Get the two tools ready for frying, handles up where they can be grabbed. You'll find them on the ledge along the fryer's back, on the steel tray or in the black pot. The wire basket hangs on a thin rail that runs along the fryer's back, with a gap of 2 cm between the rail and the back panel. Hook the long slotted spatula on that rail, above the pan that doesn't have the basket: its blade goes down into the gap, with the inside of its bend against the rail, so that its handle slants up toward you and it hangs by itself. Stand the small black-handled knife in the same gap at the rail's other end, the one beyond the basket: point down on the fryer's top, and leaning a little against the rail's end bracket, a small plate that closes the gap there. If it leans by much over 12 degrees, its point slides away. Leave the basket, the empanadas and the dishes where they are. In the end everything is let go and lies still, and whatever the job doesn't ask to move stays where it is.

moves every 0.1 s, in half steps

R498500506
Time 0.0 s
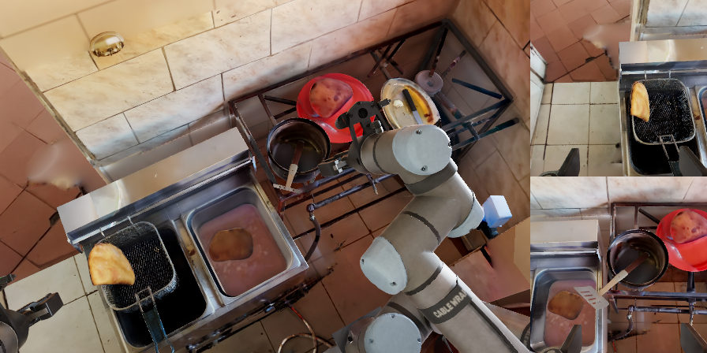C565 R540710361477588542589501546088 L388711281479587544590500543087

R498498520499502498500
R497496545497502495500
R495496578496504493500
R497500614493506489500
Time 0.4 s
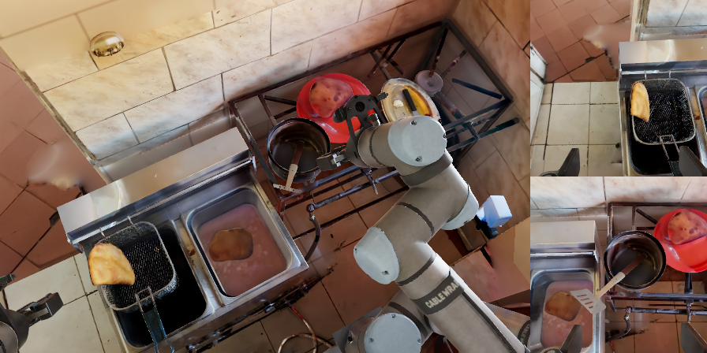C565 R540710365479589542589500545088 L388711281479587544590500543087

R504508652491508487500
R516522689488510486500
R535544724486512483500
R559570754484514485500
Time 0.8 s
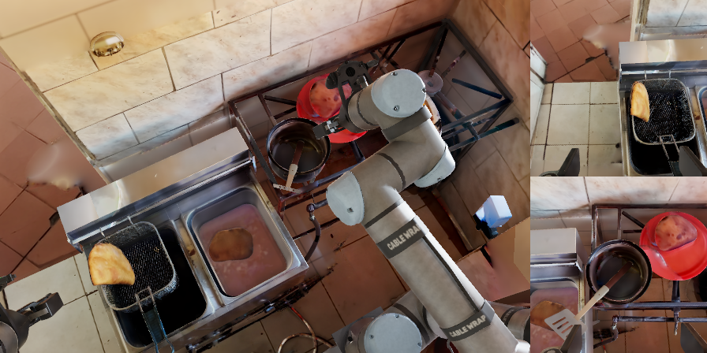C565 R541711382485591539591497542088 L388711281479587544590500543087

R554562702487510488500
R580586719485510489500
R610616732484512491500
R594598685486508492500
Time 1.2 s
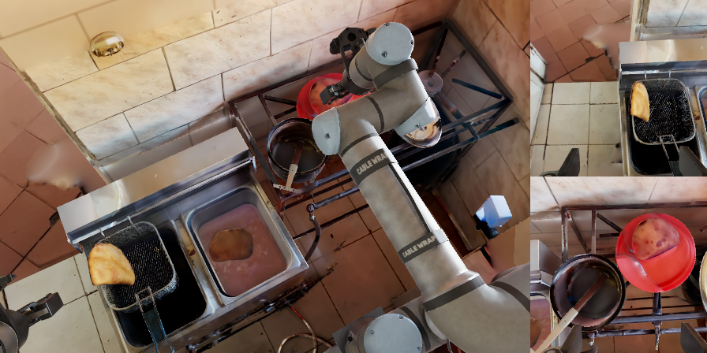C565 R550722413493594533593494537088 L388711281479587544590500543087

R630630704485510493500
R603602650489508495500
R641636670487508496500
R680674680484510497500
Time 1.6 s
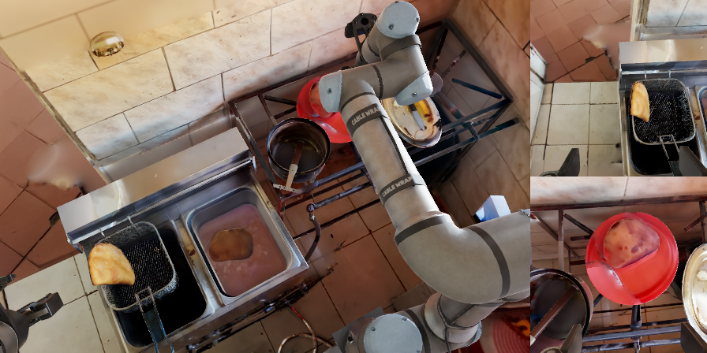C565 R564736434496596527594494534088 L388711281479587544590500543087

R655648645486508498500
R689680649484510499500
R644636604490508499500
R677668606487508500500
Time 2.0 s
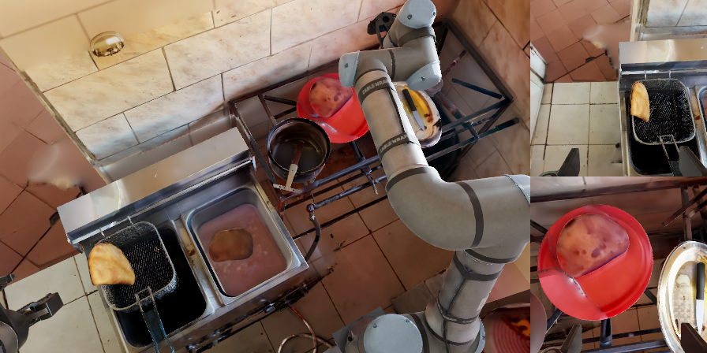C565 R584755452498598521595495531088 L388711281479587544590500543087

R634628576492506500500
R667660578489506501500
R690682570489508503500
R655650553491506502500
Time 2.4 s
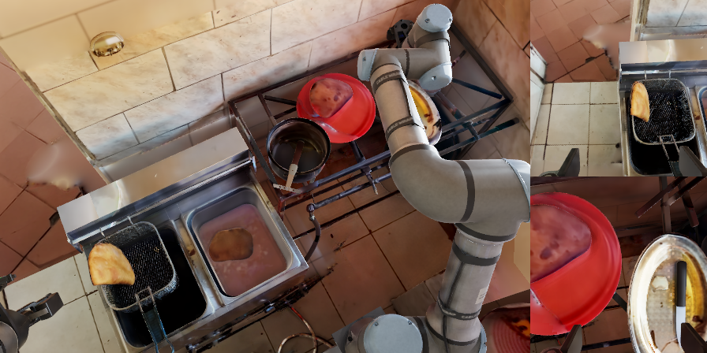C565 R603774461498599517596497528088 L388711281479587544590500543087

R666662544491506503500
R658656531491506503500
R647646524493506504500
R619618515493504502500
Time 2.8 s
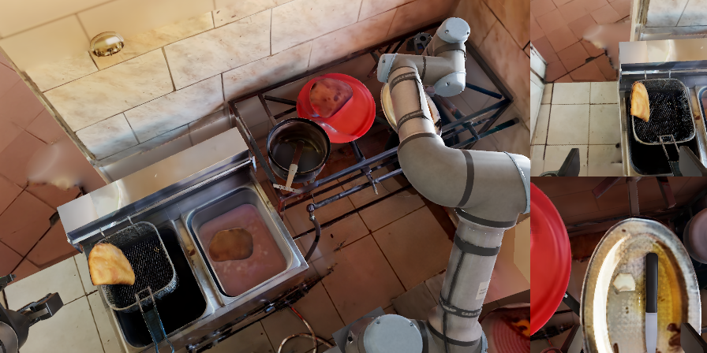C565 R622792466497599513597499526088 L388711281479587544590500543087

R581582510
R549548504
R526526504
R512512502
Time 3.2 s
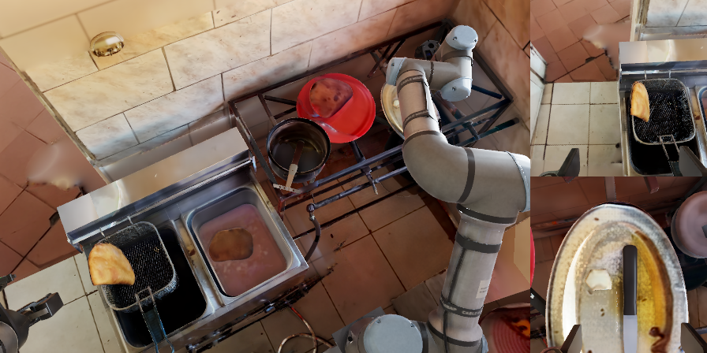C565 R630800466497599512597500525088 L388711281479587544590500543087

R506506502
R504504501
hold
hold
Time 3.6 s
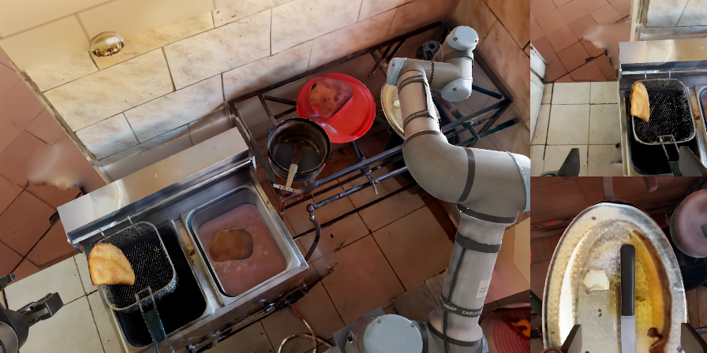C565 R630800466497599512597500525088 L388711281479587544590500543087

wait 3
R498504501
R498510501
R498522501500500500482
R497532503500500500482
R498530501500500500482
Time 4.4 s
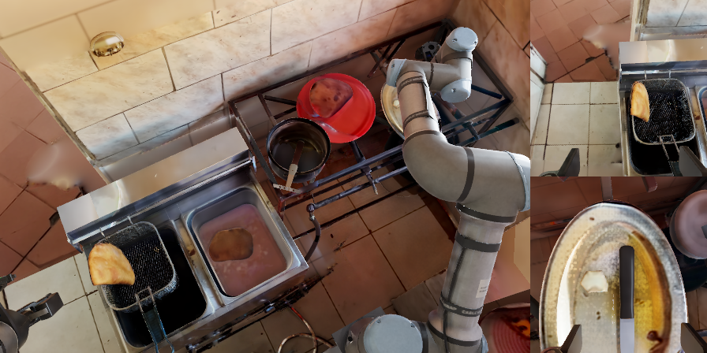C565 R631802467497599512597500525082 L388711281479587544590500543087

R498536501
R498540501500502500477
R498538501500502500484
R498542501500502500469
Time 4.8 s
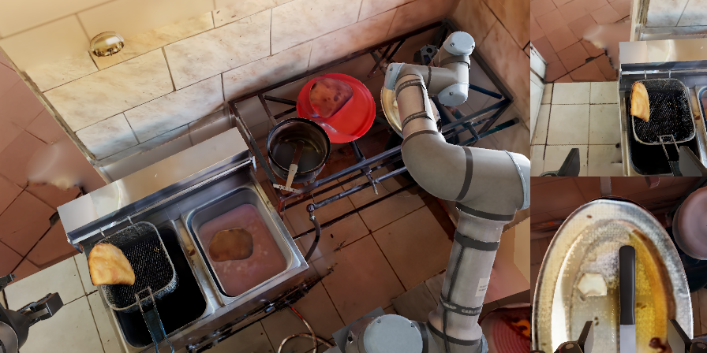C565 R630806467497599512597500525069 L388711281479587544590500543087

R498544501500500500469
R498538501500500500479
R498540501500500500483
R498540501500500500493
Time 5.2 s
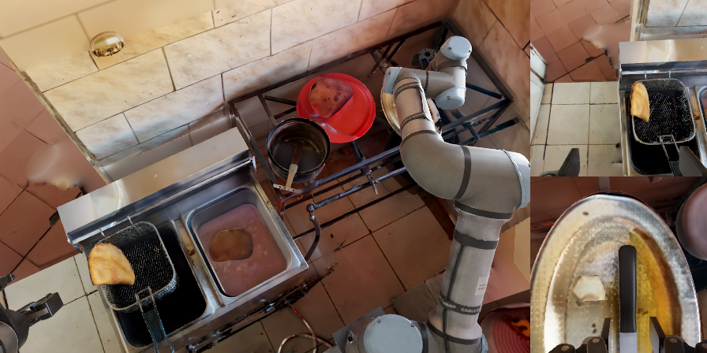C565 R630810468497599513597500525038 L388711281479587544590500543087

R498542501
R498542501
R498538501
R498534499
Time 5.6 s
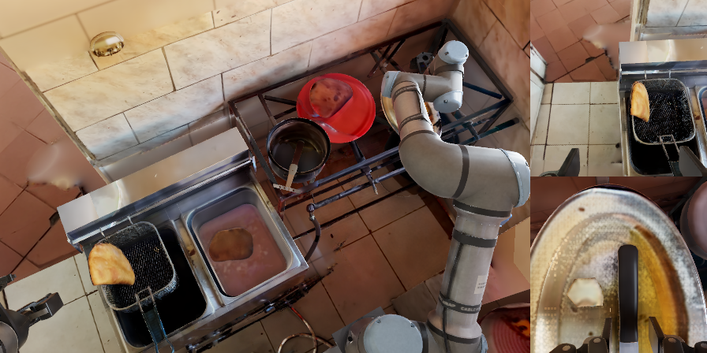C565 R630815468497599513597499525037 L388711281479587544590500543087

R498528499
R498522499
R496516499
R496512499
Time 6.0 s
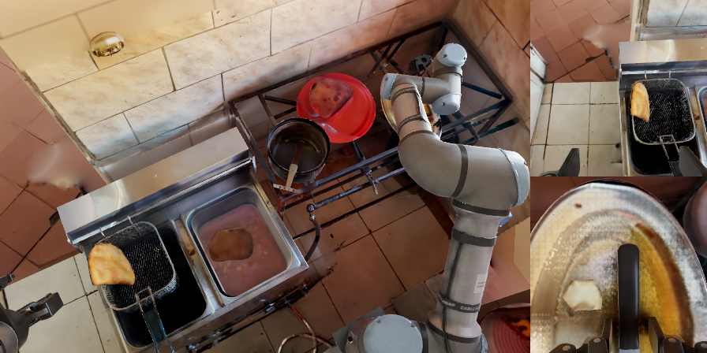C565 R630818468497599513597499525037 L388711281479587544590500543087

R497508497498500501463
R499506498498500501463
R499504498498500501463
R499504498
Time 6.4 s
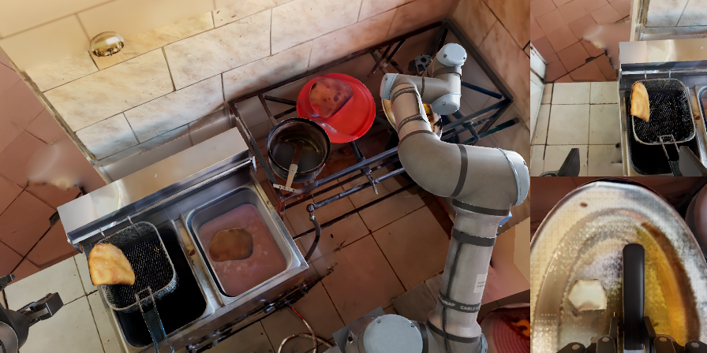C565 R630818469497599513597500525022 L388711281479587544590500543087

R501506496498500499475
R501506496498500499481
R501506496500500500481
R501506496500500500481
R501506496
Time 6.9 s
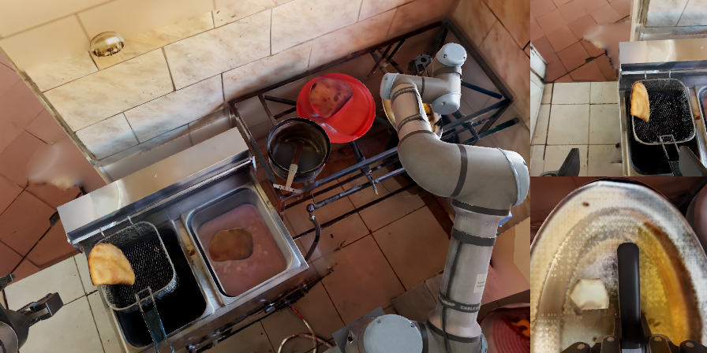C565 R630818469497599513597500525019 L388711281479587544590500543087

R501506496
R500500500
hold
hold
hold
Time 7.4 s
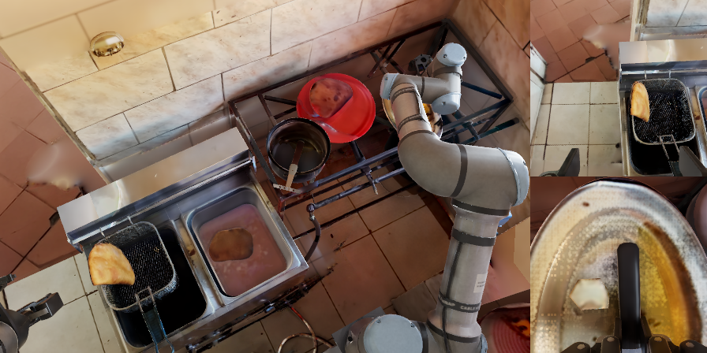C565 R630818469497599513597500525019 L388711281479587544590500543087

hold
hold
R500488500
R500476500
R500464500
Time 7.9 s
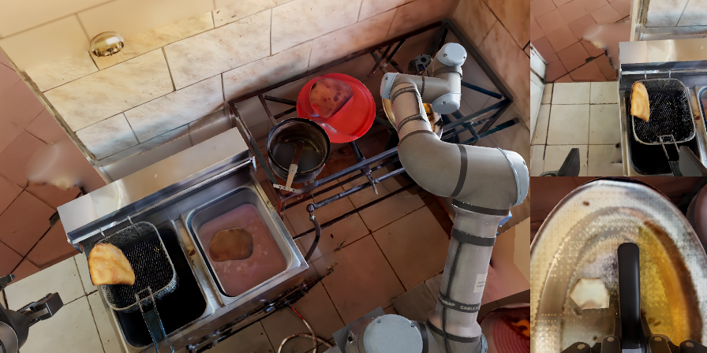C565 R630818469497599512597500525019 L388711281479587544590500543087

R500460500
R501450502
R501448502
R501444502
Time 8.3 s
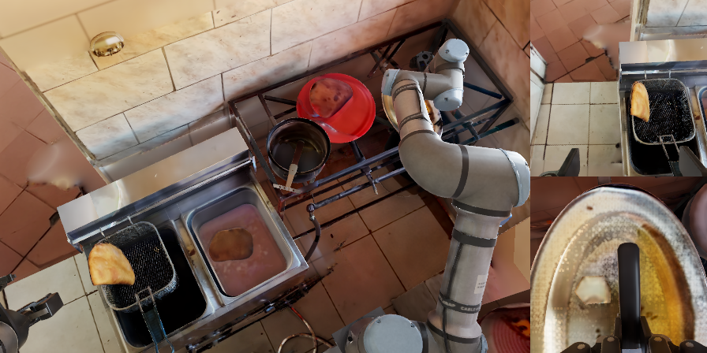C565 R630814468496599512597501525019 L388711281479587544590500543087

R501442502
R501442502
R501440502
R501442502
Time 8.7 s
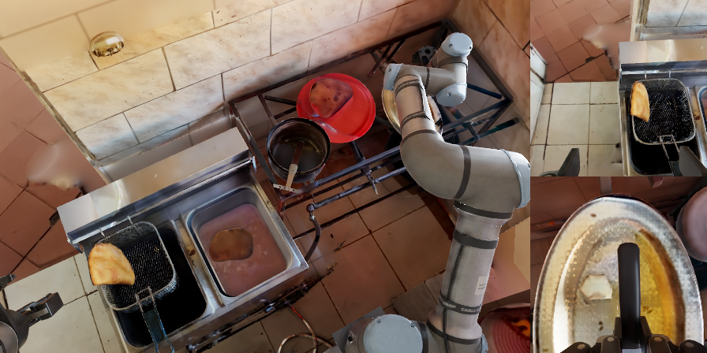C565 R630808469496599512597501525019 L388711281479587544590500543087

R499442502
R499442502
R499440502
R499446502
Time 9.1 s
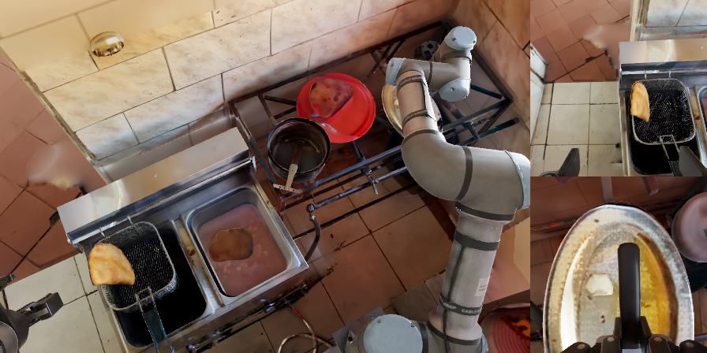C565 R630802469496599512597501525019 L388711281479587544590500543087

R499458502
R501470502
R501480502
R501486502
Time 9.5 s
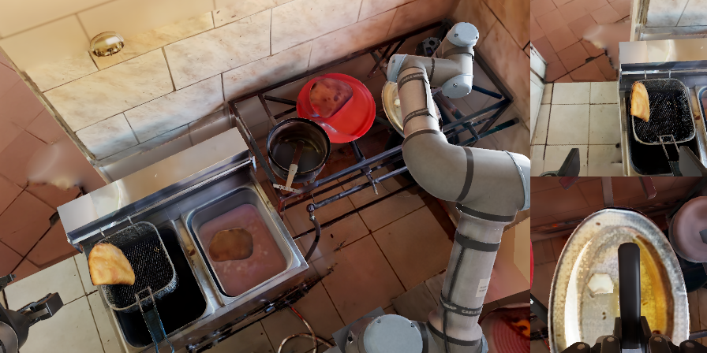C565 R630799469496599512597500525019 L388711281479587544590500543087

R499488502
R499490502
R500490500
R500492500
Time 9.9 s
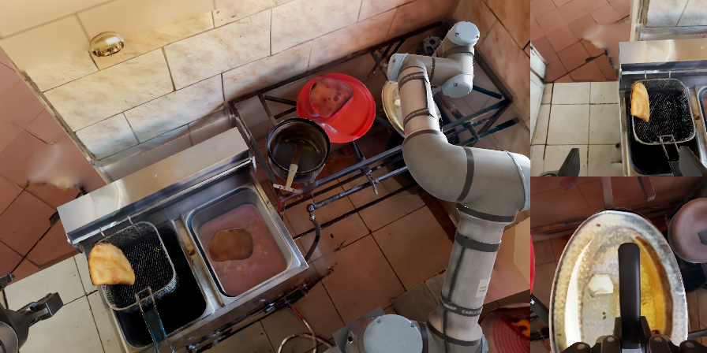C565 R630798469497599512597500525019 L388711281479587544590500543087

R500496500
hold
hold
R500504500
R500504500
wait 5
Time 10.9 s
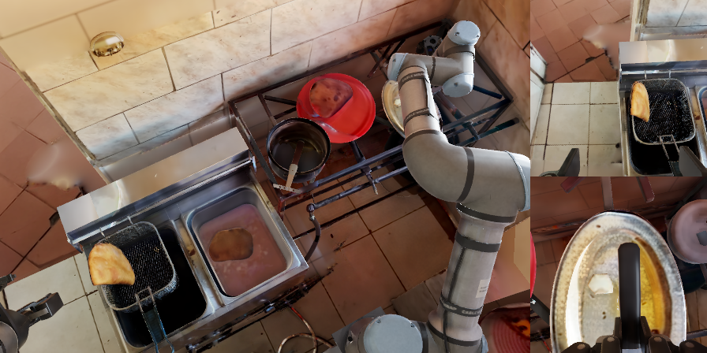C565 R630797469497599513597500525019 L388711281479587544590500543087

hold
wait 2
R494498500500498500490
R477494499499492502490
R450488500498482501490
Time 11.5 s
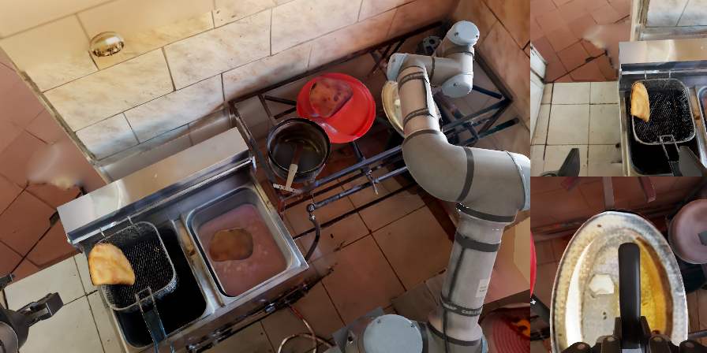C565 R629798469496599512597500526019 L388711281479587544590500543087

R415480497494470505490
R379470493492456506490
R343460486491442510490
R312450481488430511490
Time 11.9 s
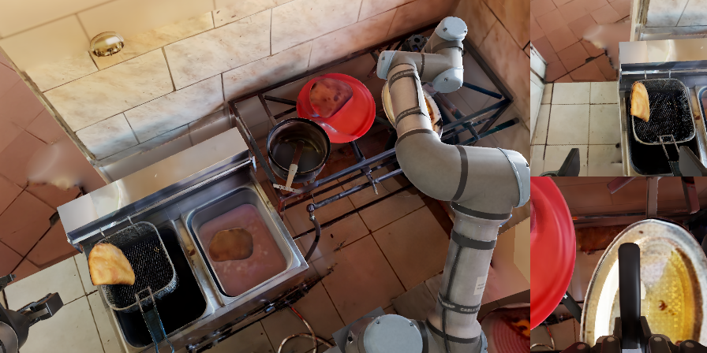C565 R616795468492599508591504541019 L388711281479587544590500543087

R281440469487418515490
R256432456487410517490
R307444462490428514490
R294436448489422515490
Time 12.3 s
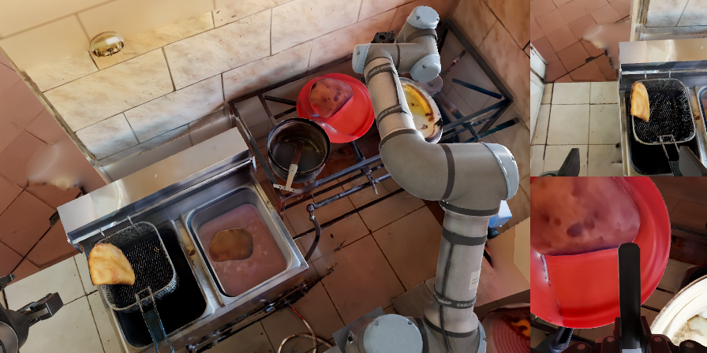C565 R590789464485599499572512569019 L388711281479587544590500543087

R278430433488416519490
R249418412487402523490
R297430424490422520490
R285422408489414524490
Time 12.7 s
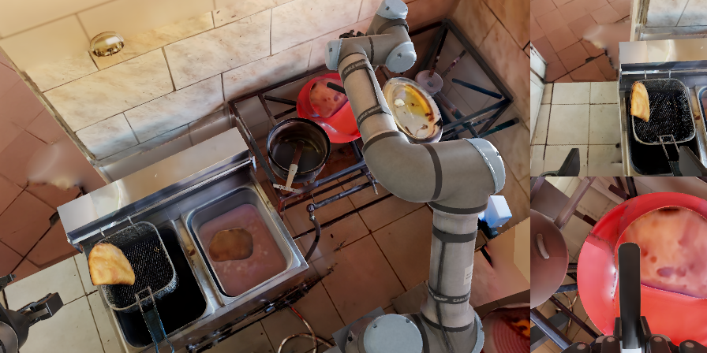C565 R566782457480597488546520587019 L388711281479587544590500543087

R277414389488408526490
R321430406489426522490
R305418385488418526490
R294408365487412529490
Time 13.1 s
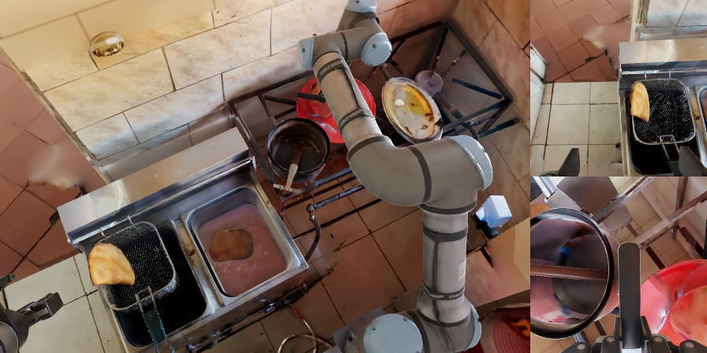C565 R540773443477594475508528596019 L388711281479587544590500543087

R337424388491428524490
R323414365489420530490
R319404347488414534490
R357422373489432528490
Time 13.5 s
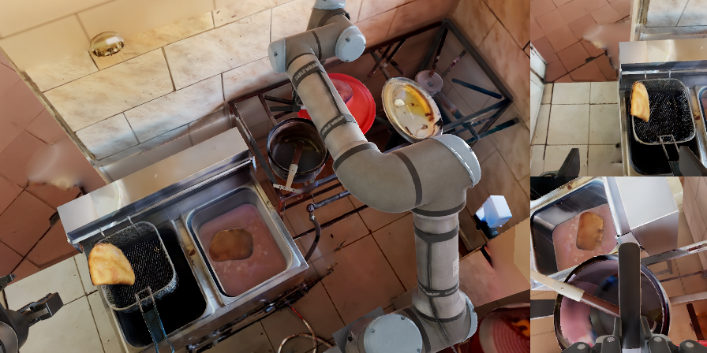C565 R521764430477590464477531592019 L388711281479587544590500543087

R348412354486426531490
R349404337486422533490
R344394317484416539490
R378414352486434531490
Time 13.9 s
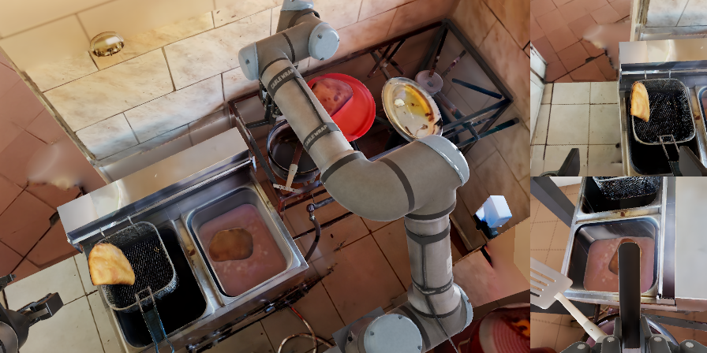C565 R500753409479584450441530575019 L388711281479587544590500543087

R384410344486434533490
R393410342486436533490
R396406333485434535490
R401404330483434537490
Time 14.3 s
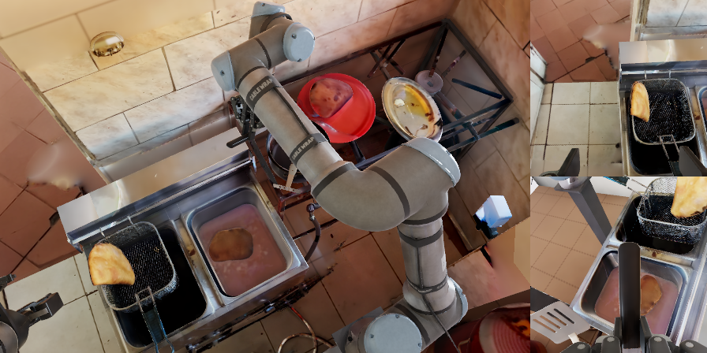C565 R487742390483578440419525554019 L388711281479587544590500543087

R413408338483438535490
R426416352484446533490
R440426373487454528490
R455440399489464522490
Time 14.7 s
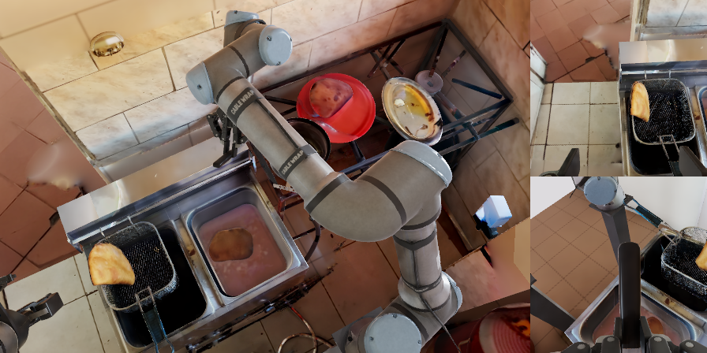C565 R477733373489572431406516532019 L388711281479587544590500543087

R470456426493474517490
R481470452495484511490
R490480472498490508490
R494488484499496504490
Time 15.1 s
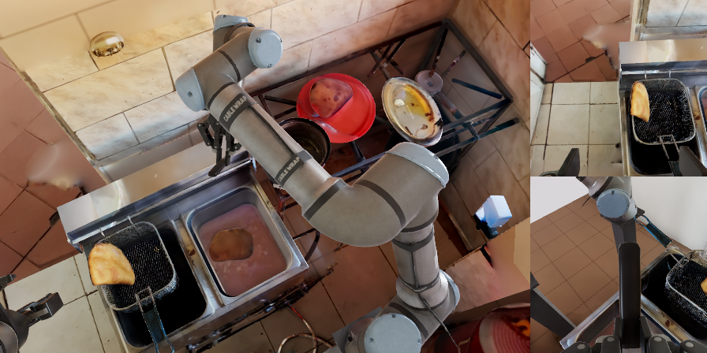C565 R474729366491569428403511523019 L388711281479587544590500543087

R498490491
R500492494
R501494496
R501496496
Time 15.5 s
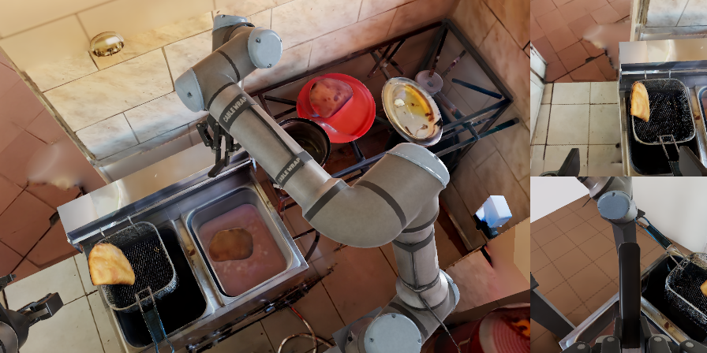C565 R474728365491569428403511523019 L388711281479587544590500543087

hold
hold
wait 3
L500500506499504502500
L506500523500516506500
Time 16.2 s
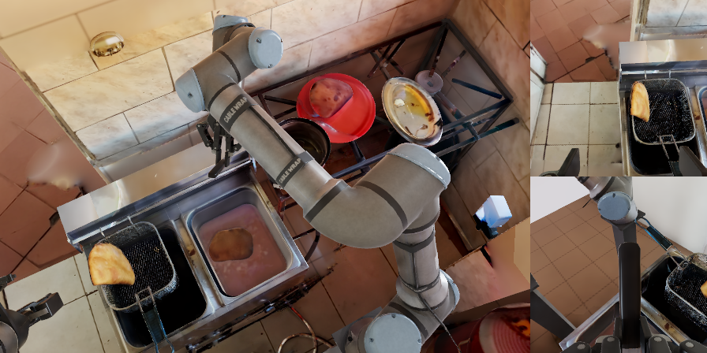C565 R474728365491569428403511523019 L388710281479587544590500543087

L513498548500534515500
L524498580501554525500
L541496615502576534500
L560496646505596545500
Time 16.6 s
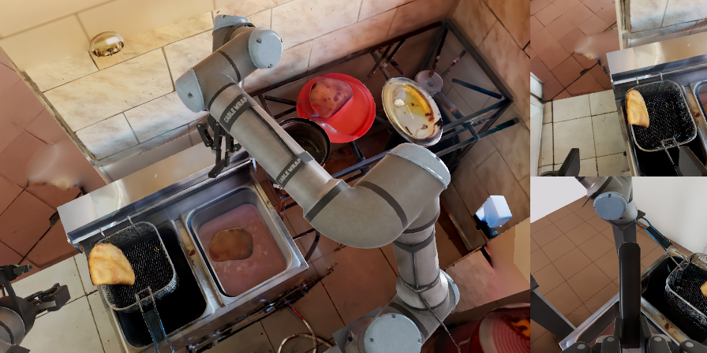C565 R474728365491569428403511523019 L390710289481585548597508525087

L588496671507614554500
L620498689511628562500
L655498699513636567500
L688500701518642570500
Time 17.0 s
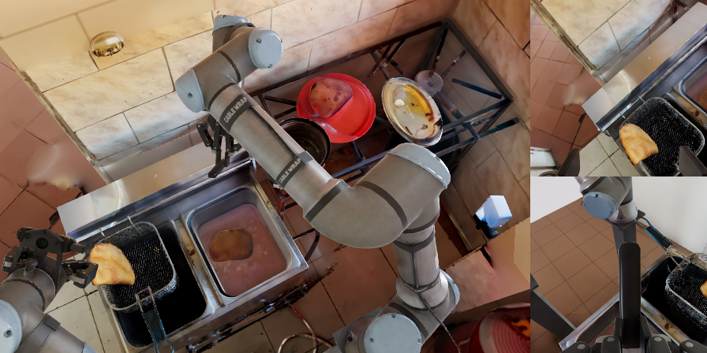C565 R474728365491569428403511523019 L403709311488580559592532476087

L656500654515610555500
L678502644519610556500
L699502631522608557500
L726504625528614561500
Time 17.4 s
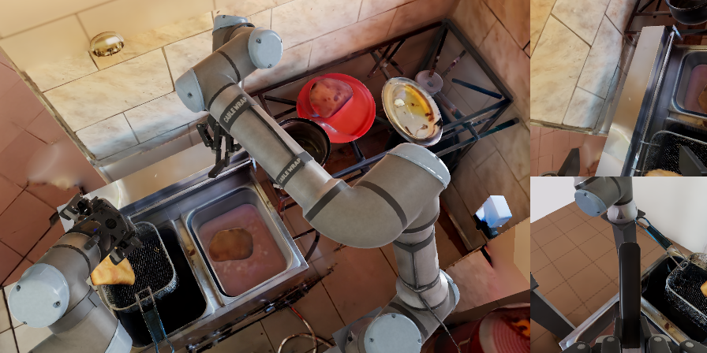C565 R474728365491569428403511523019 L424709330500573568560554442087

L685504593523590547500
L693504579526588545500
L692506564525582543500
L691506553525578541500
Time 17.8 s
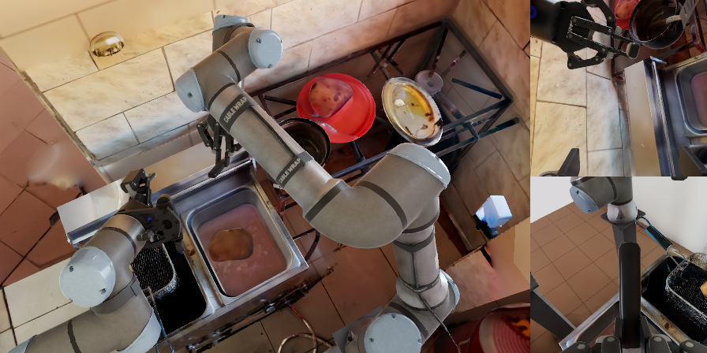C565 R474728365491569428403511523019 L447710341514567573523570432087

L674506540524570537500
L636504527519554527500
L592504515514536517500
L554502508507520511500
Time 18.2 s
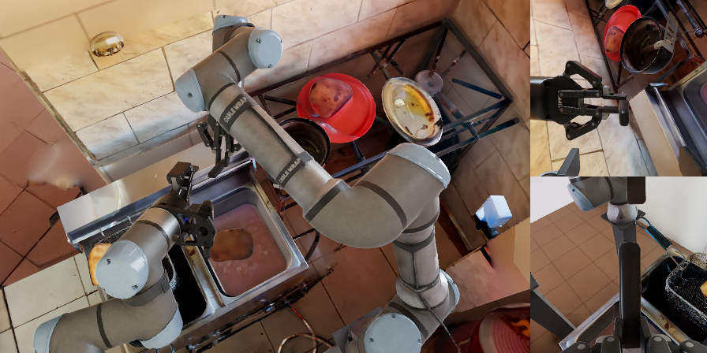C565 R474728365491569428403511523019 L465710344523563574498577436087

L530502505505510506500
L516502503503506503500
L508502502
L504502501
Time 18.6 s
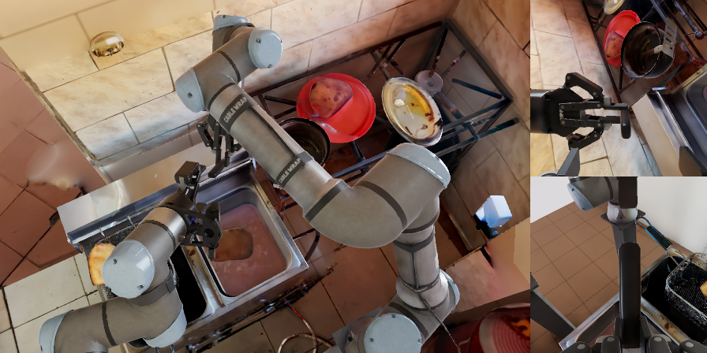C565 R474728365491569428403511523019 L467710345525562574494578437087

hold
hold
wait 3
L501504504
L502508509
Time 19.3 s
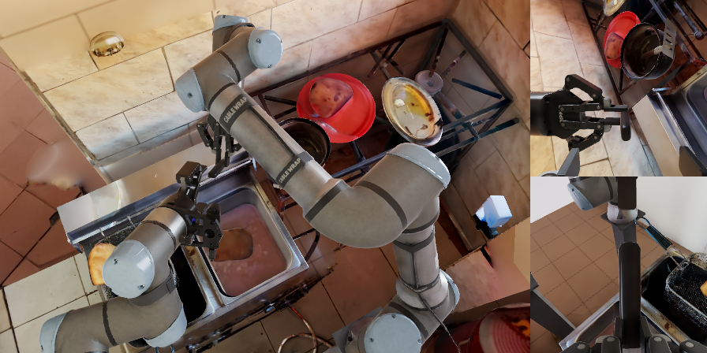C565 R474728365491569428403511523019 L468710345525562574494578437087

L505516518498500499479
L508520523498500499479
L509520526498498499479
L508518528
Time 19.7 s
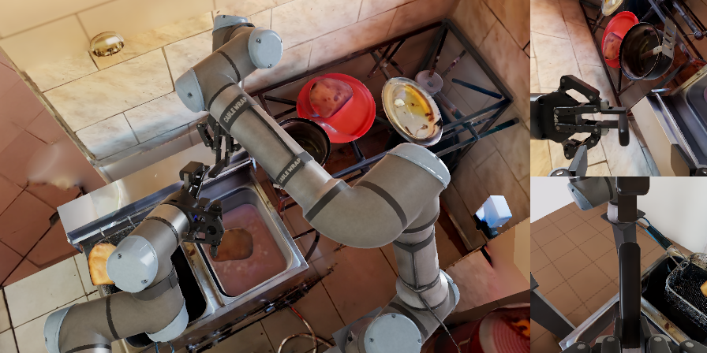C565 R474728365491569428403511523019 L468713347525563574494577437070

L508516528498498499474
L506516527498500499483
L507516525498500499483
L506514523500500500483
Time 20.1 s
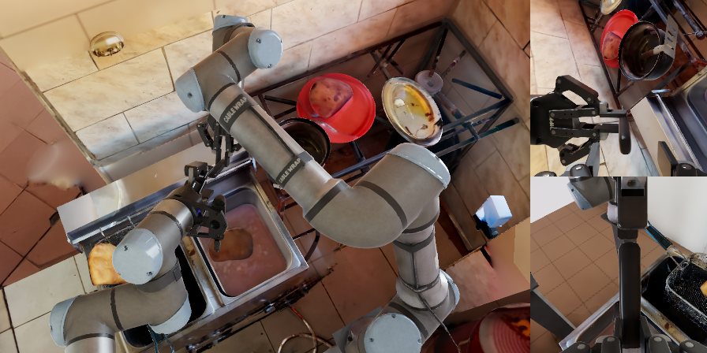C565 R474728365491569428403511523019 L469715350525563573494577436052

L503510518500500500494
L504508516500500500486
L504506514500500500487
L504506514500498500487
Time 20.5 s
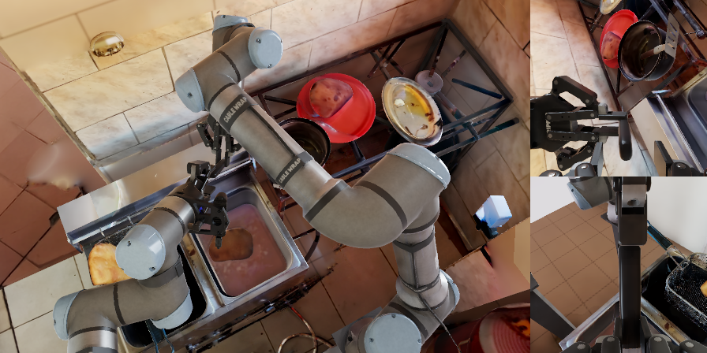C565 R474728365491569428403511523019 L470717352526563573493577436044

L504506514
L502506513
L503506511
L503504511
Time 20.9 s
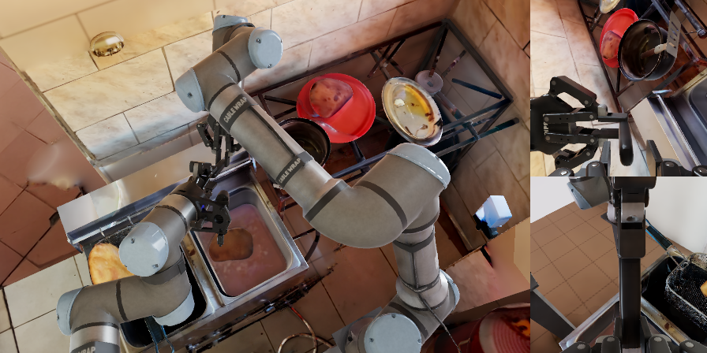C565 R474728365491569428403511523019 L470718354525563573494577436035

L501504511
L502502509
L500500506
L500500506
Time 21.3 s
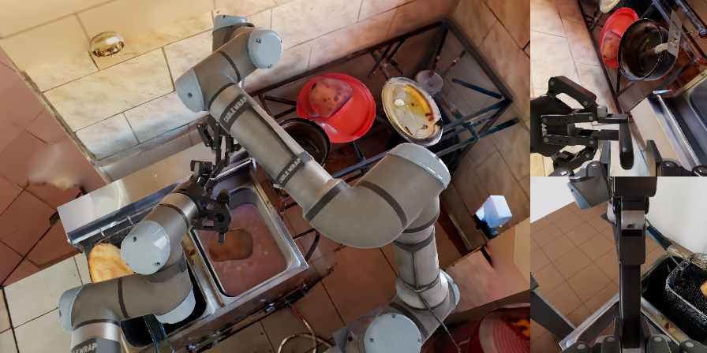C565 R474728365491569428403511523019 L471719355525563573494577436035

L502500507
L502502507
L502502507
L502502507
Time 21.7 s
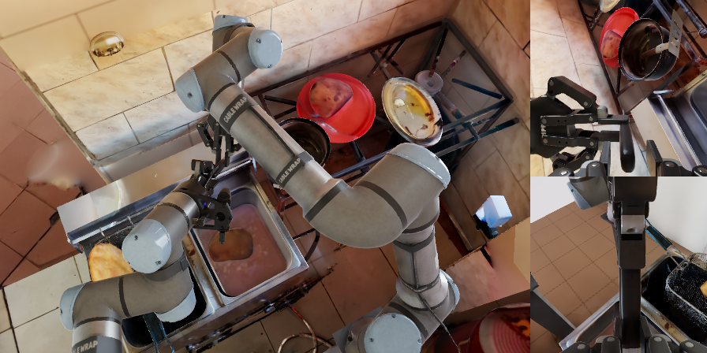C565 R474728365491569428403511523019 L471719355525563573494577436035

L502502507
L500502506
L500502506
L500502506
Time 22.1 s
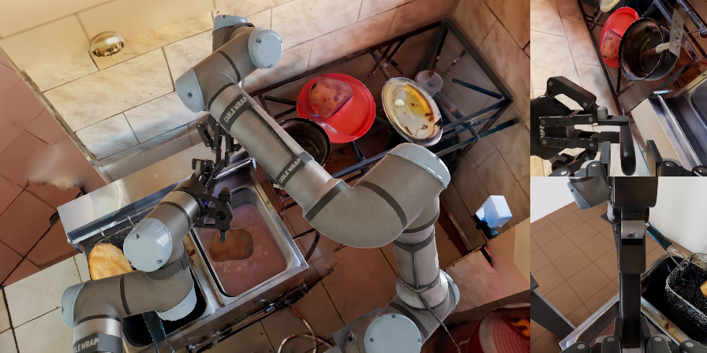C565 R474728365491569428403511523019 L471720356525563573494577436035

L500502506
L501502504500500500464
L501500504500500500464
L501500502500500500464
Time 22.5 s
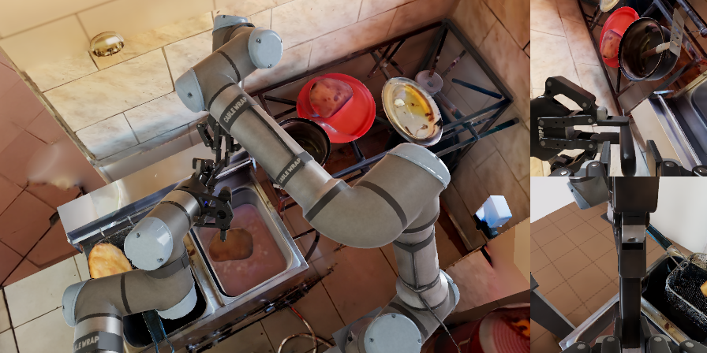C565 R474728365491569428403511523019 L471720357525563573494577436030

hold
L500498500500500500475
L500498500500500500486
L500498500500500500486
L500498500500500500486
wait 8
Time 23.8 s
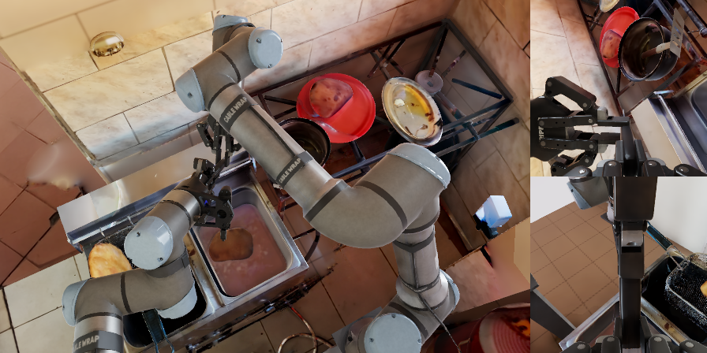C565 R474728365491569428403511523019 L471720357525563573494576436013

R499500502500500500527
R500500500500500500527
R500500500500500500527
R500500500500500500527
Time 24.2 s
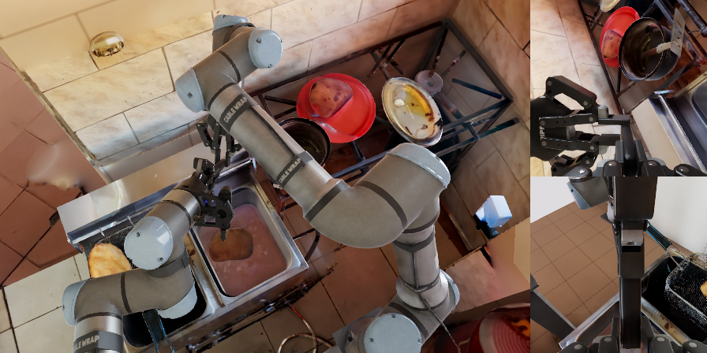C565 R474728365491569428403511523023 L471720357525563573494577436013

R500500500500500500522
R500500500500500500506
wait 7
R502492509
R501484517
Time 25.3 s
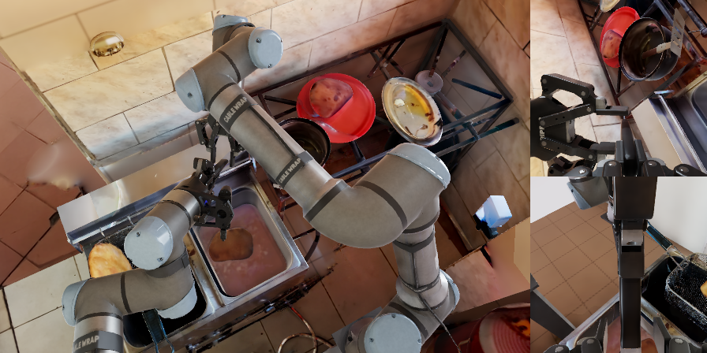C565 R474728365491569428403511523045 L471720357525563573494577436013

R501484519
R503480524
R504476528
R505472531
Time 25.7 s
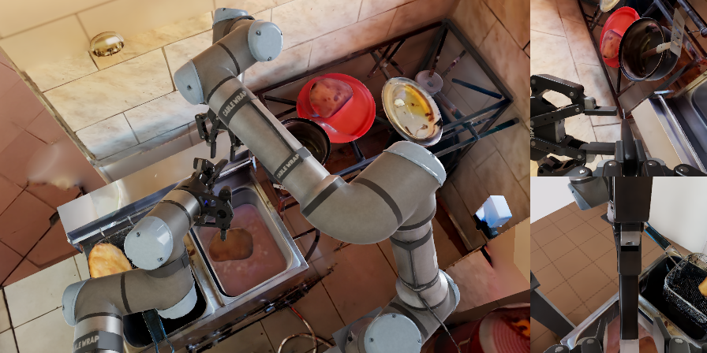C565 R474726367491569428403511523045 L471720357525563573494577436013

R504468535
R504474528
R504474528
R504474528
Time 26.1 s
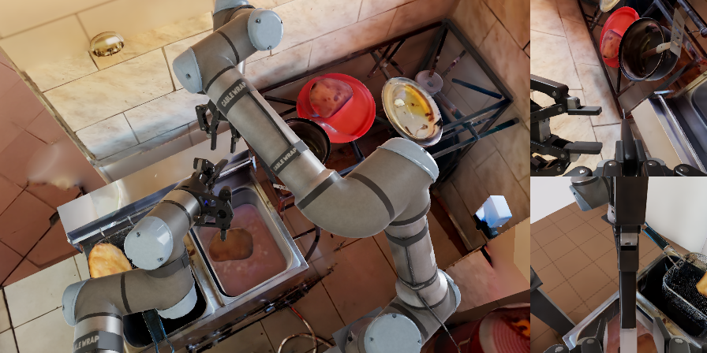C565 R475722371491569428403511523045 L471720357525563573494576436013

R503478524
R503484518
R501492511
R500496506
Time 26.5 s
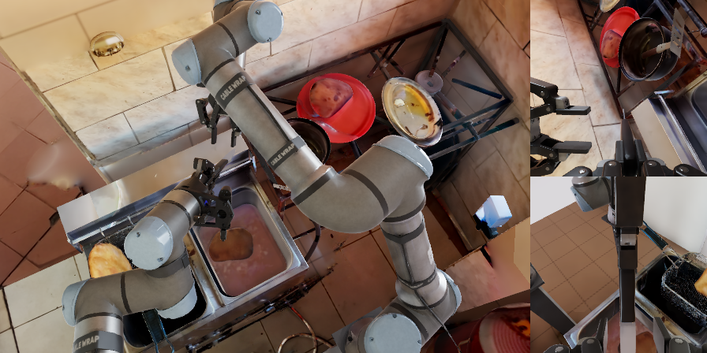C565 R475719374491569428403511523045 L471720357525563573494577436013

hold
hold
hold
hold
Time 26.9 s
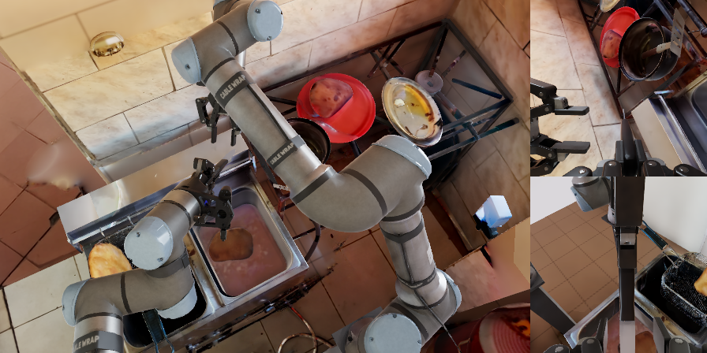C565 R475719374491569428403511523045 L471720357525563573494577436013

hold
L490504505498498499490
L461512518492492500490
L417526533481484501490
L360540550470474501490
L305556558458464502490
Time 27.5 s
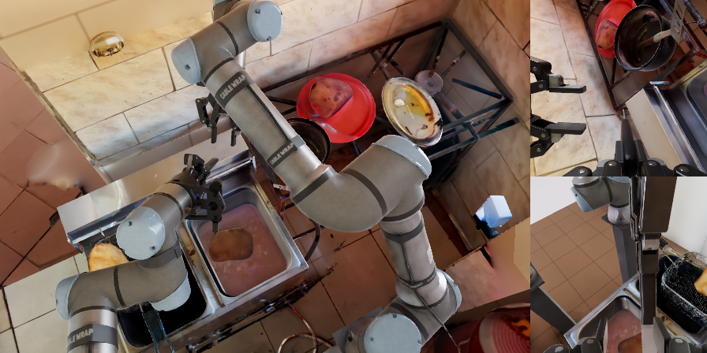C565 R475720374491569428403511523045 L463723360521568570497572431013

L255572556447456503490
L297560541457464504490
L269568526449460501490
L245574507444458500490
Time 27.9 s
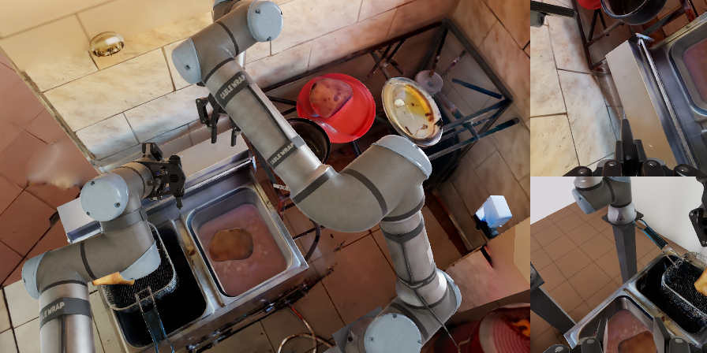C565 R475720374491569428403511523045 L440730366511580560508559420013

L293560500454466501490
L265566481448462499490
L250570458442460497490
L299556460455468497490
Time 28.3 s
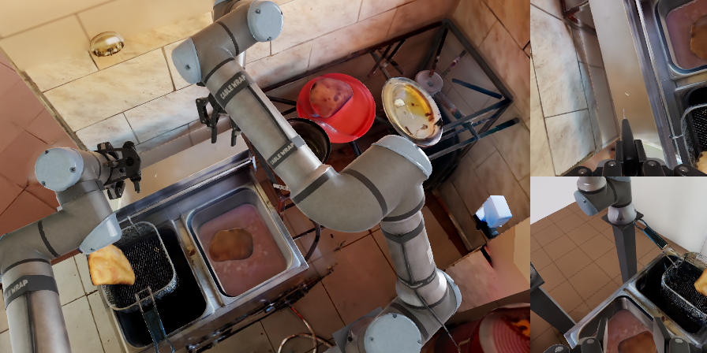C565 R475719374491569428403511523045 L408739365502592540524538411013

L284558439449466495490
L285556423448466493490
L284556405447466490490
L297550399447468488490
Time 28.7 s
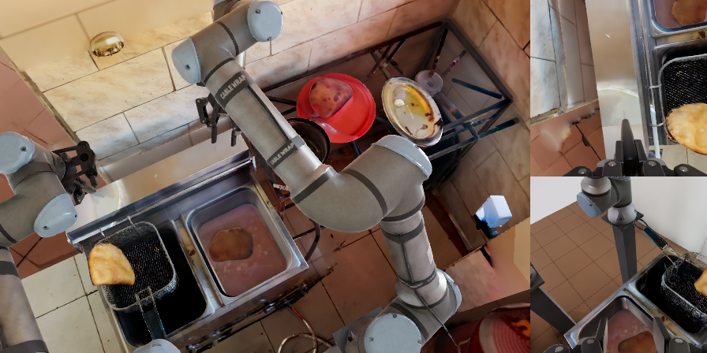C565 R475719374491569428403511523045 L383746356500598519537518409013

L326542404455474489490
L371530421465480491490
L416520445476488495490
L451512468487494496490
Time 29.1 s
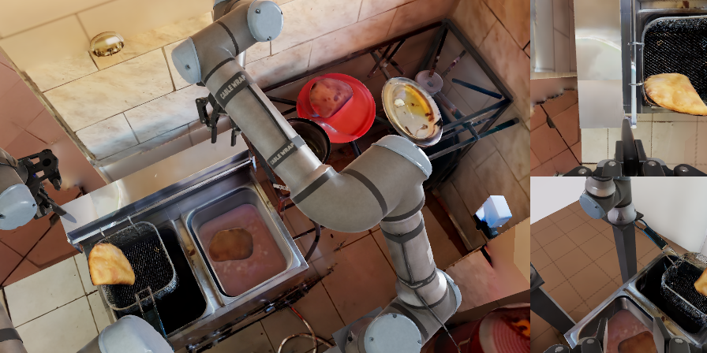C565 R475719374491569428403511523045 L366750347503600504546502411013

L474506484492498498490
L488502492
L493502496
L497500497
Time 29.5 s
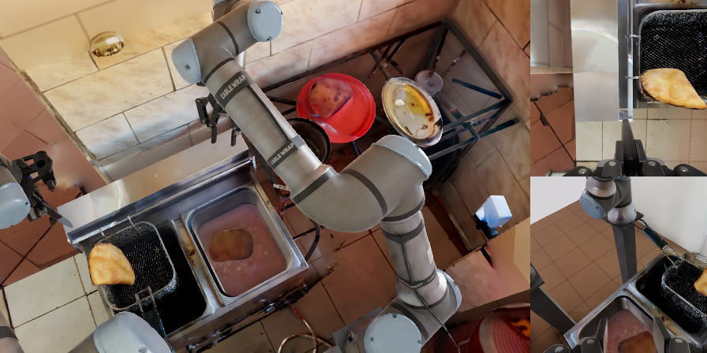C565 R475719374491569428403511523045 L364750345504600502547500412013

hold
hold
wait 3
L500512500
L500522500
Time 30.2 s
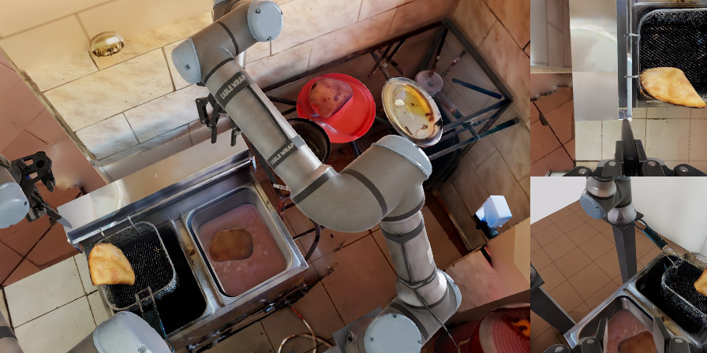C565 R475719374491569428403511523045 L363750345504600501547499412013

L498534499
L498544499
L499548498
L499550498
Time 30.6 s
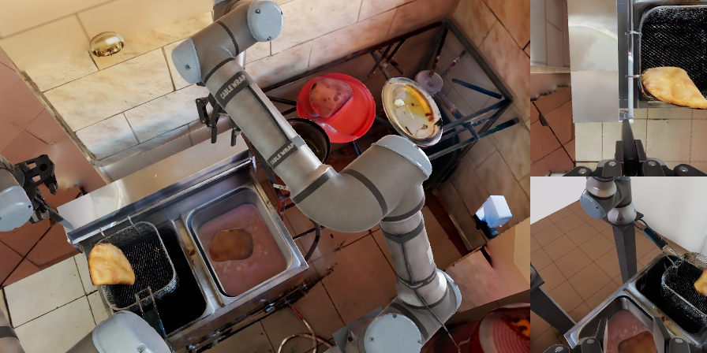C565 R475719374491569428403511523045 L363755345504600501547500412013

L499550498
L499552498
L497552497501498498490
L497552497
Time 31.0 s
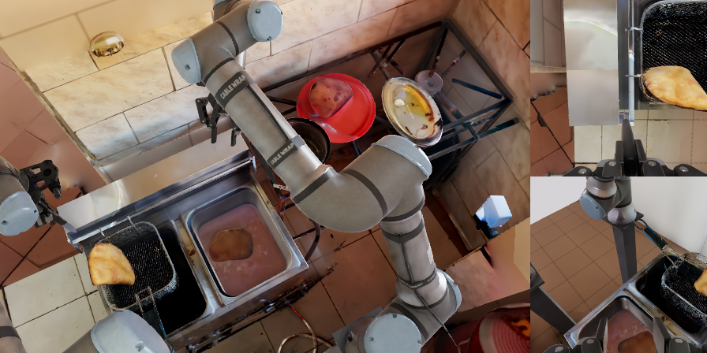C565 R475719374491569428403511523045 L363760345504600502547500412013

L499546498
L499546498
L499546498
L499548498502500499490
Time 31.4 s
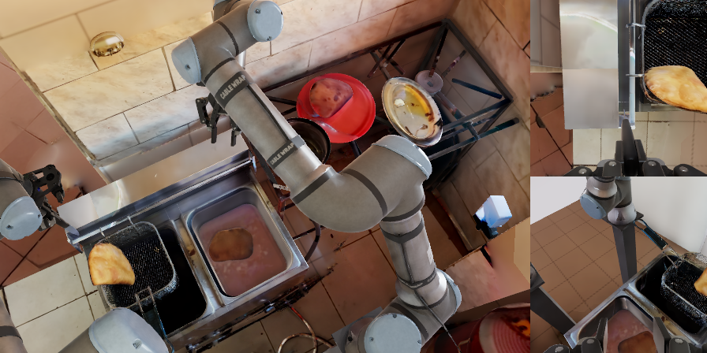C565 R475719374491569428403511523045 L362766344504600502547500412013

L499550498
L499540498
L499540498
L498542499501500498490
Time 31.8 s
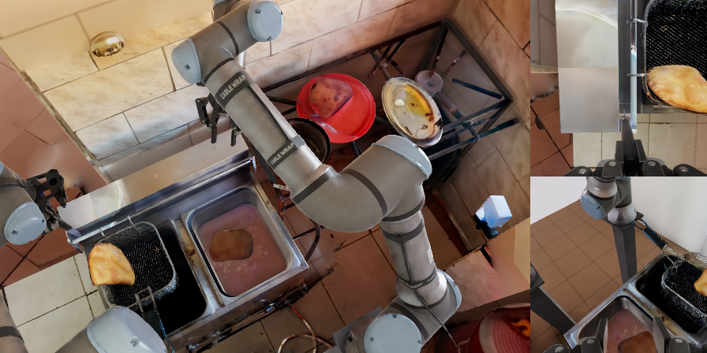C565 R475719374491569428403511523045 L362770344505600503547500412013

L498544499
L498546499
L499548498501500496490
L499546498
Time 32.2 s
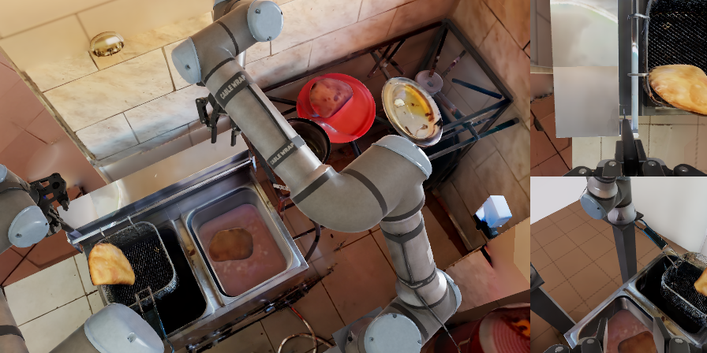C565 R475719374491569428403511523045 L362776344505600503547500412013

L499546498
L499542498
L499538498
L499534498
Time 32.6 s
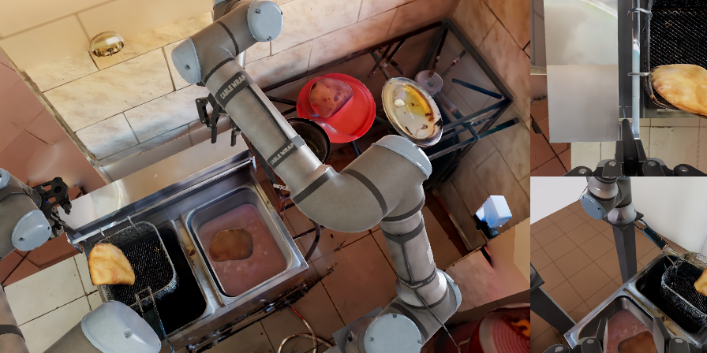C565 R475719374491569428403511523045 L361781344506600503547500412013

L499532498
L501530498501500498490
L501528498
L501526498
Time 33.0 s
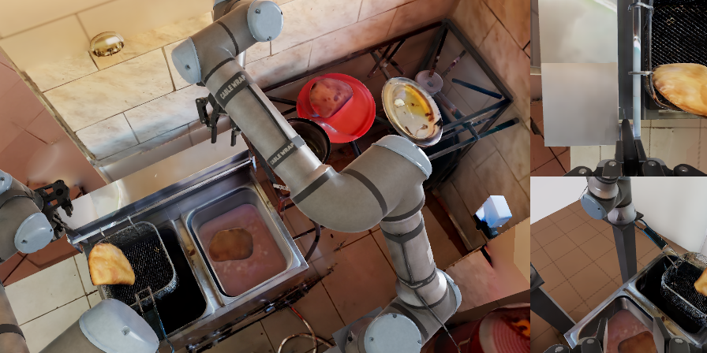C565 R475719374491569428403511523045 L361784344507600503547500412013

L500522500
L500518500
L500516500
L501516498501500498490
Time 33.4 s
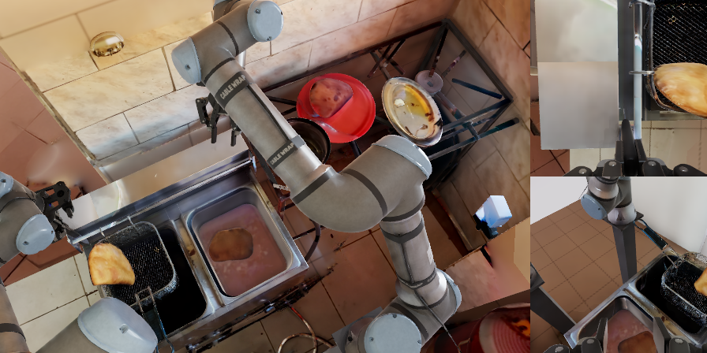C565 R475719374491569428403511523045 L361786344507600503547500412013

L501514498
L501514498
L501514498
L501512498
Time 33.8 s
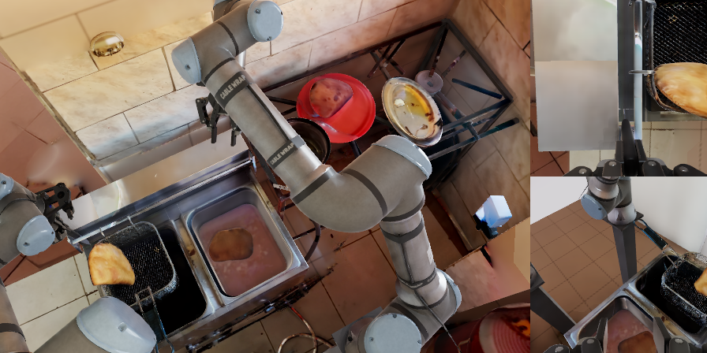C565 R475719374491569428403511523045 L361788344507600504547500412013

L501512498
L501512498
L498512499501500498490
L498510499
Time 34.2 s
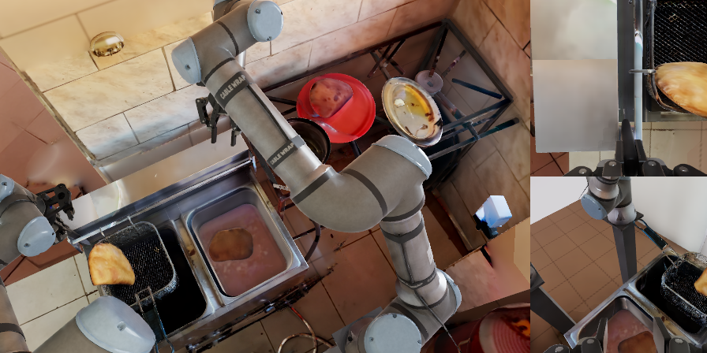C565 R475719374491569428403511523045 L361789343507600504547500412013

L498510499
L501510498
L501508498
L501510498
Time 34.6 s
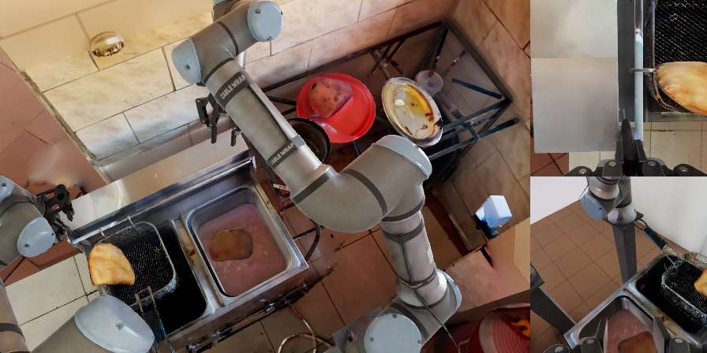C565 R475719374491569428403511523045 L360790343508600504547500412013

L501510498501500498490
L501510498
L500508500
L500506500
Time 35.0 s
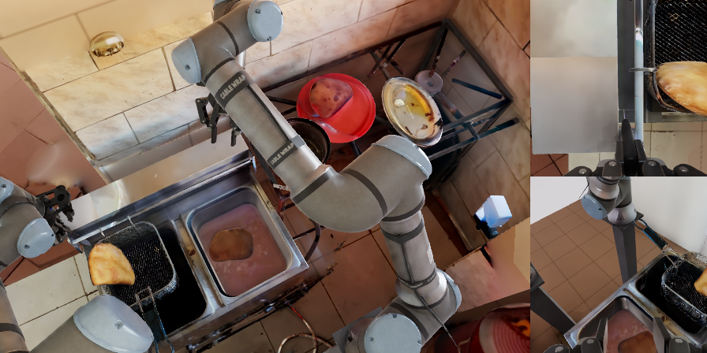C565 R475719374491569428403511523045 L360790343508600504547500412013

L502504501
hold
hold
hold
L501502498500500500532
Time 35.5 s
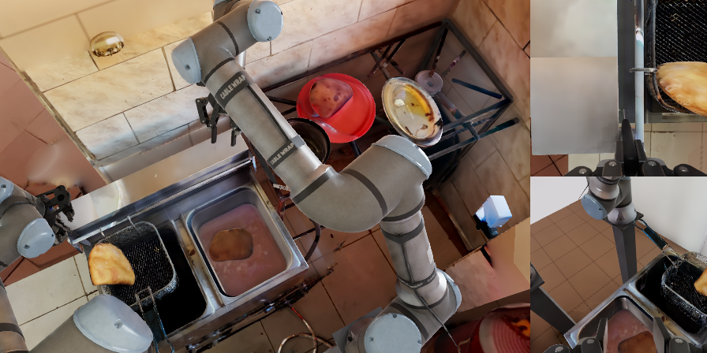C565 R475719374491569428403511523045 L360791343509600504547500412013

L501502498500500500532
L501500498500500500532
L500500500500500500532
L500498500500500500524
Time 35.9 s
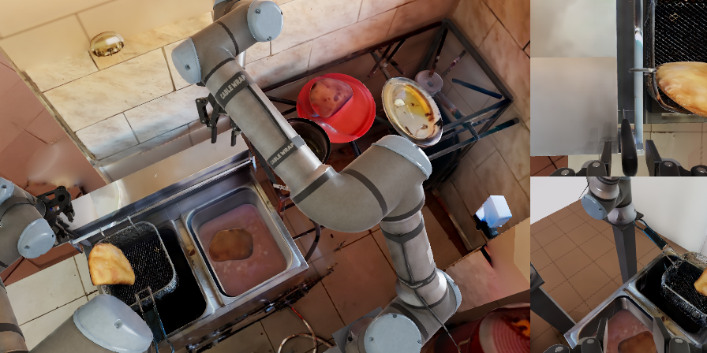C565 R475719374491569428403511523045 L360791343509600504547499412039

L500498500500500500510
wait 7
L498486501
L496474501
L498474499
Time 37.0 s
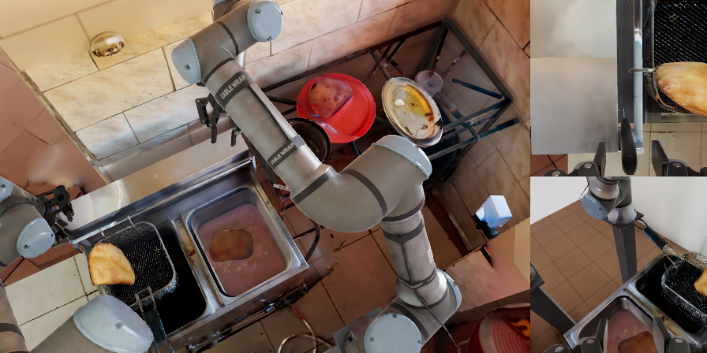C565 R475719374491569428403511523045 L360790343509600504547499412044

L496468499
L496464499
L497458497
L497454497
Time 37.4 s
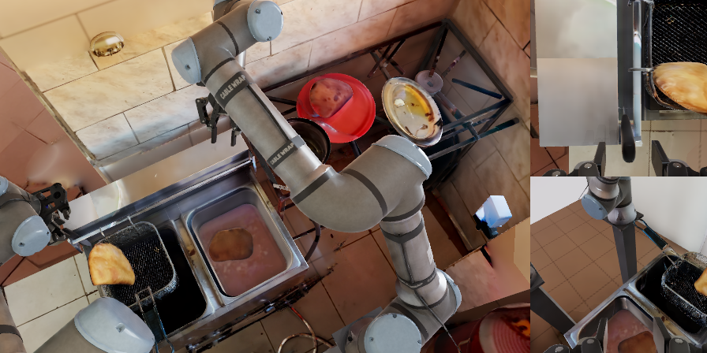C565 R475719374491569428403511523045 L360786343509600504547499412044

L497458497
L496458499
L496456499
L496454499
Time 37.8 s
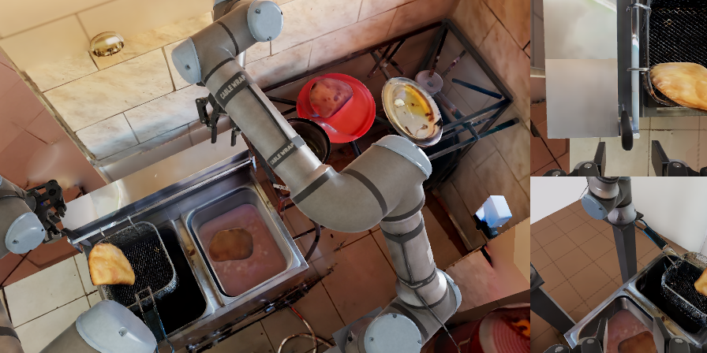C565 R475719374491569428403511523045 L359780343509600504547499412044

L497452497
L497458497
L497456497
L497456497
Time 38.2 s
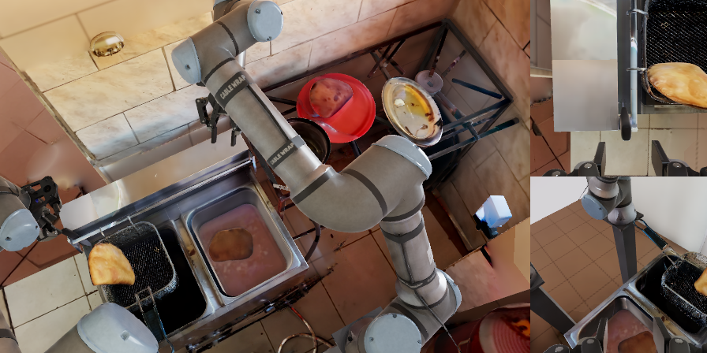C565 R475719374491569428403511523045 L359775342509600504547499412044

L496464499
L498474499
L498486499
L498492499
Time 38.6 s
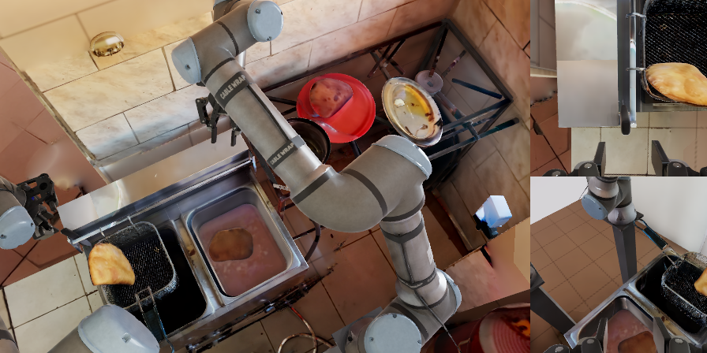C565 R475719374491569428403511523045 L359771342509600504547499412044

hold
hold
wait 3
R511516514498500501500
R537560549493500504500
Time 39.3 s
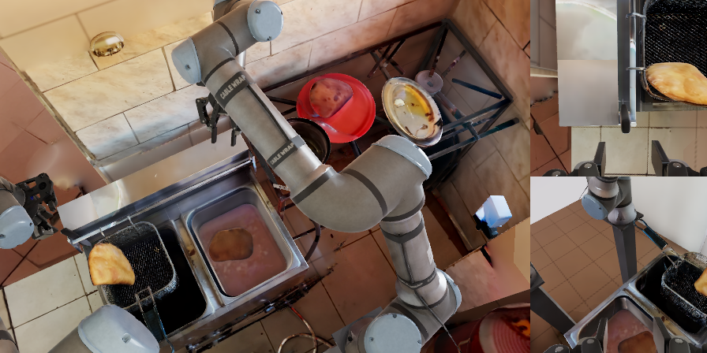C565 R475719374491569428403511523045 L358771342509600504547499412044

R580622595484500506500
R634692639476500511500
R619668619478500510500
R661708630472502517500
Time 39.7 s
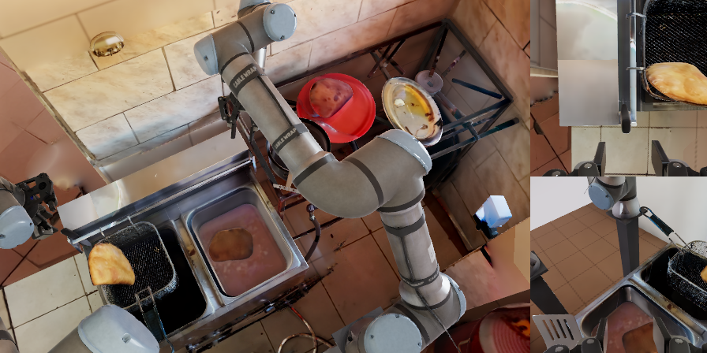C565 R487737388489563423403509522045 L358771342509600504547500412044

R624656594479502513500
R663688597475504520500
R625642569481504515500
R655668568477506520500
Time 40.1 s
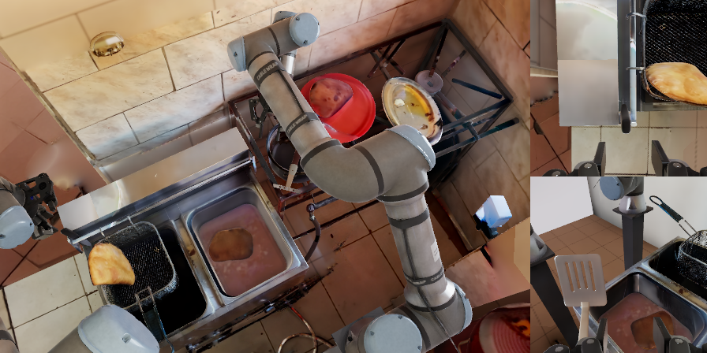C565 R504757399484554418403505523045 L358771342509600504547500412044

R660668557477508520500
R645650544480506519500
R608610530485506514500
R570570517491504510500
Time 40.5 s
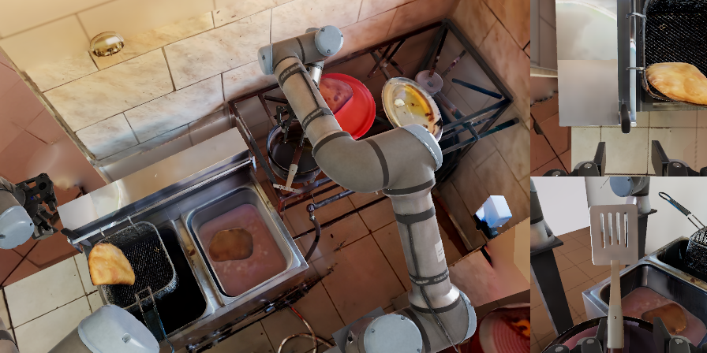C565 R521775405478546414403500525045 L358771342509600504547500412044

R537538509496502505500
R520520504
R510510501
R504506501
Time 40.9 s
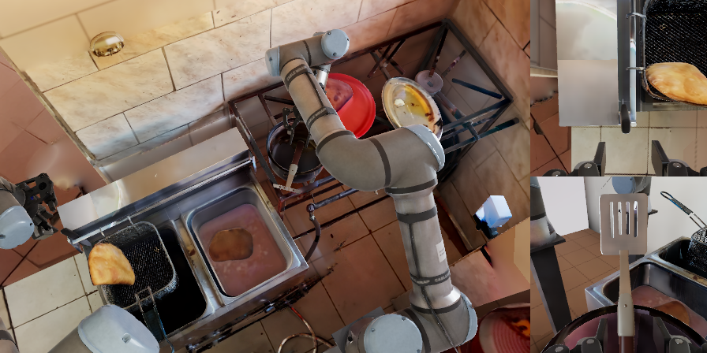C565 R524778406476545414403498526045 L358771342509600504547500412044

R502504501
hold
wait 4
R499506498
R497514495502500499500
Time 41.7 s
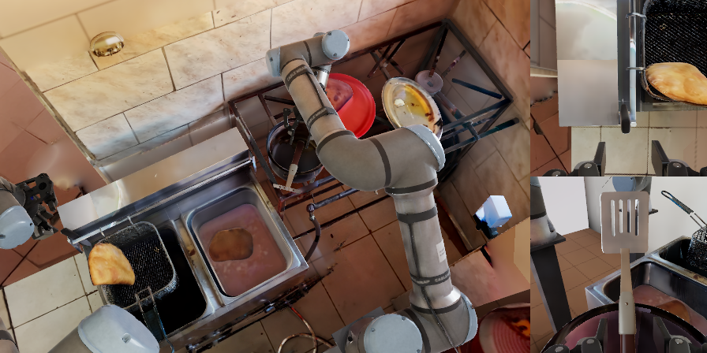C565 R524779406476545414403498526045 L359771342509600504547499412044

R498526493504500499500
R496534493507500498500
R497534491509500498500
R497538491509500498500
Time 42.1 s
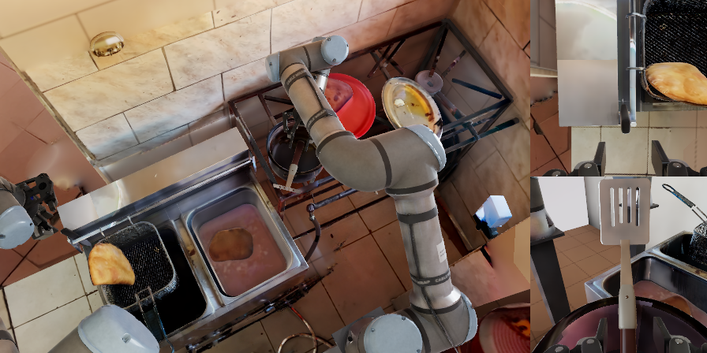C565 R524783405477546415403498526045 L359771342509600504547499412044

R497540491511500499500
R497542489511502499500
R497536491509502498500
R497536491509502498500
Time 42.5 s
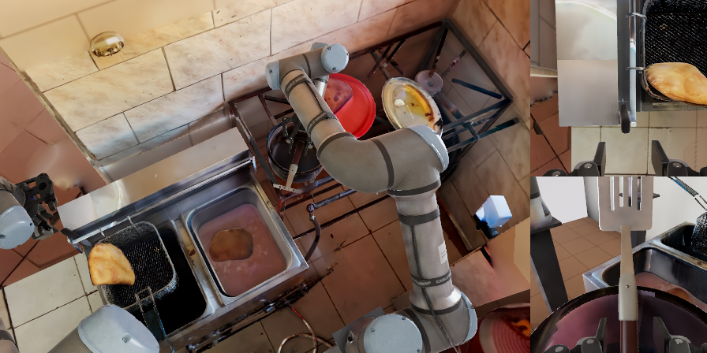C565 R524788404477550416403498526045 L359771342509600504547499412044

R497538491509500498500
R497534491507500498500
R495534488506500500500
R496534486
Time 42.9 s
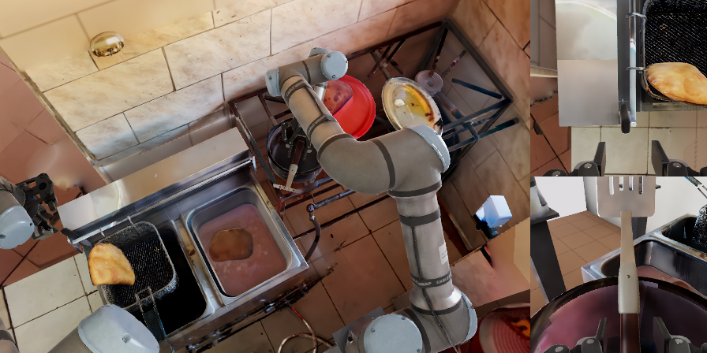C565 R523793402477552418403498526045 L359771342509600504547499412044

R496530486
R496528486
R495522488
R497516491
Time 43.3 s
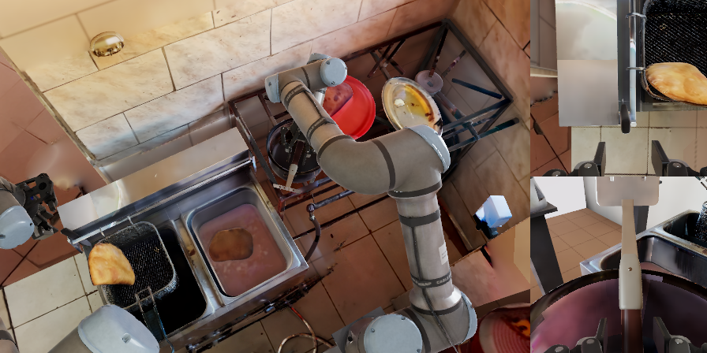C565 R523796401477553418403497526045 L359771342509600504547499412044

R496508493501500498460
R497504497501500498460
R499500498500500500460
hold
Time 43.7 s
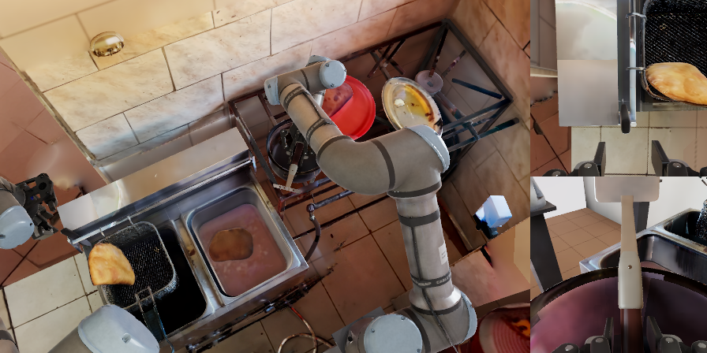C565 R523798400477553418403498526027 L358771342509600504547499412044

R500498500502500501466
R500498500502500501480
R500498500502500501480
R500498500500500500480
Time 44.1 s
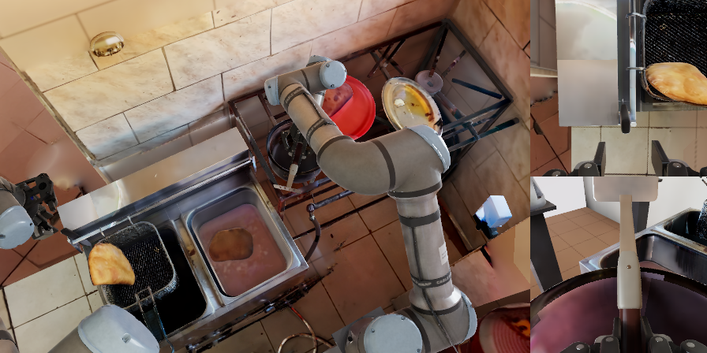C565 R523798400477553419403497526020 L358771342509600504547499412044

hold
hold
hold
hold
R498488499
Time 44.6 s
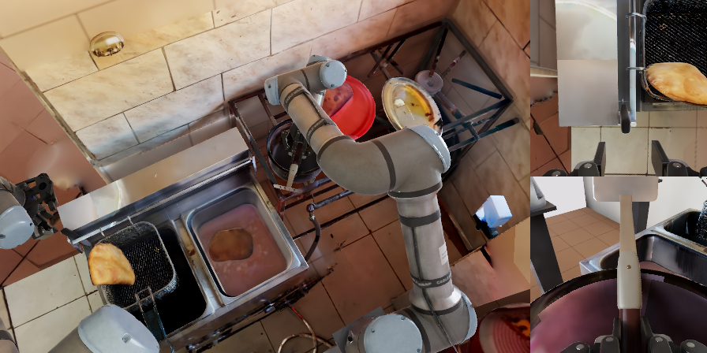C565 R523797400477553419403497526020 L358771342509600504547499412044

R497478497
R497472495
R498464493
R498458493
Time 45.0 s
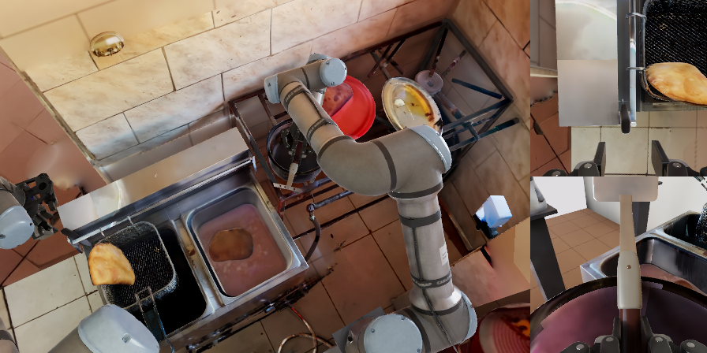C565 R523795399477553418403498526020 L358771342509600504547499412044

R496454493
R497452491
R497450491
R496458493
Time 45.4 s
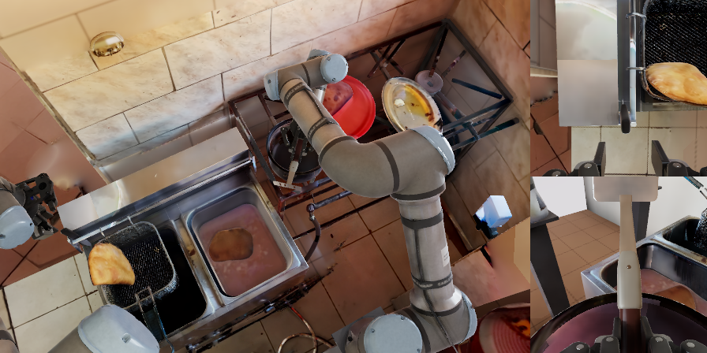C565 R522790399477553418403498526020 L358771342509600504547499412044

R496458493
R496458493
R496454493
R497452491
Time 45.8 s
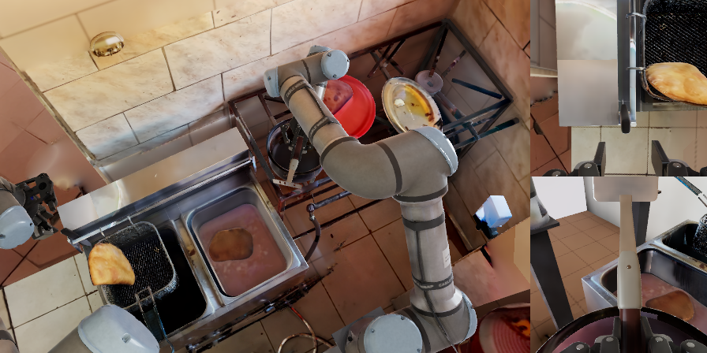C565 R522785398477553418403498526020 L358771342509600504547499412044

R497450491
R497450491
R498456491
R498456493
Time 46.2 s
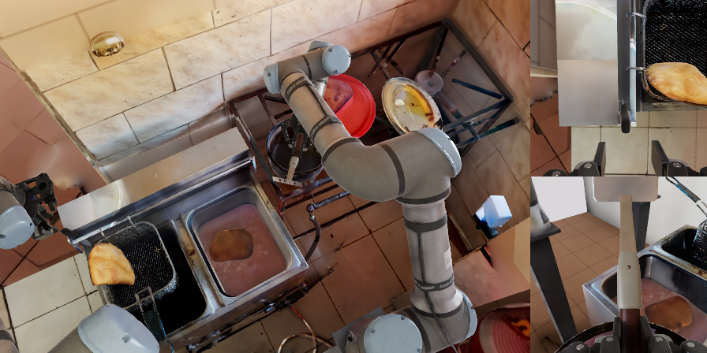C565 R522779397477553418403498526020 L358771342509600504547499412044

R496454493
R497452491
R497452491
R497450491
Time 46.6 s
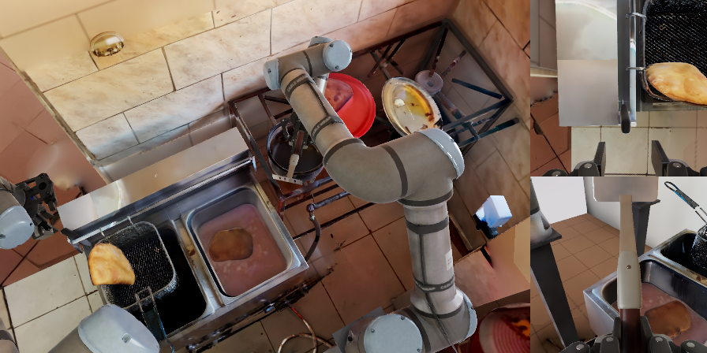C565 R522773395477553418403498526020 L358771342509600504547499412044

R496458493
R496458493
R496456493
R498460493
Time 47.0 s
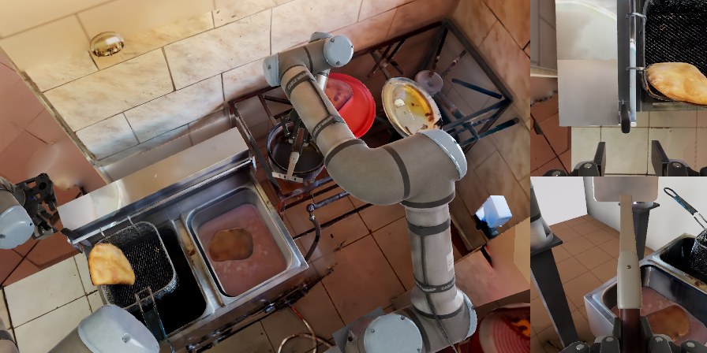C565 R521768394477553418403498526020 L358771342509600504547499412044

R497470495
R499480496
R499488498
R499494498
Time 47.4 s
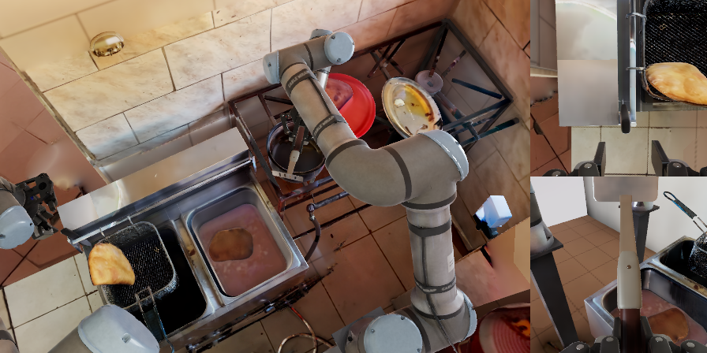C565 R521765394477553418403498526020 L358771342509600504547499412044

hold
hold
hold
hold
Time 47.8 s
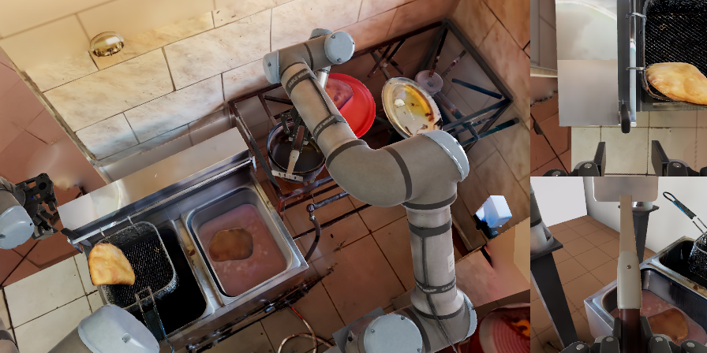C565 R521765394477553419403498526020 L358771342509600504547499412044

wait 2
R502502499501500498490
R508500494502496492490
R517498484507490483490
R528496475511484472490
R541494468518476462490
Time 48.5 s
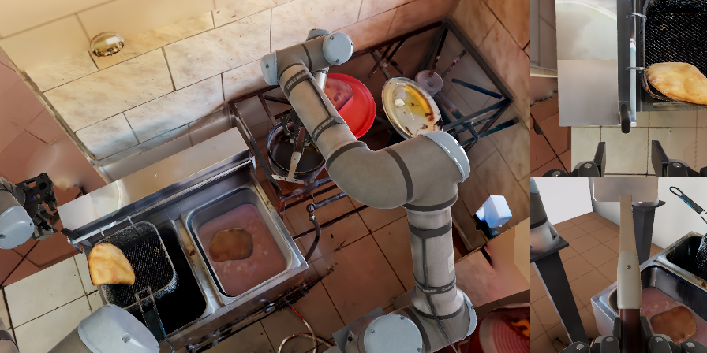C565 R523765392483556419403503523020 L358771342509600504547499412044

R554492466524472449490
R568488468533468439490
R578482476542464431490
R585474488552464426490
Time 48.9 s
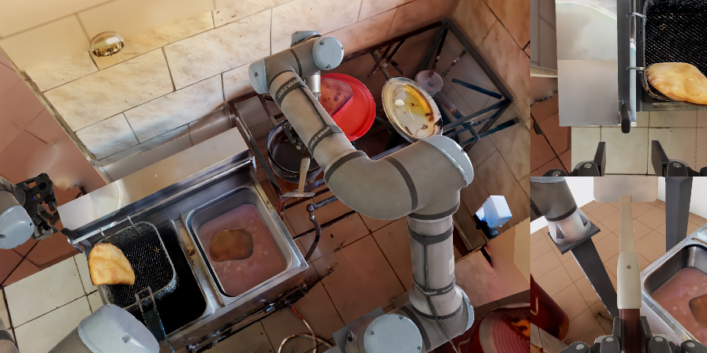C565 R530763388508567426404524512020 L358771342509600504547499412044

R588462506564464421490
R589450525576464421490
R583436544586466422490
R576420561597468427490
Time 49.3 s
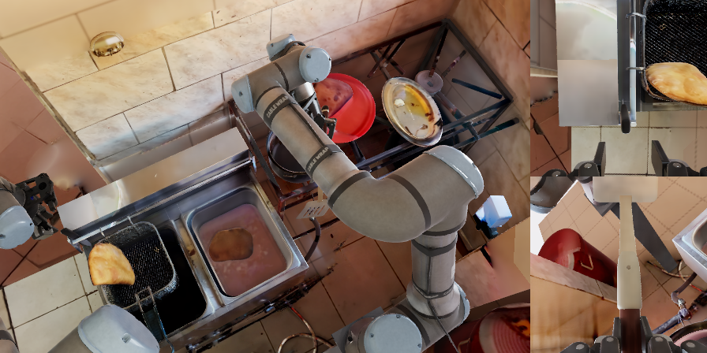C565 R540759389538576447413549508020 L358771342509600504547499412044

R563404575606470434490
R547388585614472442490
R531372591619474450490
R515360590620476461490
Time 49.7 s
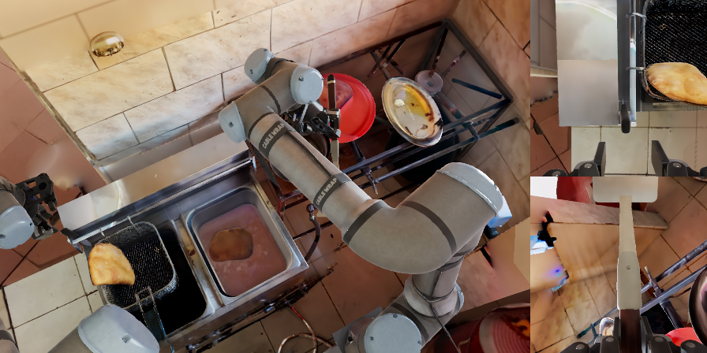C565 R547746399566575493429565527020 L358771342509600504547499412044

R499350585619478471490
R487346578617478479490
R478346566610478487490
R471352556602480493490
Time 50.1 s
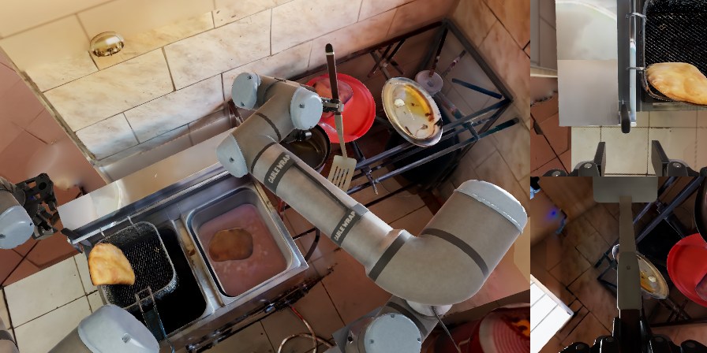C565 R547731407572563530432556547020 L358771342509600504547499412044

R468364543590480498490
R469380533577482502490
R473400521561486504490
R479426515545490503490
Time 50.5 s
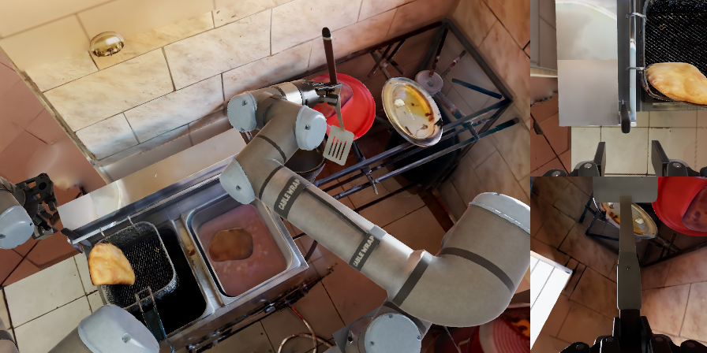C565 R544715412569547555428536559020 L358771342509600504547499412044

R487452509529494502490
R493472504516496501490
R497486503508498500490
R498492501
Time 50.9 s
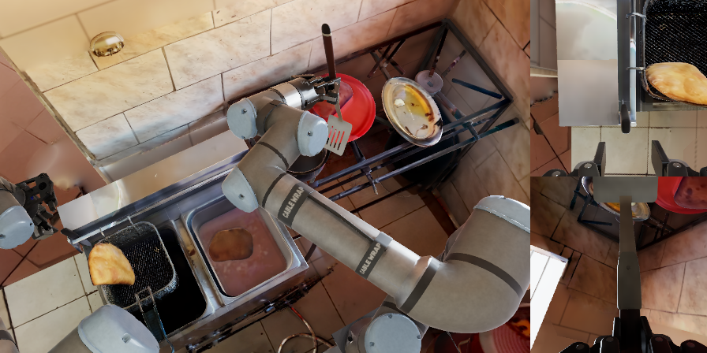C565 R542709413567541562426528561020 L358771342509600504547499412044

R499496502
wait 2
R496502501502498499490
R482506503509494497490
R463514504519490491490
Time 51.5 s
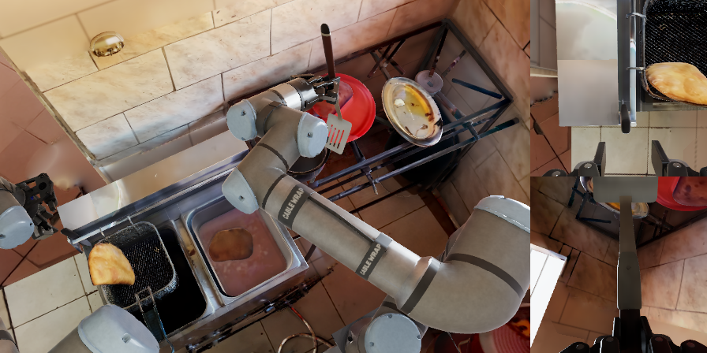C565 R541709414566539564425527561020 L358771342509600504547499412044

R439522502531482488490
R413532499544472486490
R381540491555460485490
R354548479565448486490
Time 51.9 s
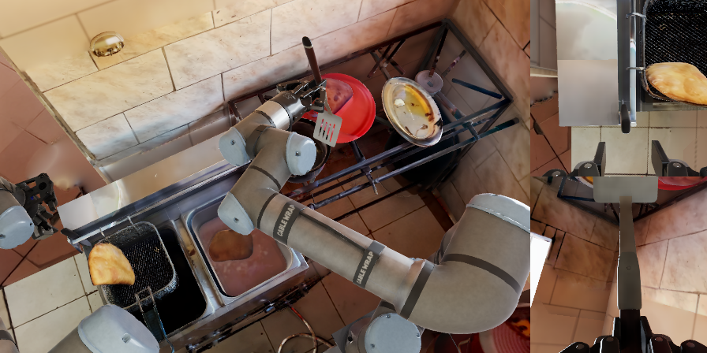C565 R532713414561524576421522557020 L358771342509600504547499412044

R328554461572436490490
R306558437575422495490
R291566410573410499490
R283572382568400504490
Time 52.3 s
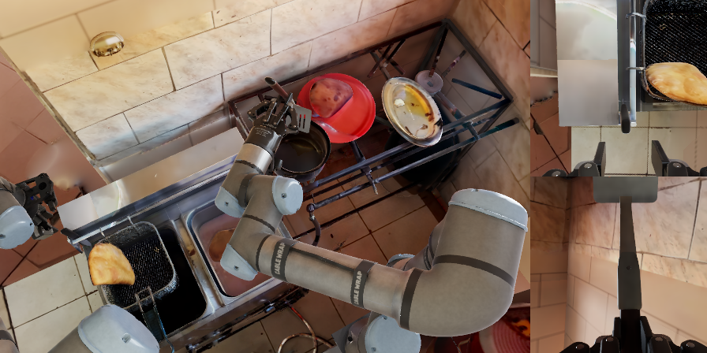C565 R510719408536495593407510536020 L358771342509600504547499412044

R331560401549420504490
R337564382541414508490
R347568364534412510490
R351576344532406512490
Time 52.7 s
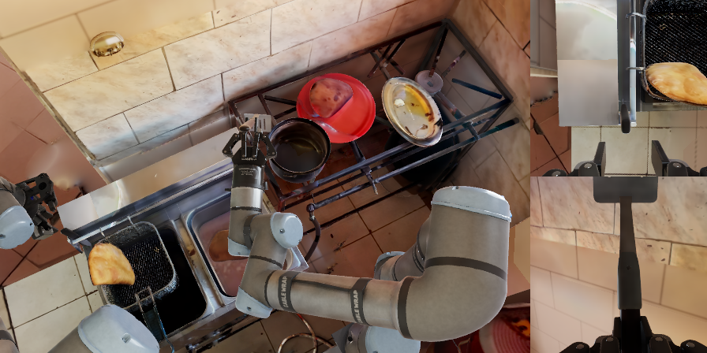C565 R491725396505478597400504506020 L358771342509600504547499412044

R361578332526404512490
R383576335520410510490
R408568355514422508490
R436552387509442505490
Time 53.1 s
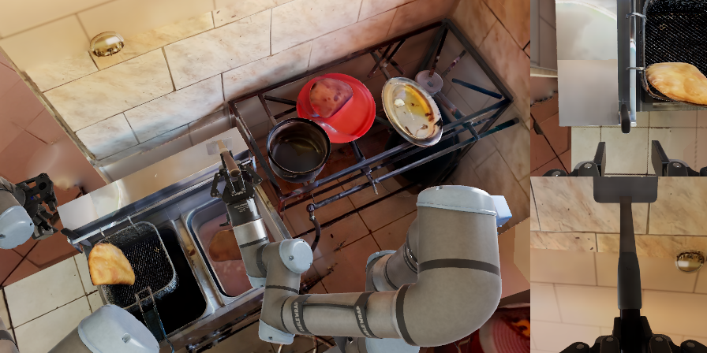C565 R474735375467466588406500465020 L358771342509600504547499412044

R462536426503462503490
R480522456502478501490
R490512478500490500490
R495506490
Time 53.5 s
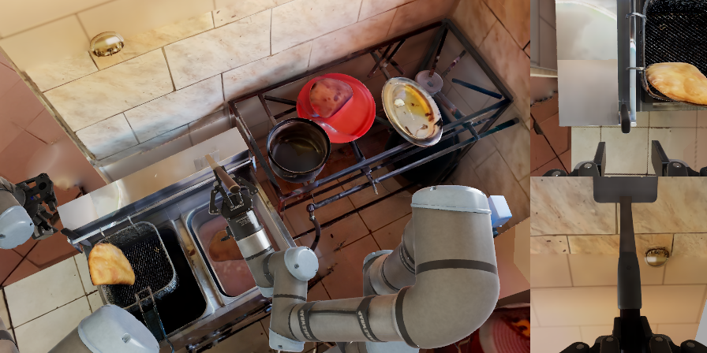C565 R470738368456465583412500453020 L358771342509600504547499412044

R497502495
R498502499
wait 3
R502512501
R500522500
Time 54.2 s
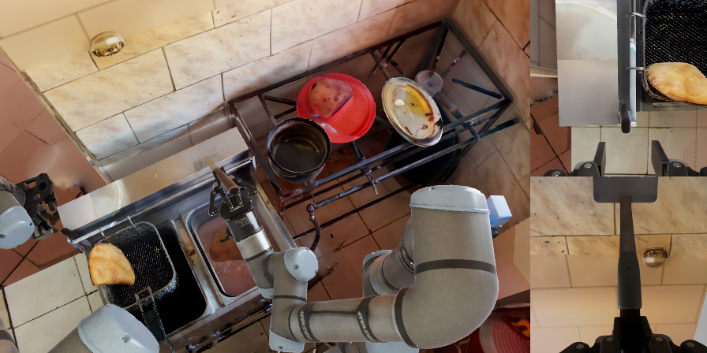C565 R470739368456465583412500453020 L358771342509600504547499412044

R500532500
R500542500
R499546502
R499548502
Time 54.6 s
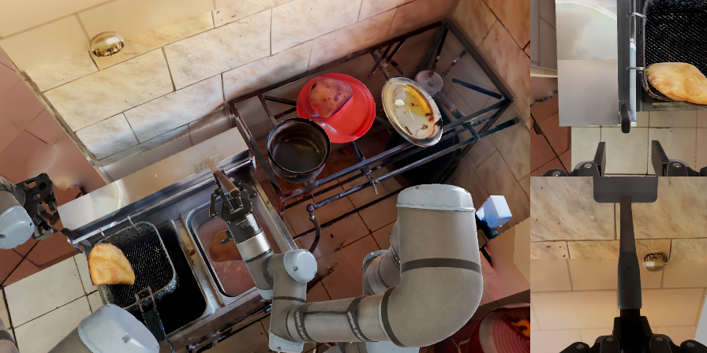C565 R470743368456465583412500453020 L358771342509600504547499412044

R499548502
R499548502
R499550502502498501490
R499550502
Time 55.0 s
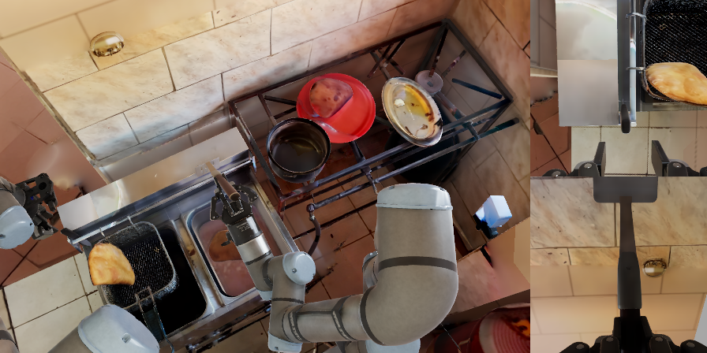C565 R470749368456465583412500453020 L358771342509600504547499412044

R499546502
R499546502
R499546504
R499546504
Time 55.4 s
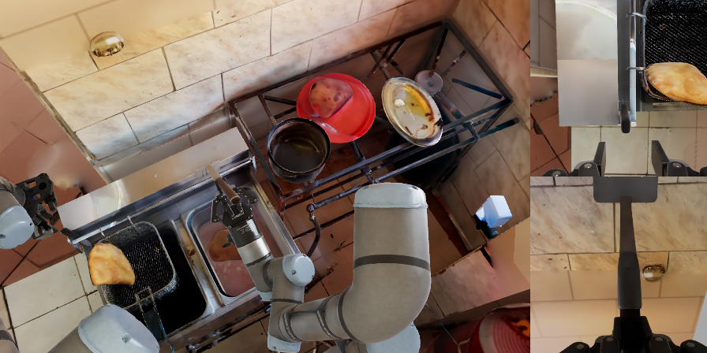C565 R470755368456464582412500453020 L358771342509600504547499412044

R499548504
R499540502
R499540502
R498542501
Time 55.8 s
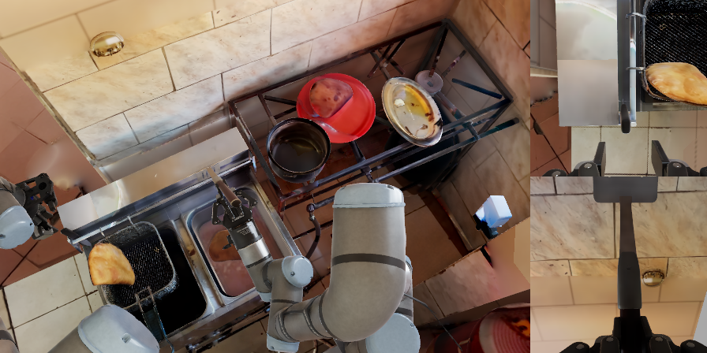C565 R469760369456464582412500453020 L358771342509600504547499412044

R497544503
R497546503
R499544504502500501490
R497540503
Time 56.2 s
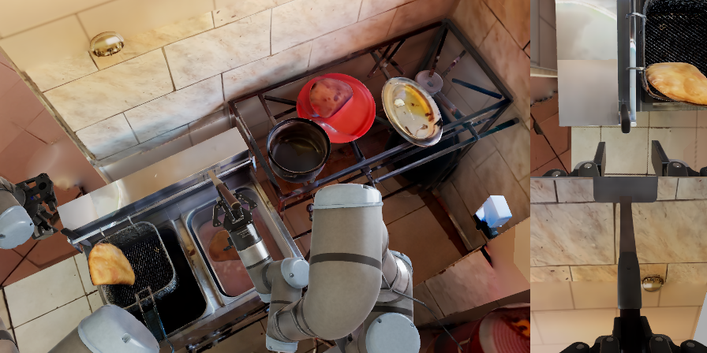C565 R469766369456464582412500453020 L358771342509600504547499412044

R498538501
R498534501
R498530501
R499526502504500501490
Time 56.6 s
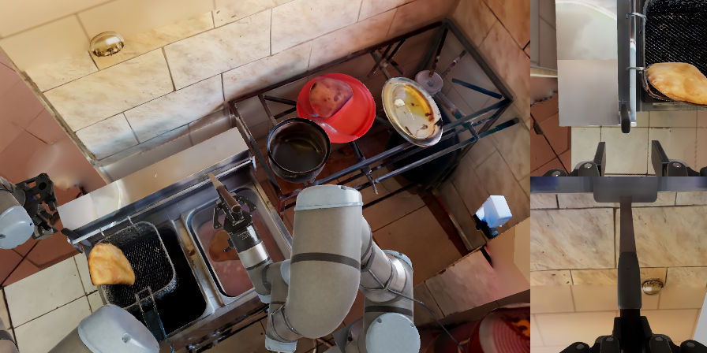C565 R469770369456464582412500453020 L358771342509600504547499412044

R500524500
R500522500
R501520498
R501518498
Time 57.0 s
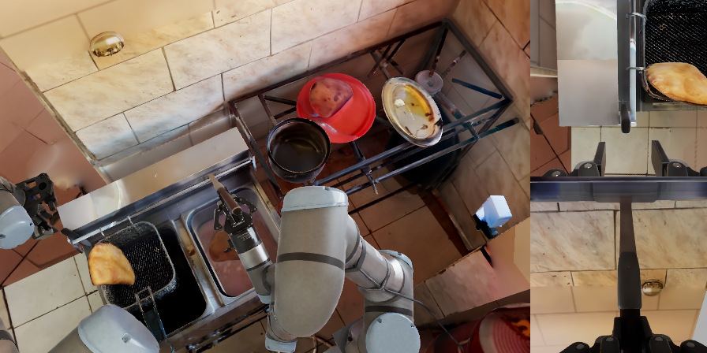C565 R469773369456463582412500453020 L358771342509600504547499412044

R500514500
R499512498504500501490
R499510498
R499510498
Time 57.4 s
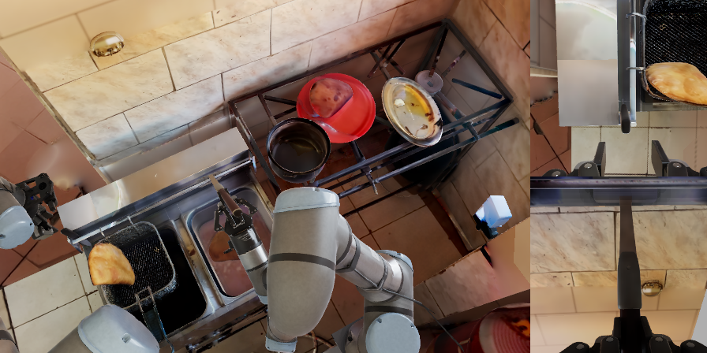C565 R469775369456462581412500453020 L358771342509600504547499412044

R501510498
R501508498504500501490
R501508498
R501508498
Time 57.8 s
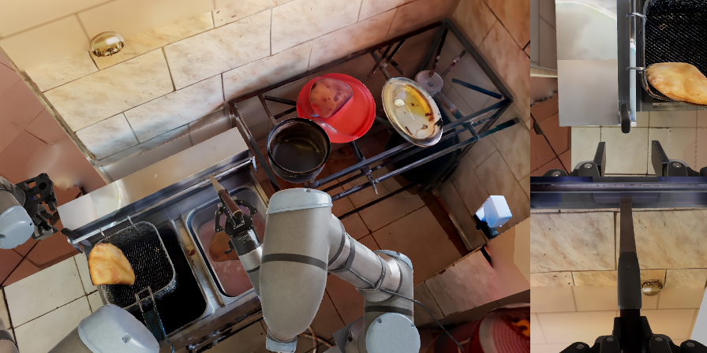C565 R469776369456461581412500453020 L358771342509600504547499412044

R501506498
R501506498
R499506498502500501490
R499506496
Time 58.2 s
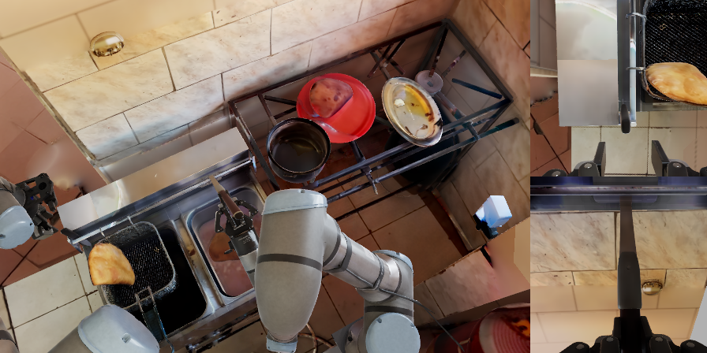C565 R470777369457460581412500453020 L358771342509600504547499412044

R499508496503498503490
R499506496
R499506498
R501506498
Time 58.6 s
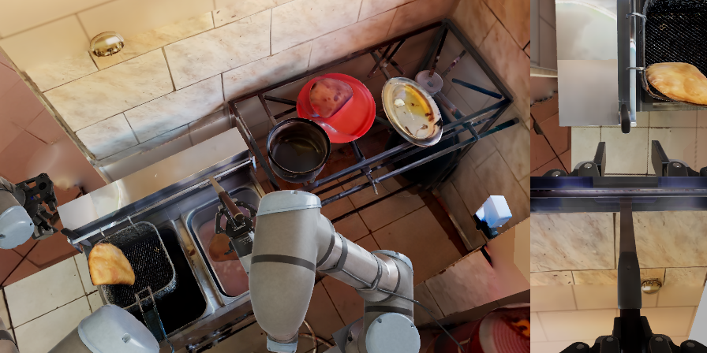C565 R470778368457459580412500452020 L358771342509600504547499412044

R501506498
R501504498
hold
hold
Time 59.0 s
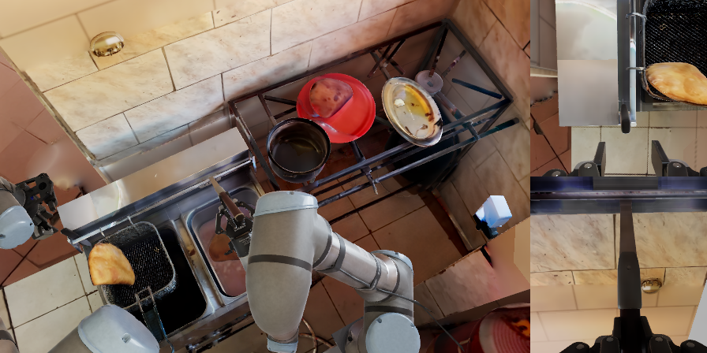C565 R470778368457459580412500452020 L358771342509600504547499412044

hold
hold
hold
R498500499501500498535
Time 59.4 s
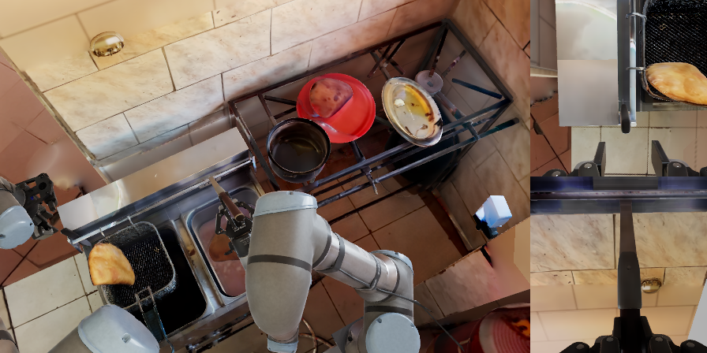C565 R470778368457458580412500452020 L358771342509600504547499412044

R500500500500500500535
R500500500500500500535
R500500500500500500535
R500500500500500500529
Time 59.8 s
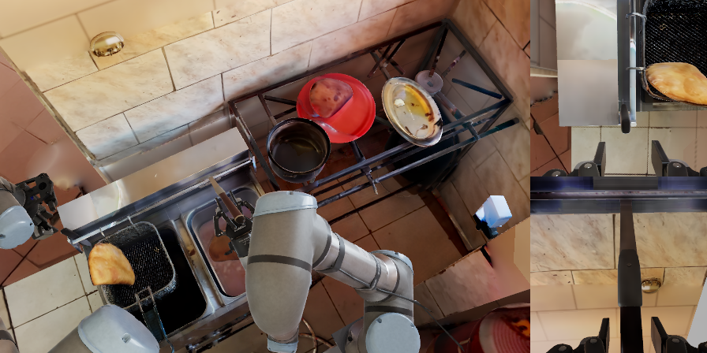C565 R470778368456458580412500452041 L358771342509600504547499412044

R500500500500500500514
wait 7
R504500495
R508500488
R512500481
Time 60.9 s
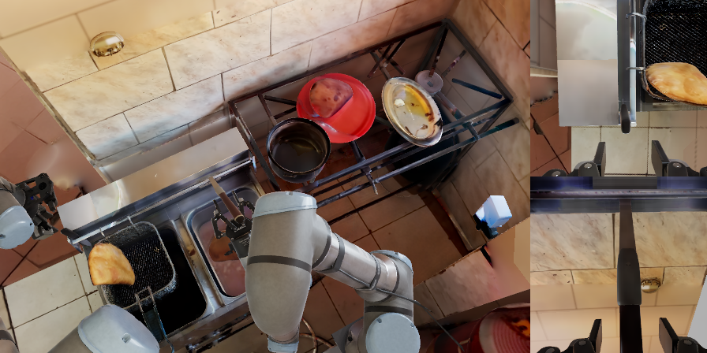C565 R470778367456458580412500452055 L358771342509600504547499412044

R514500475
R514502473
R514502475
R513502477
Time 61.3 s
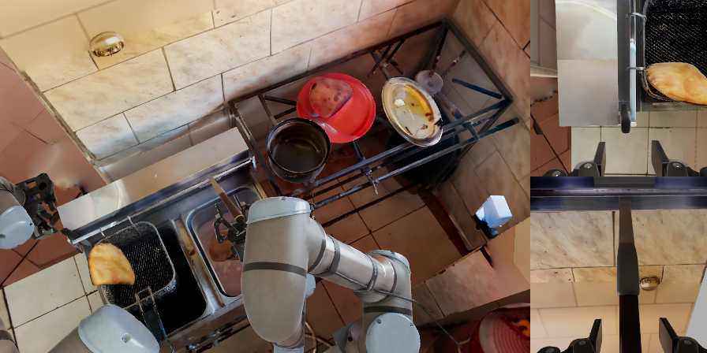C565 R471778364456458580412500452055 L358771342509600504547499412044

R513500479
R512500481
R512500483
R511500485
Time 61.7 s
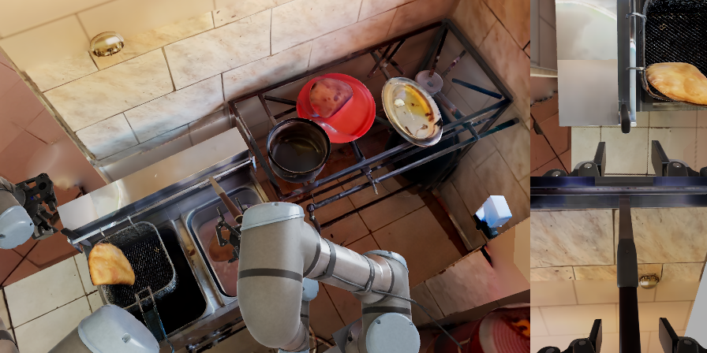C565 R473778362456458580412500452055 L358771342509600504547499412044

R510502486
R508502488
R508502488
R507502490
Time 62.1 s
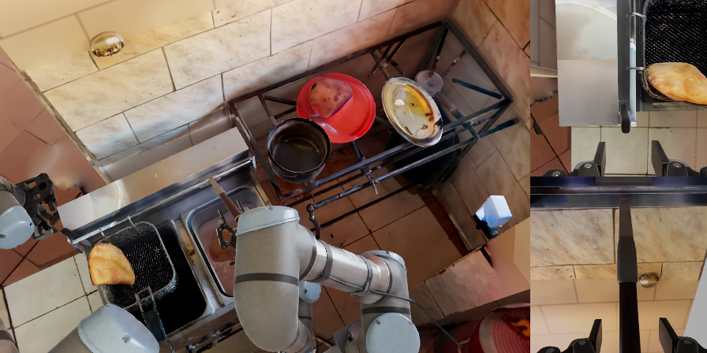C565 R474778360456458580412500452055 L358771342509600504547499412044

R507500490
R507500492
R504500493
R504500493
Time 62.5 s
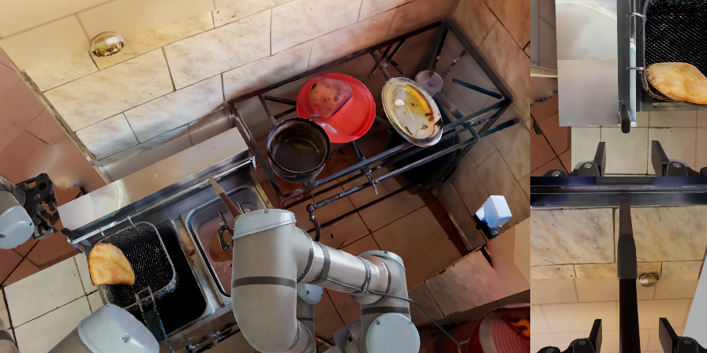C565 R474778359456458580412500452055 L358771342509600504547499412044

R504502493
R504502493
R506502493
R506502493
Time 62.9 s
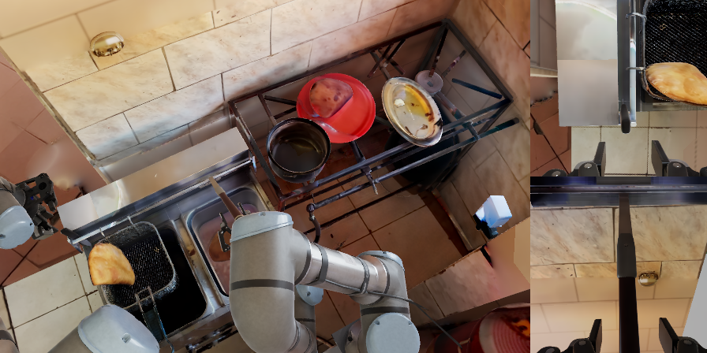C565 R475778358456458580412500452055 L358771342509600504547499412044

R506500493
R504500493
R504500493
R504500495
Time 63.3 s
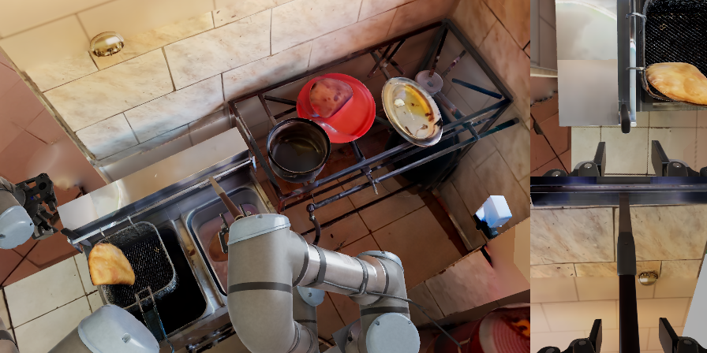C565 R475778357456458580412500452055 L358771342509600504547499412044

R503502497
hold
hold
hold
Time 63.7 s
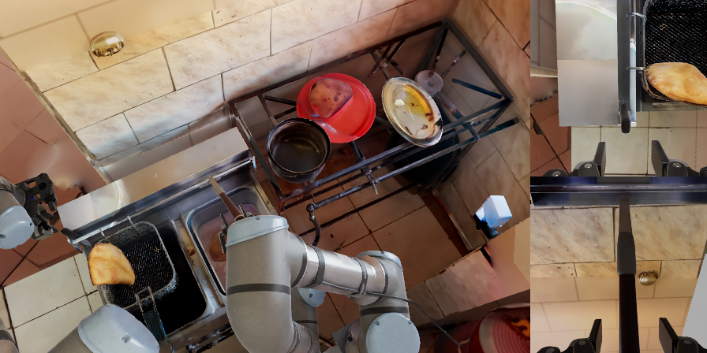C565 R475778357456458580412500452055 L358771342509600504547499412044

hold
hold
hold
hold
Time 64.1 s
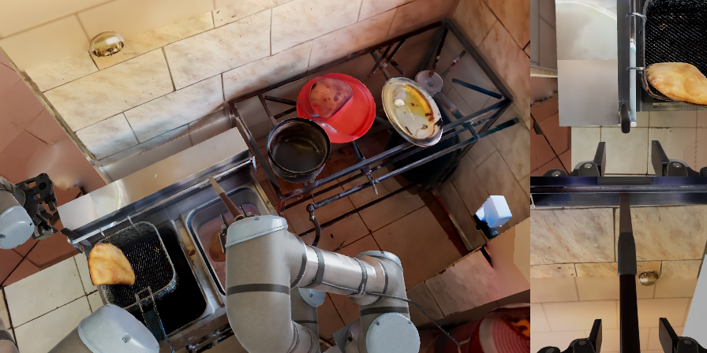C565 R476778357456458580412500452055 L358771342509600504547499412044

hold
hold
hold
hold
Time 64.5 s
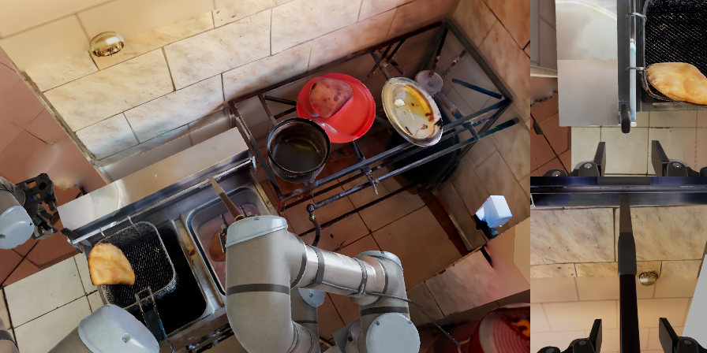C565 R476778357456458580412500452055 L358771342509600504547499412044

hold
hold
hold
hold
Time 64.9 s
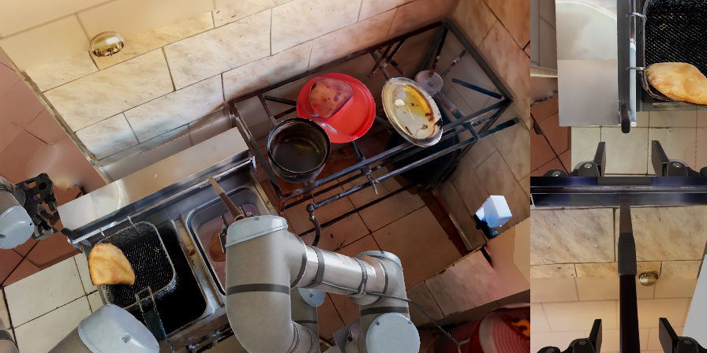C565 R476778357456459580412500452055 L358771342509600504547499412044

done
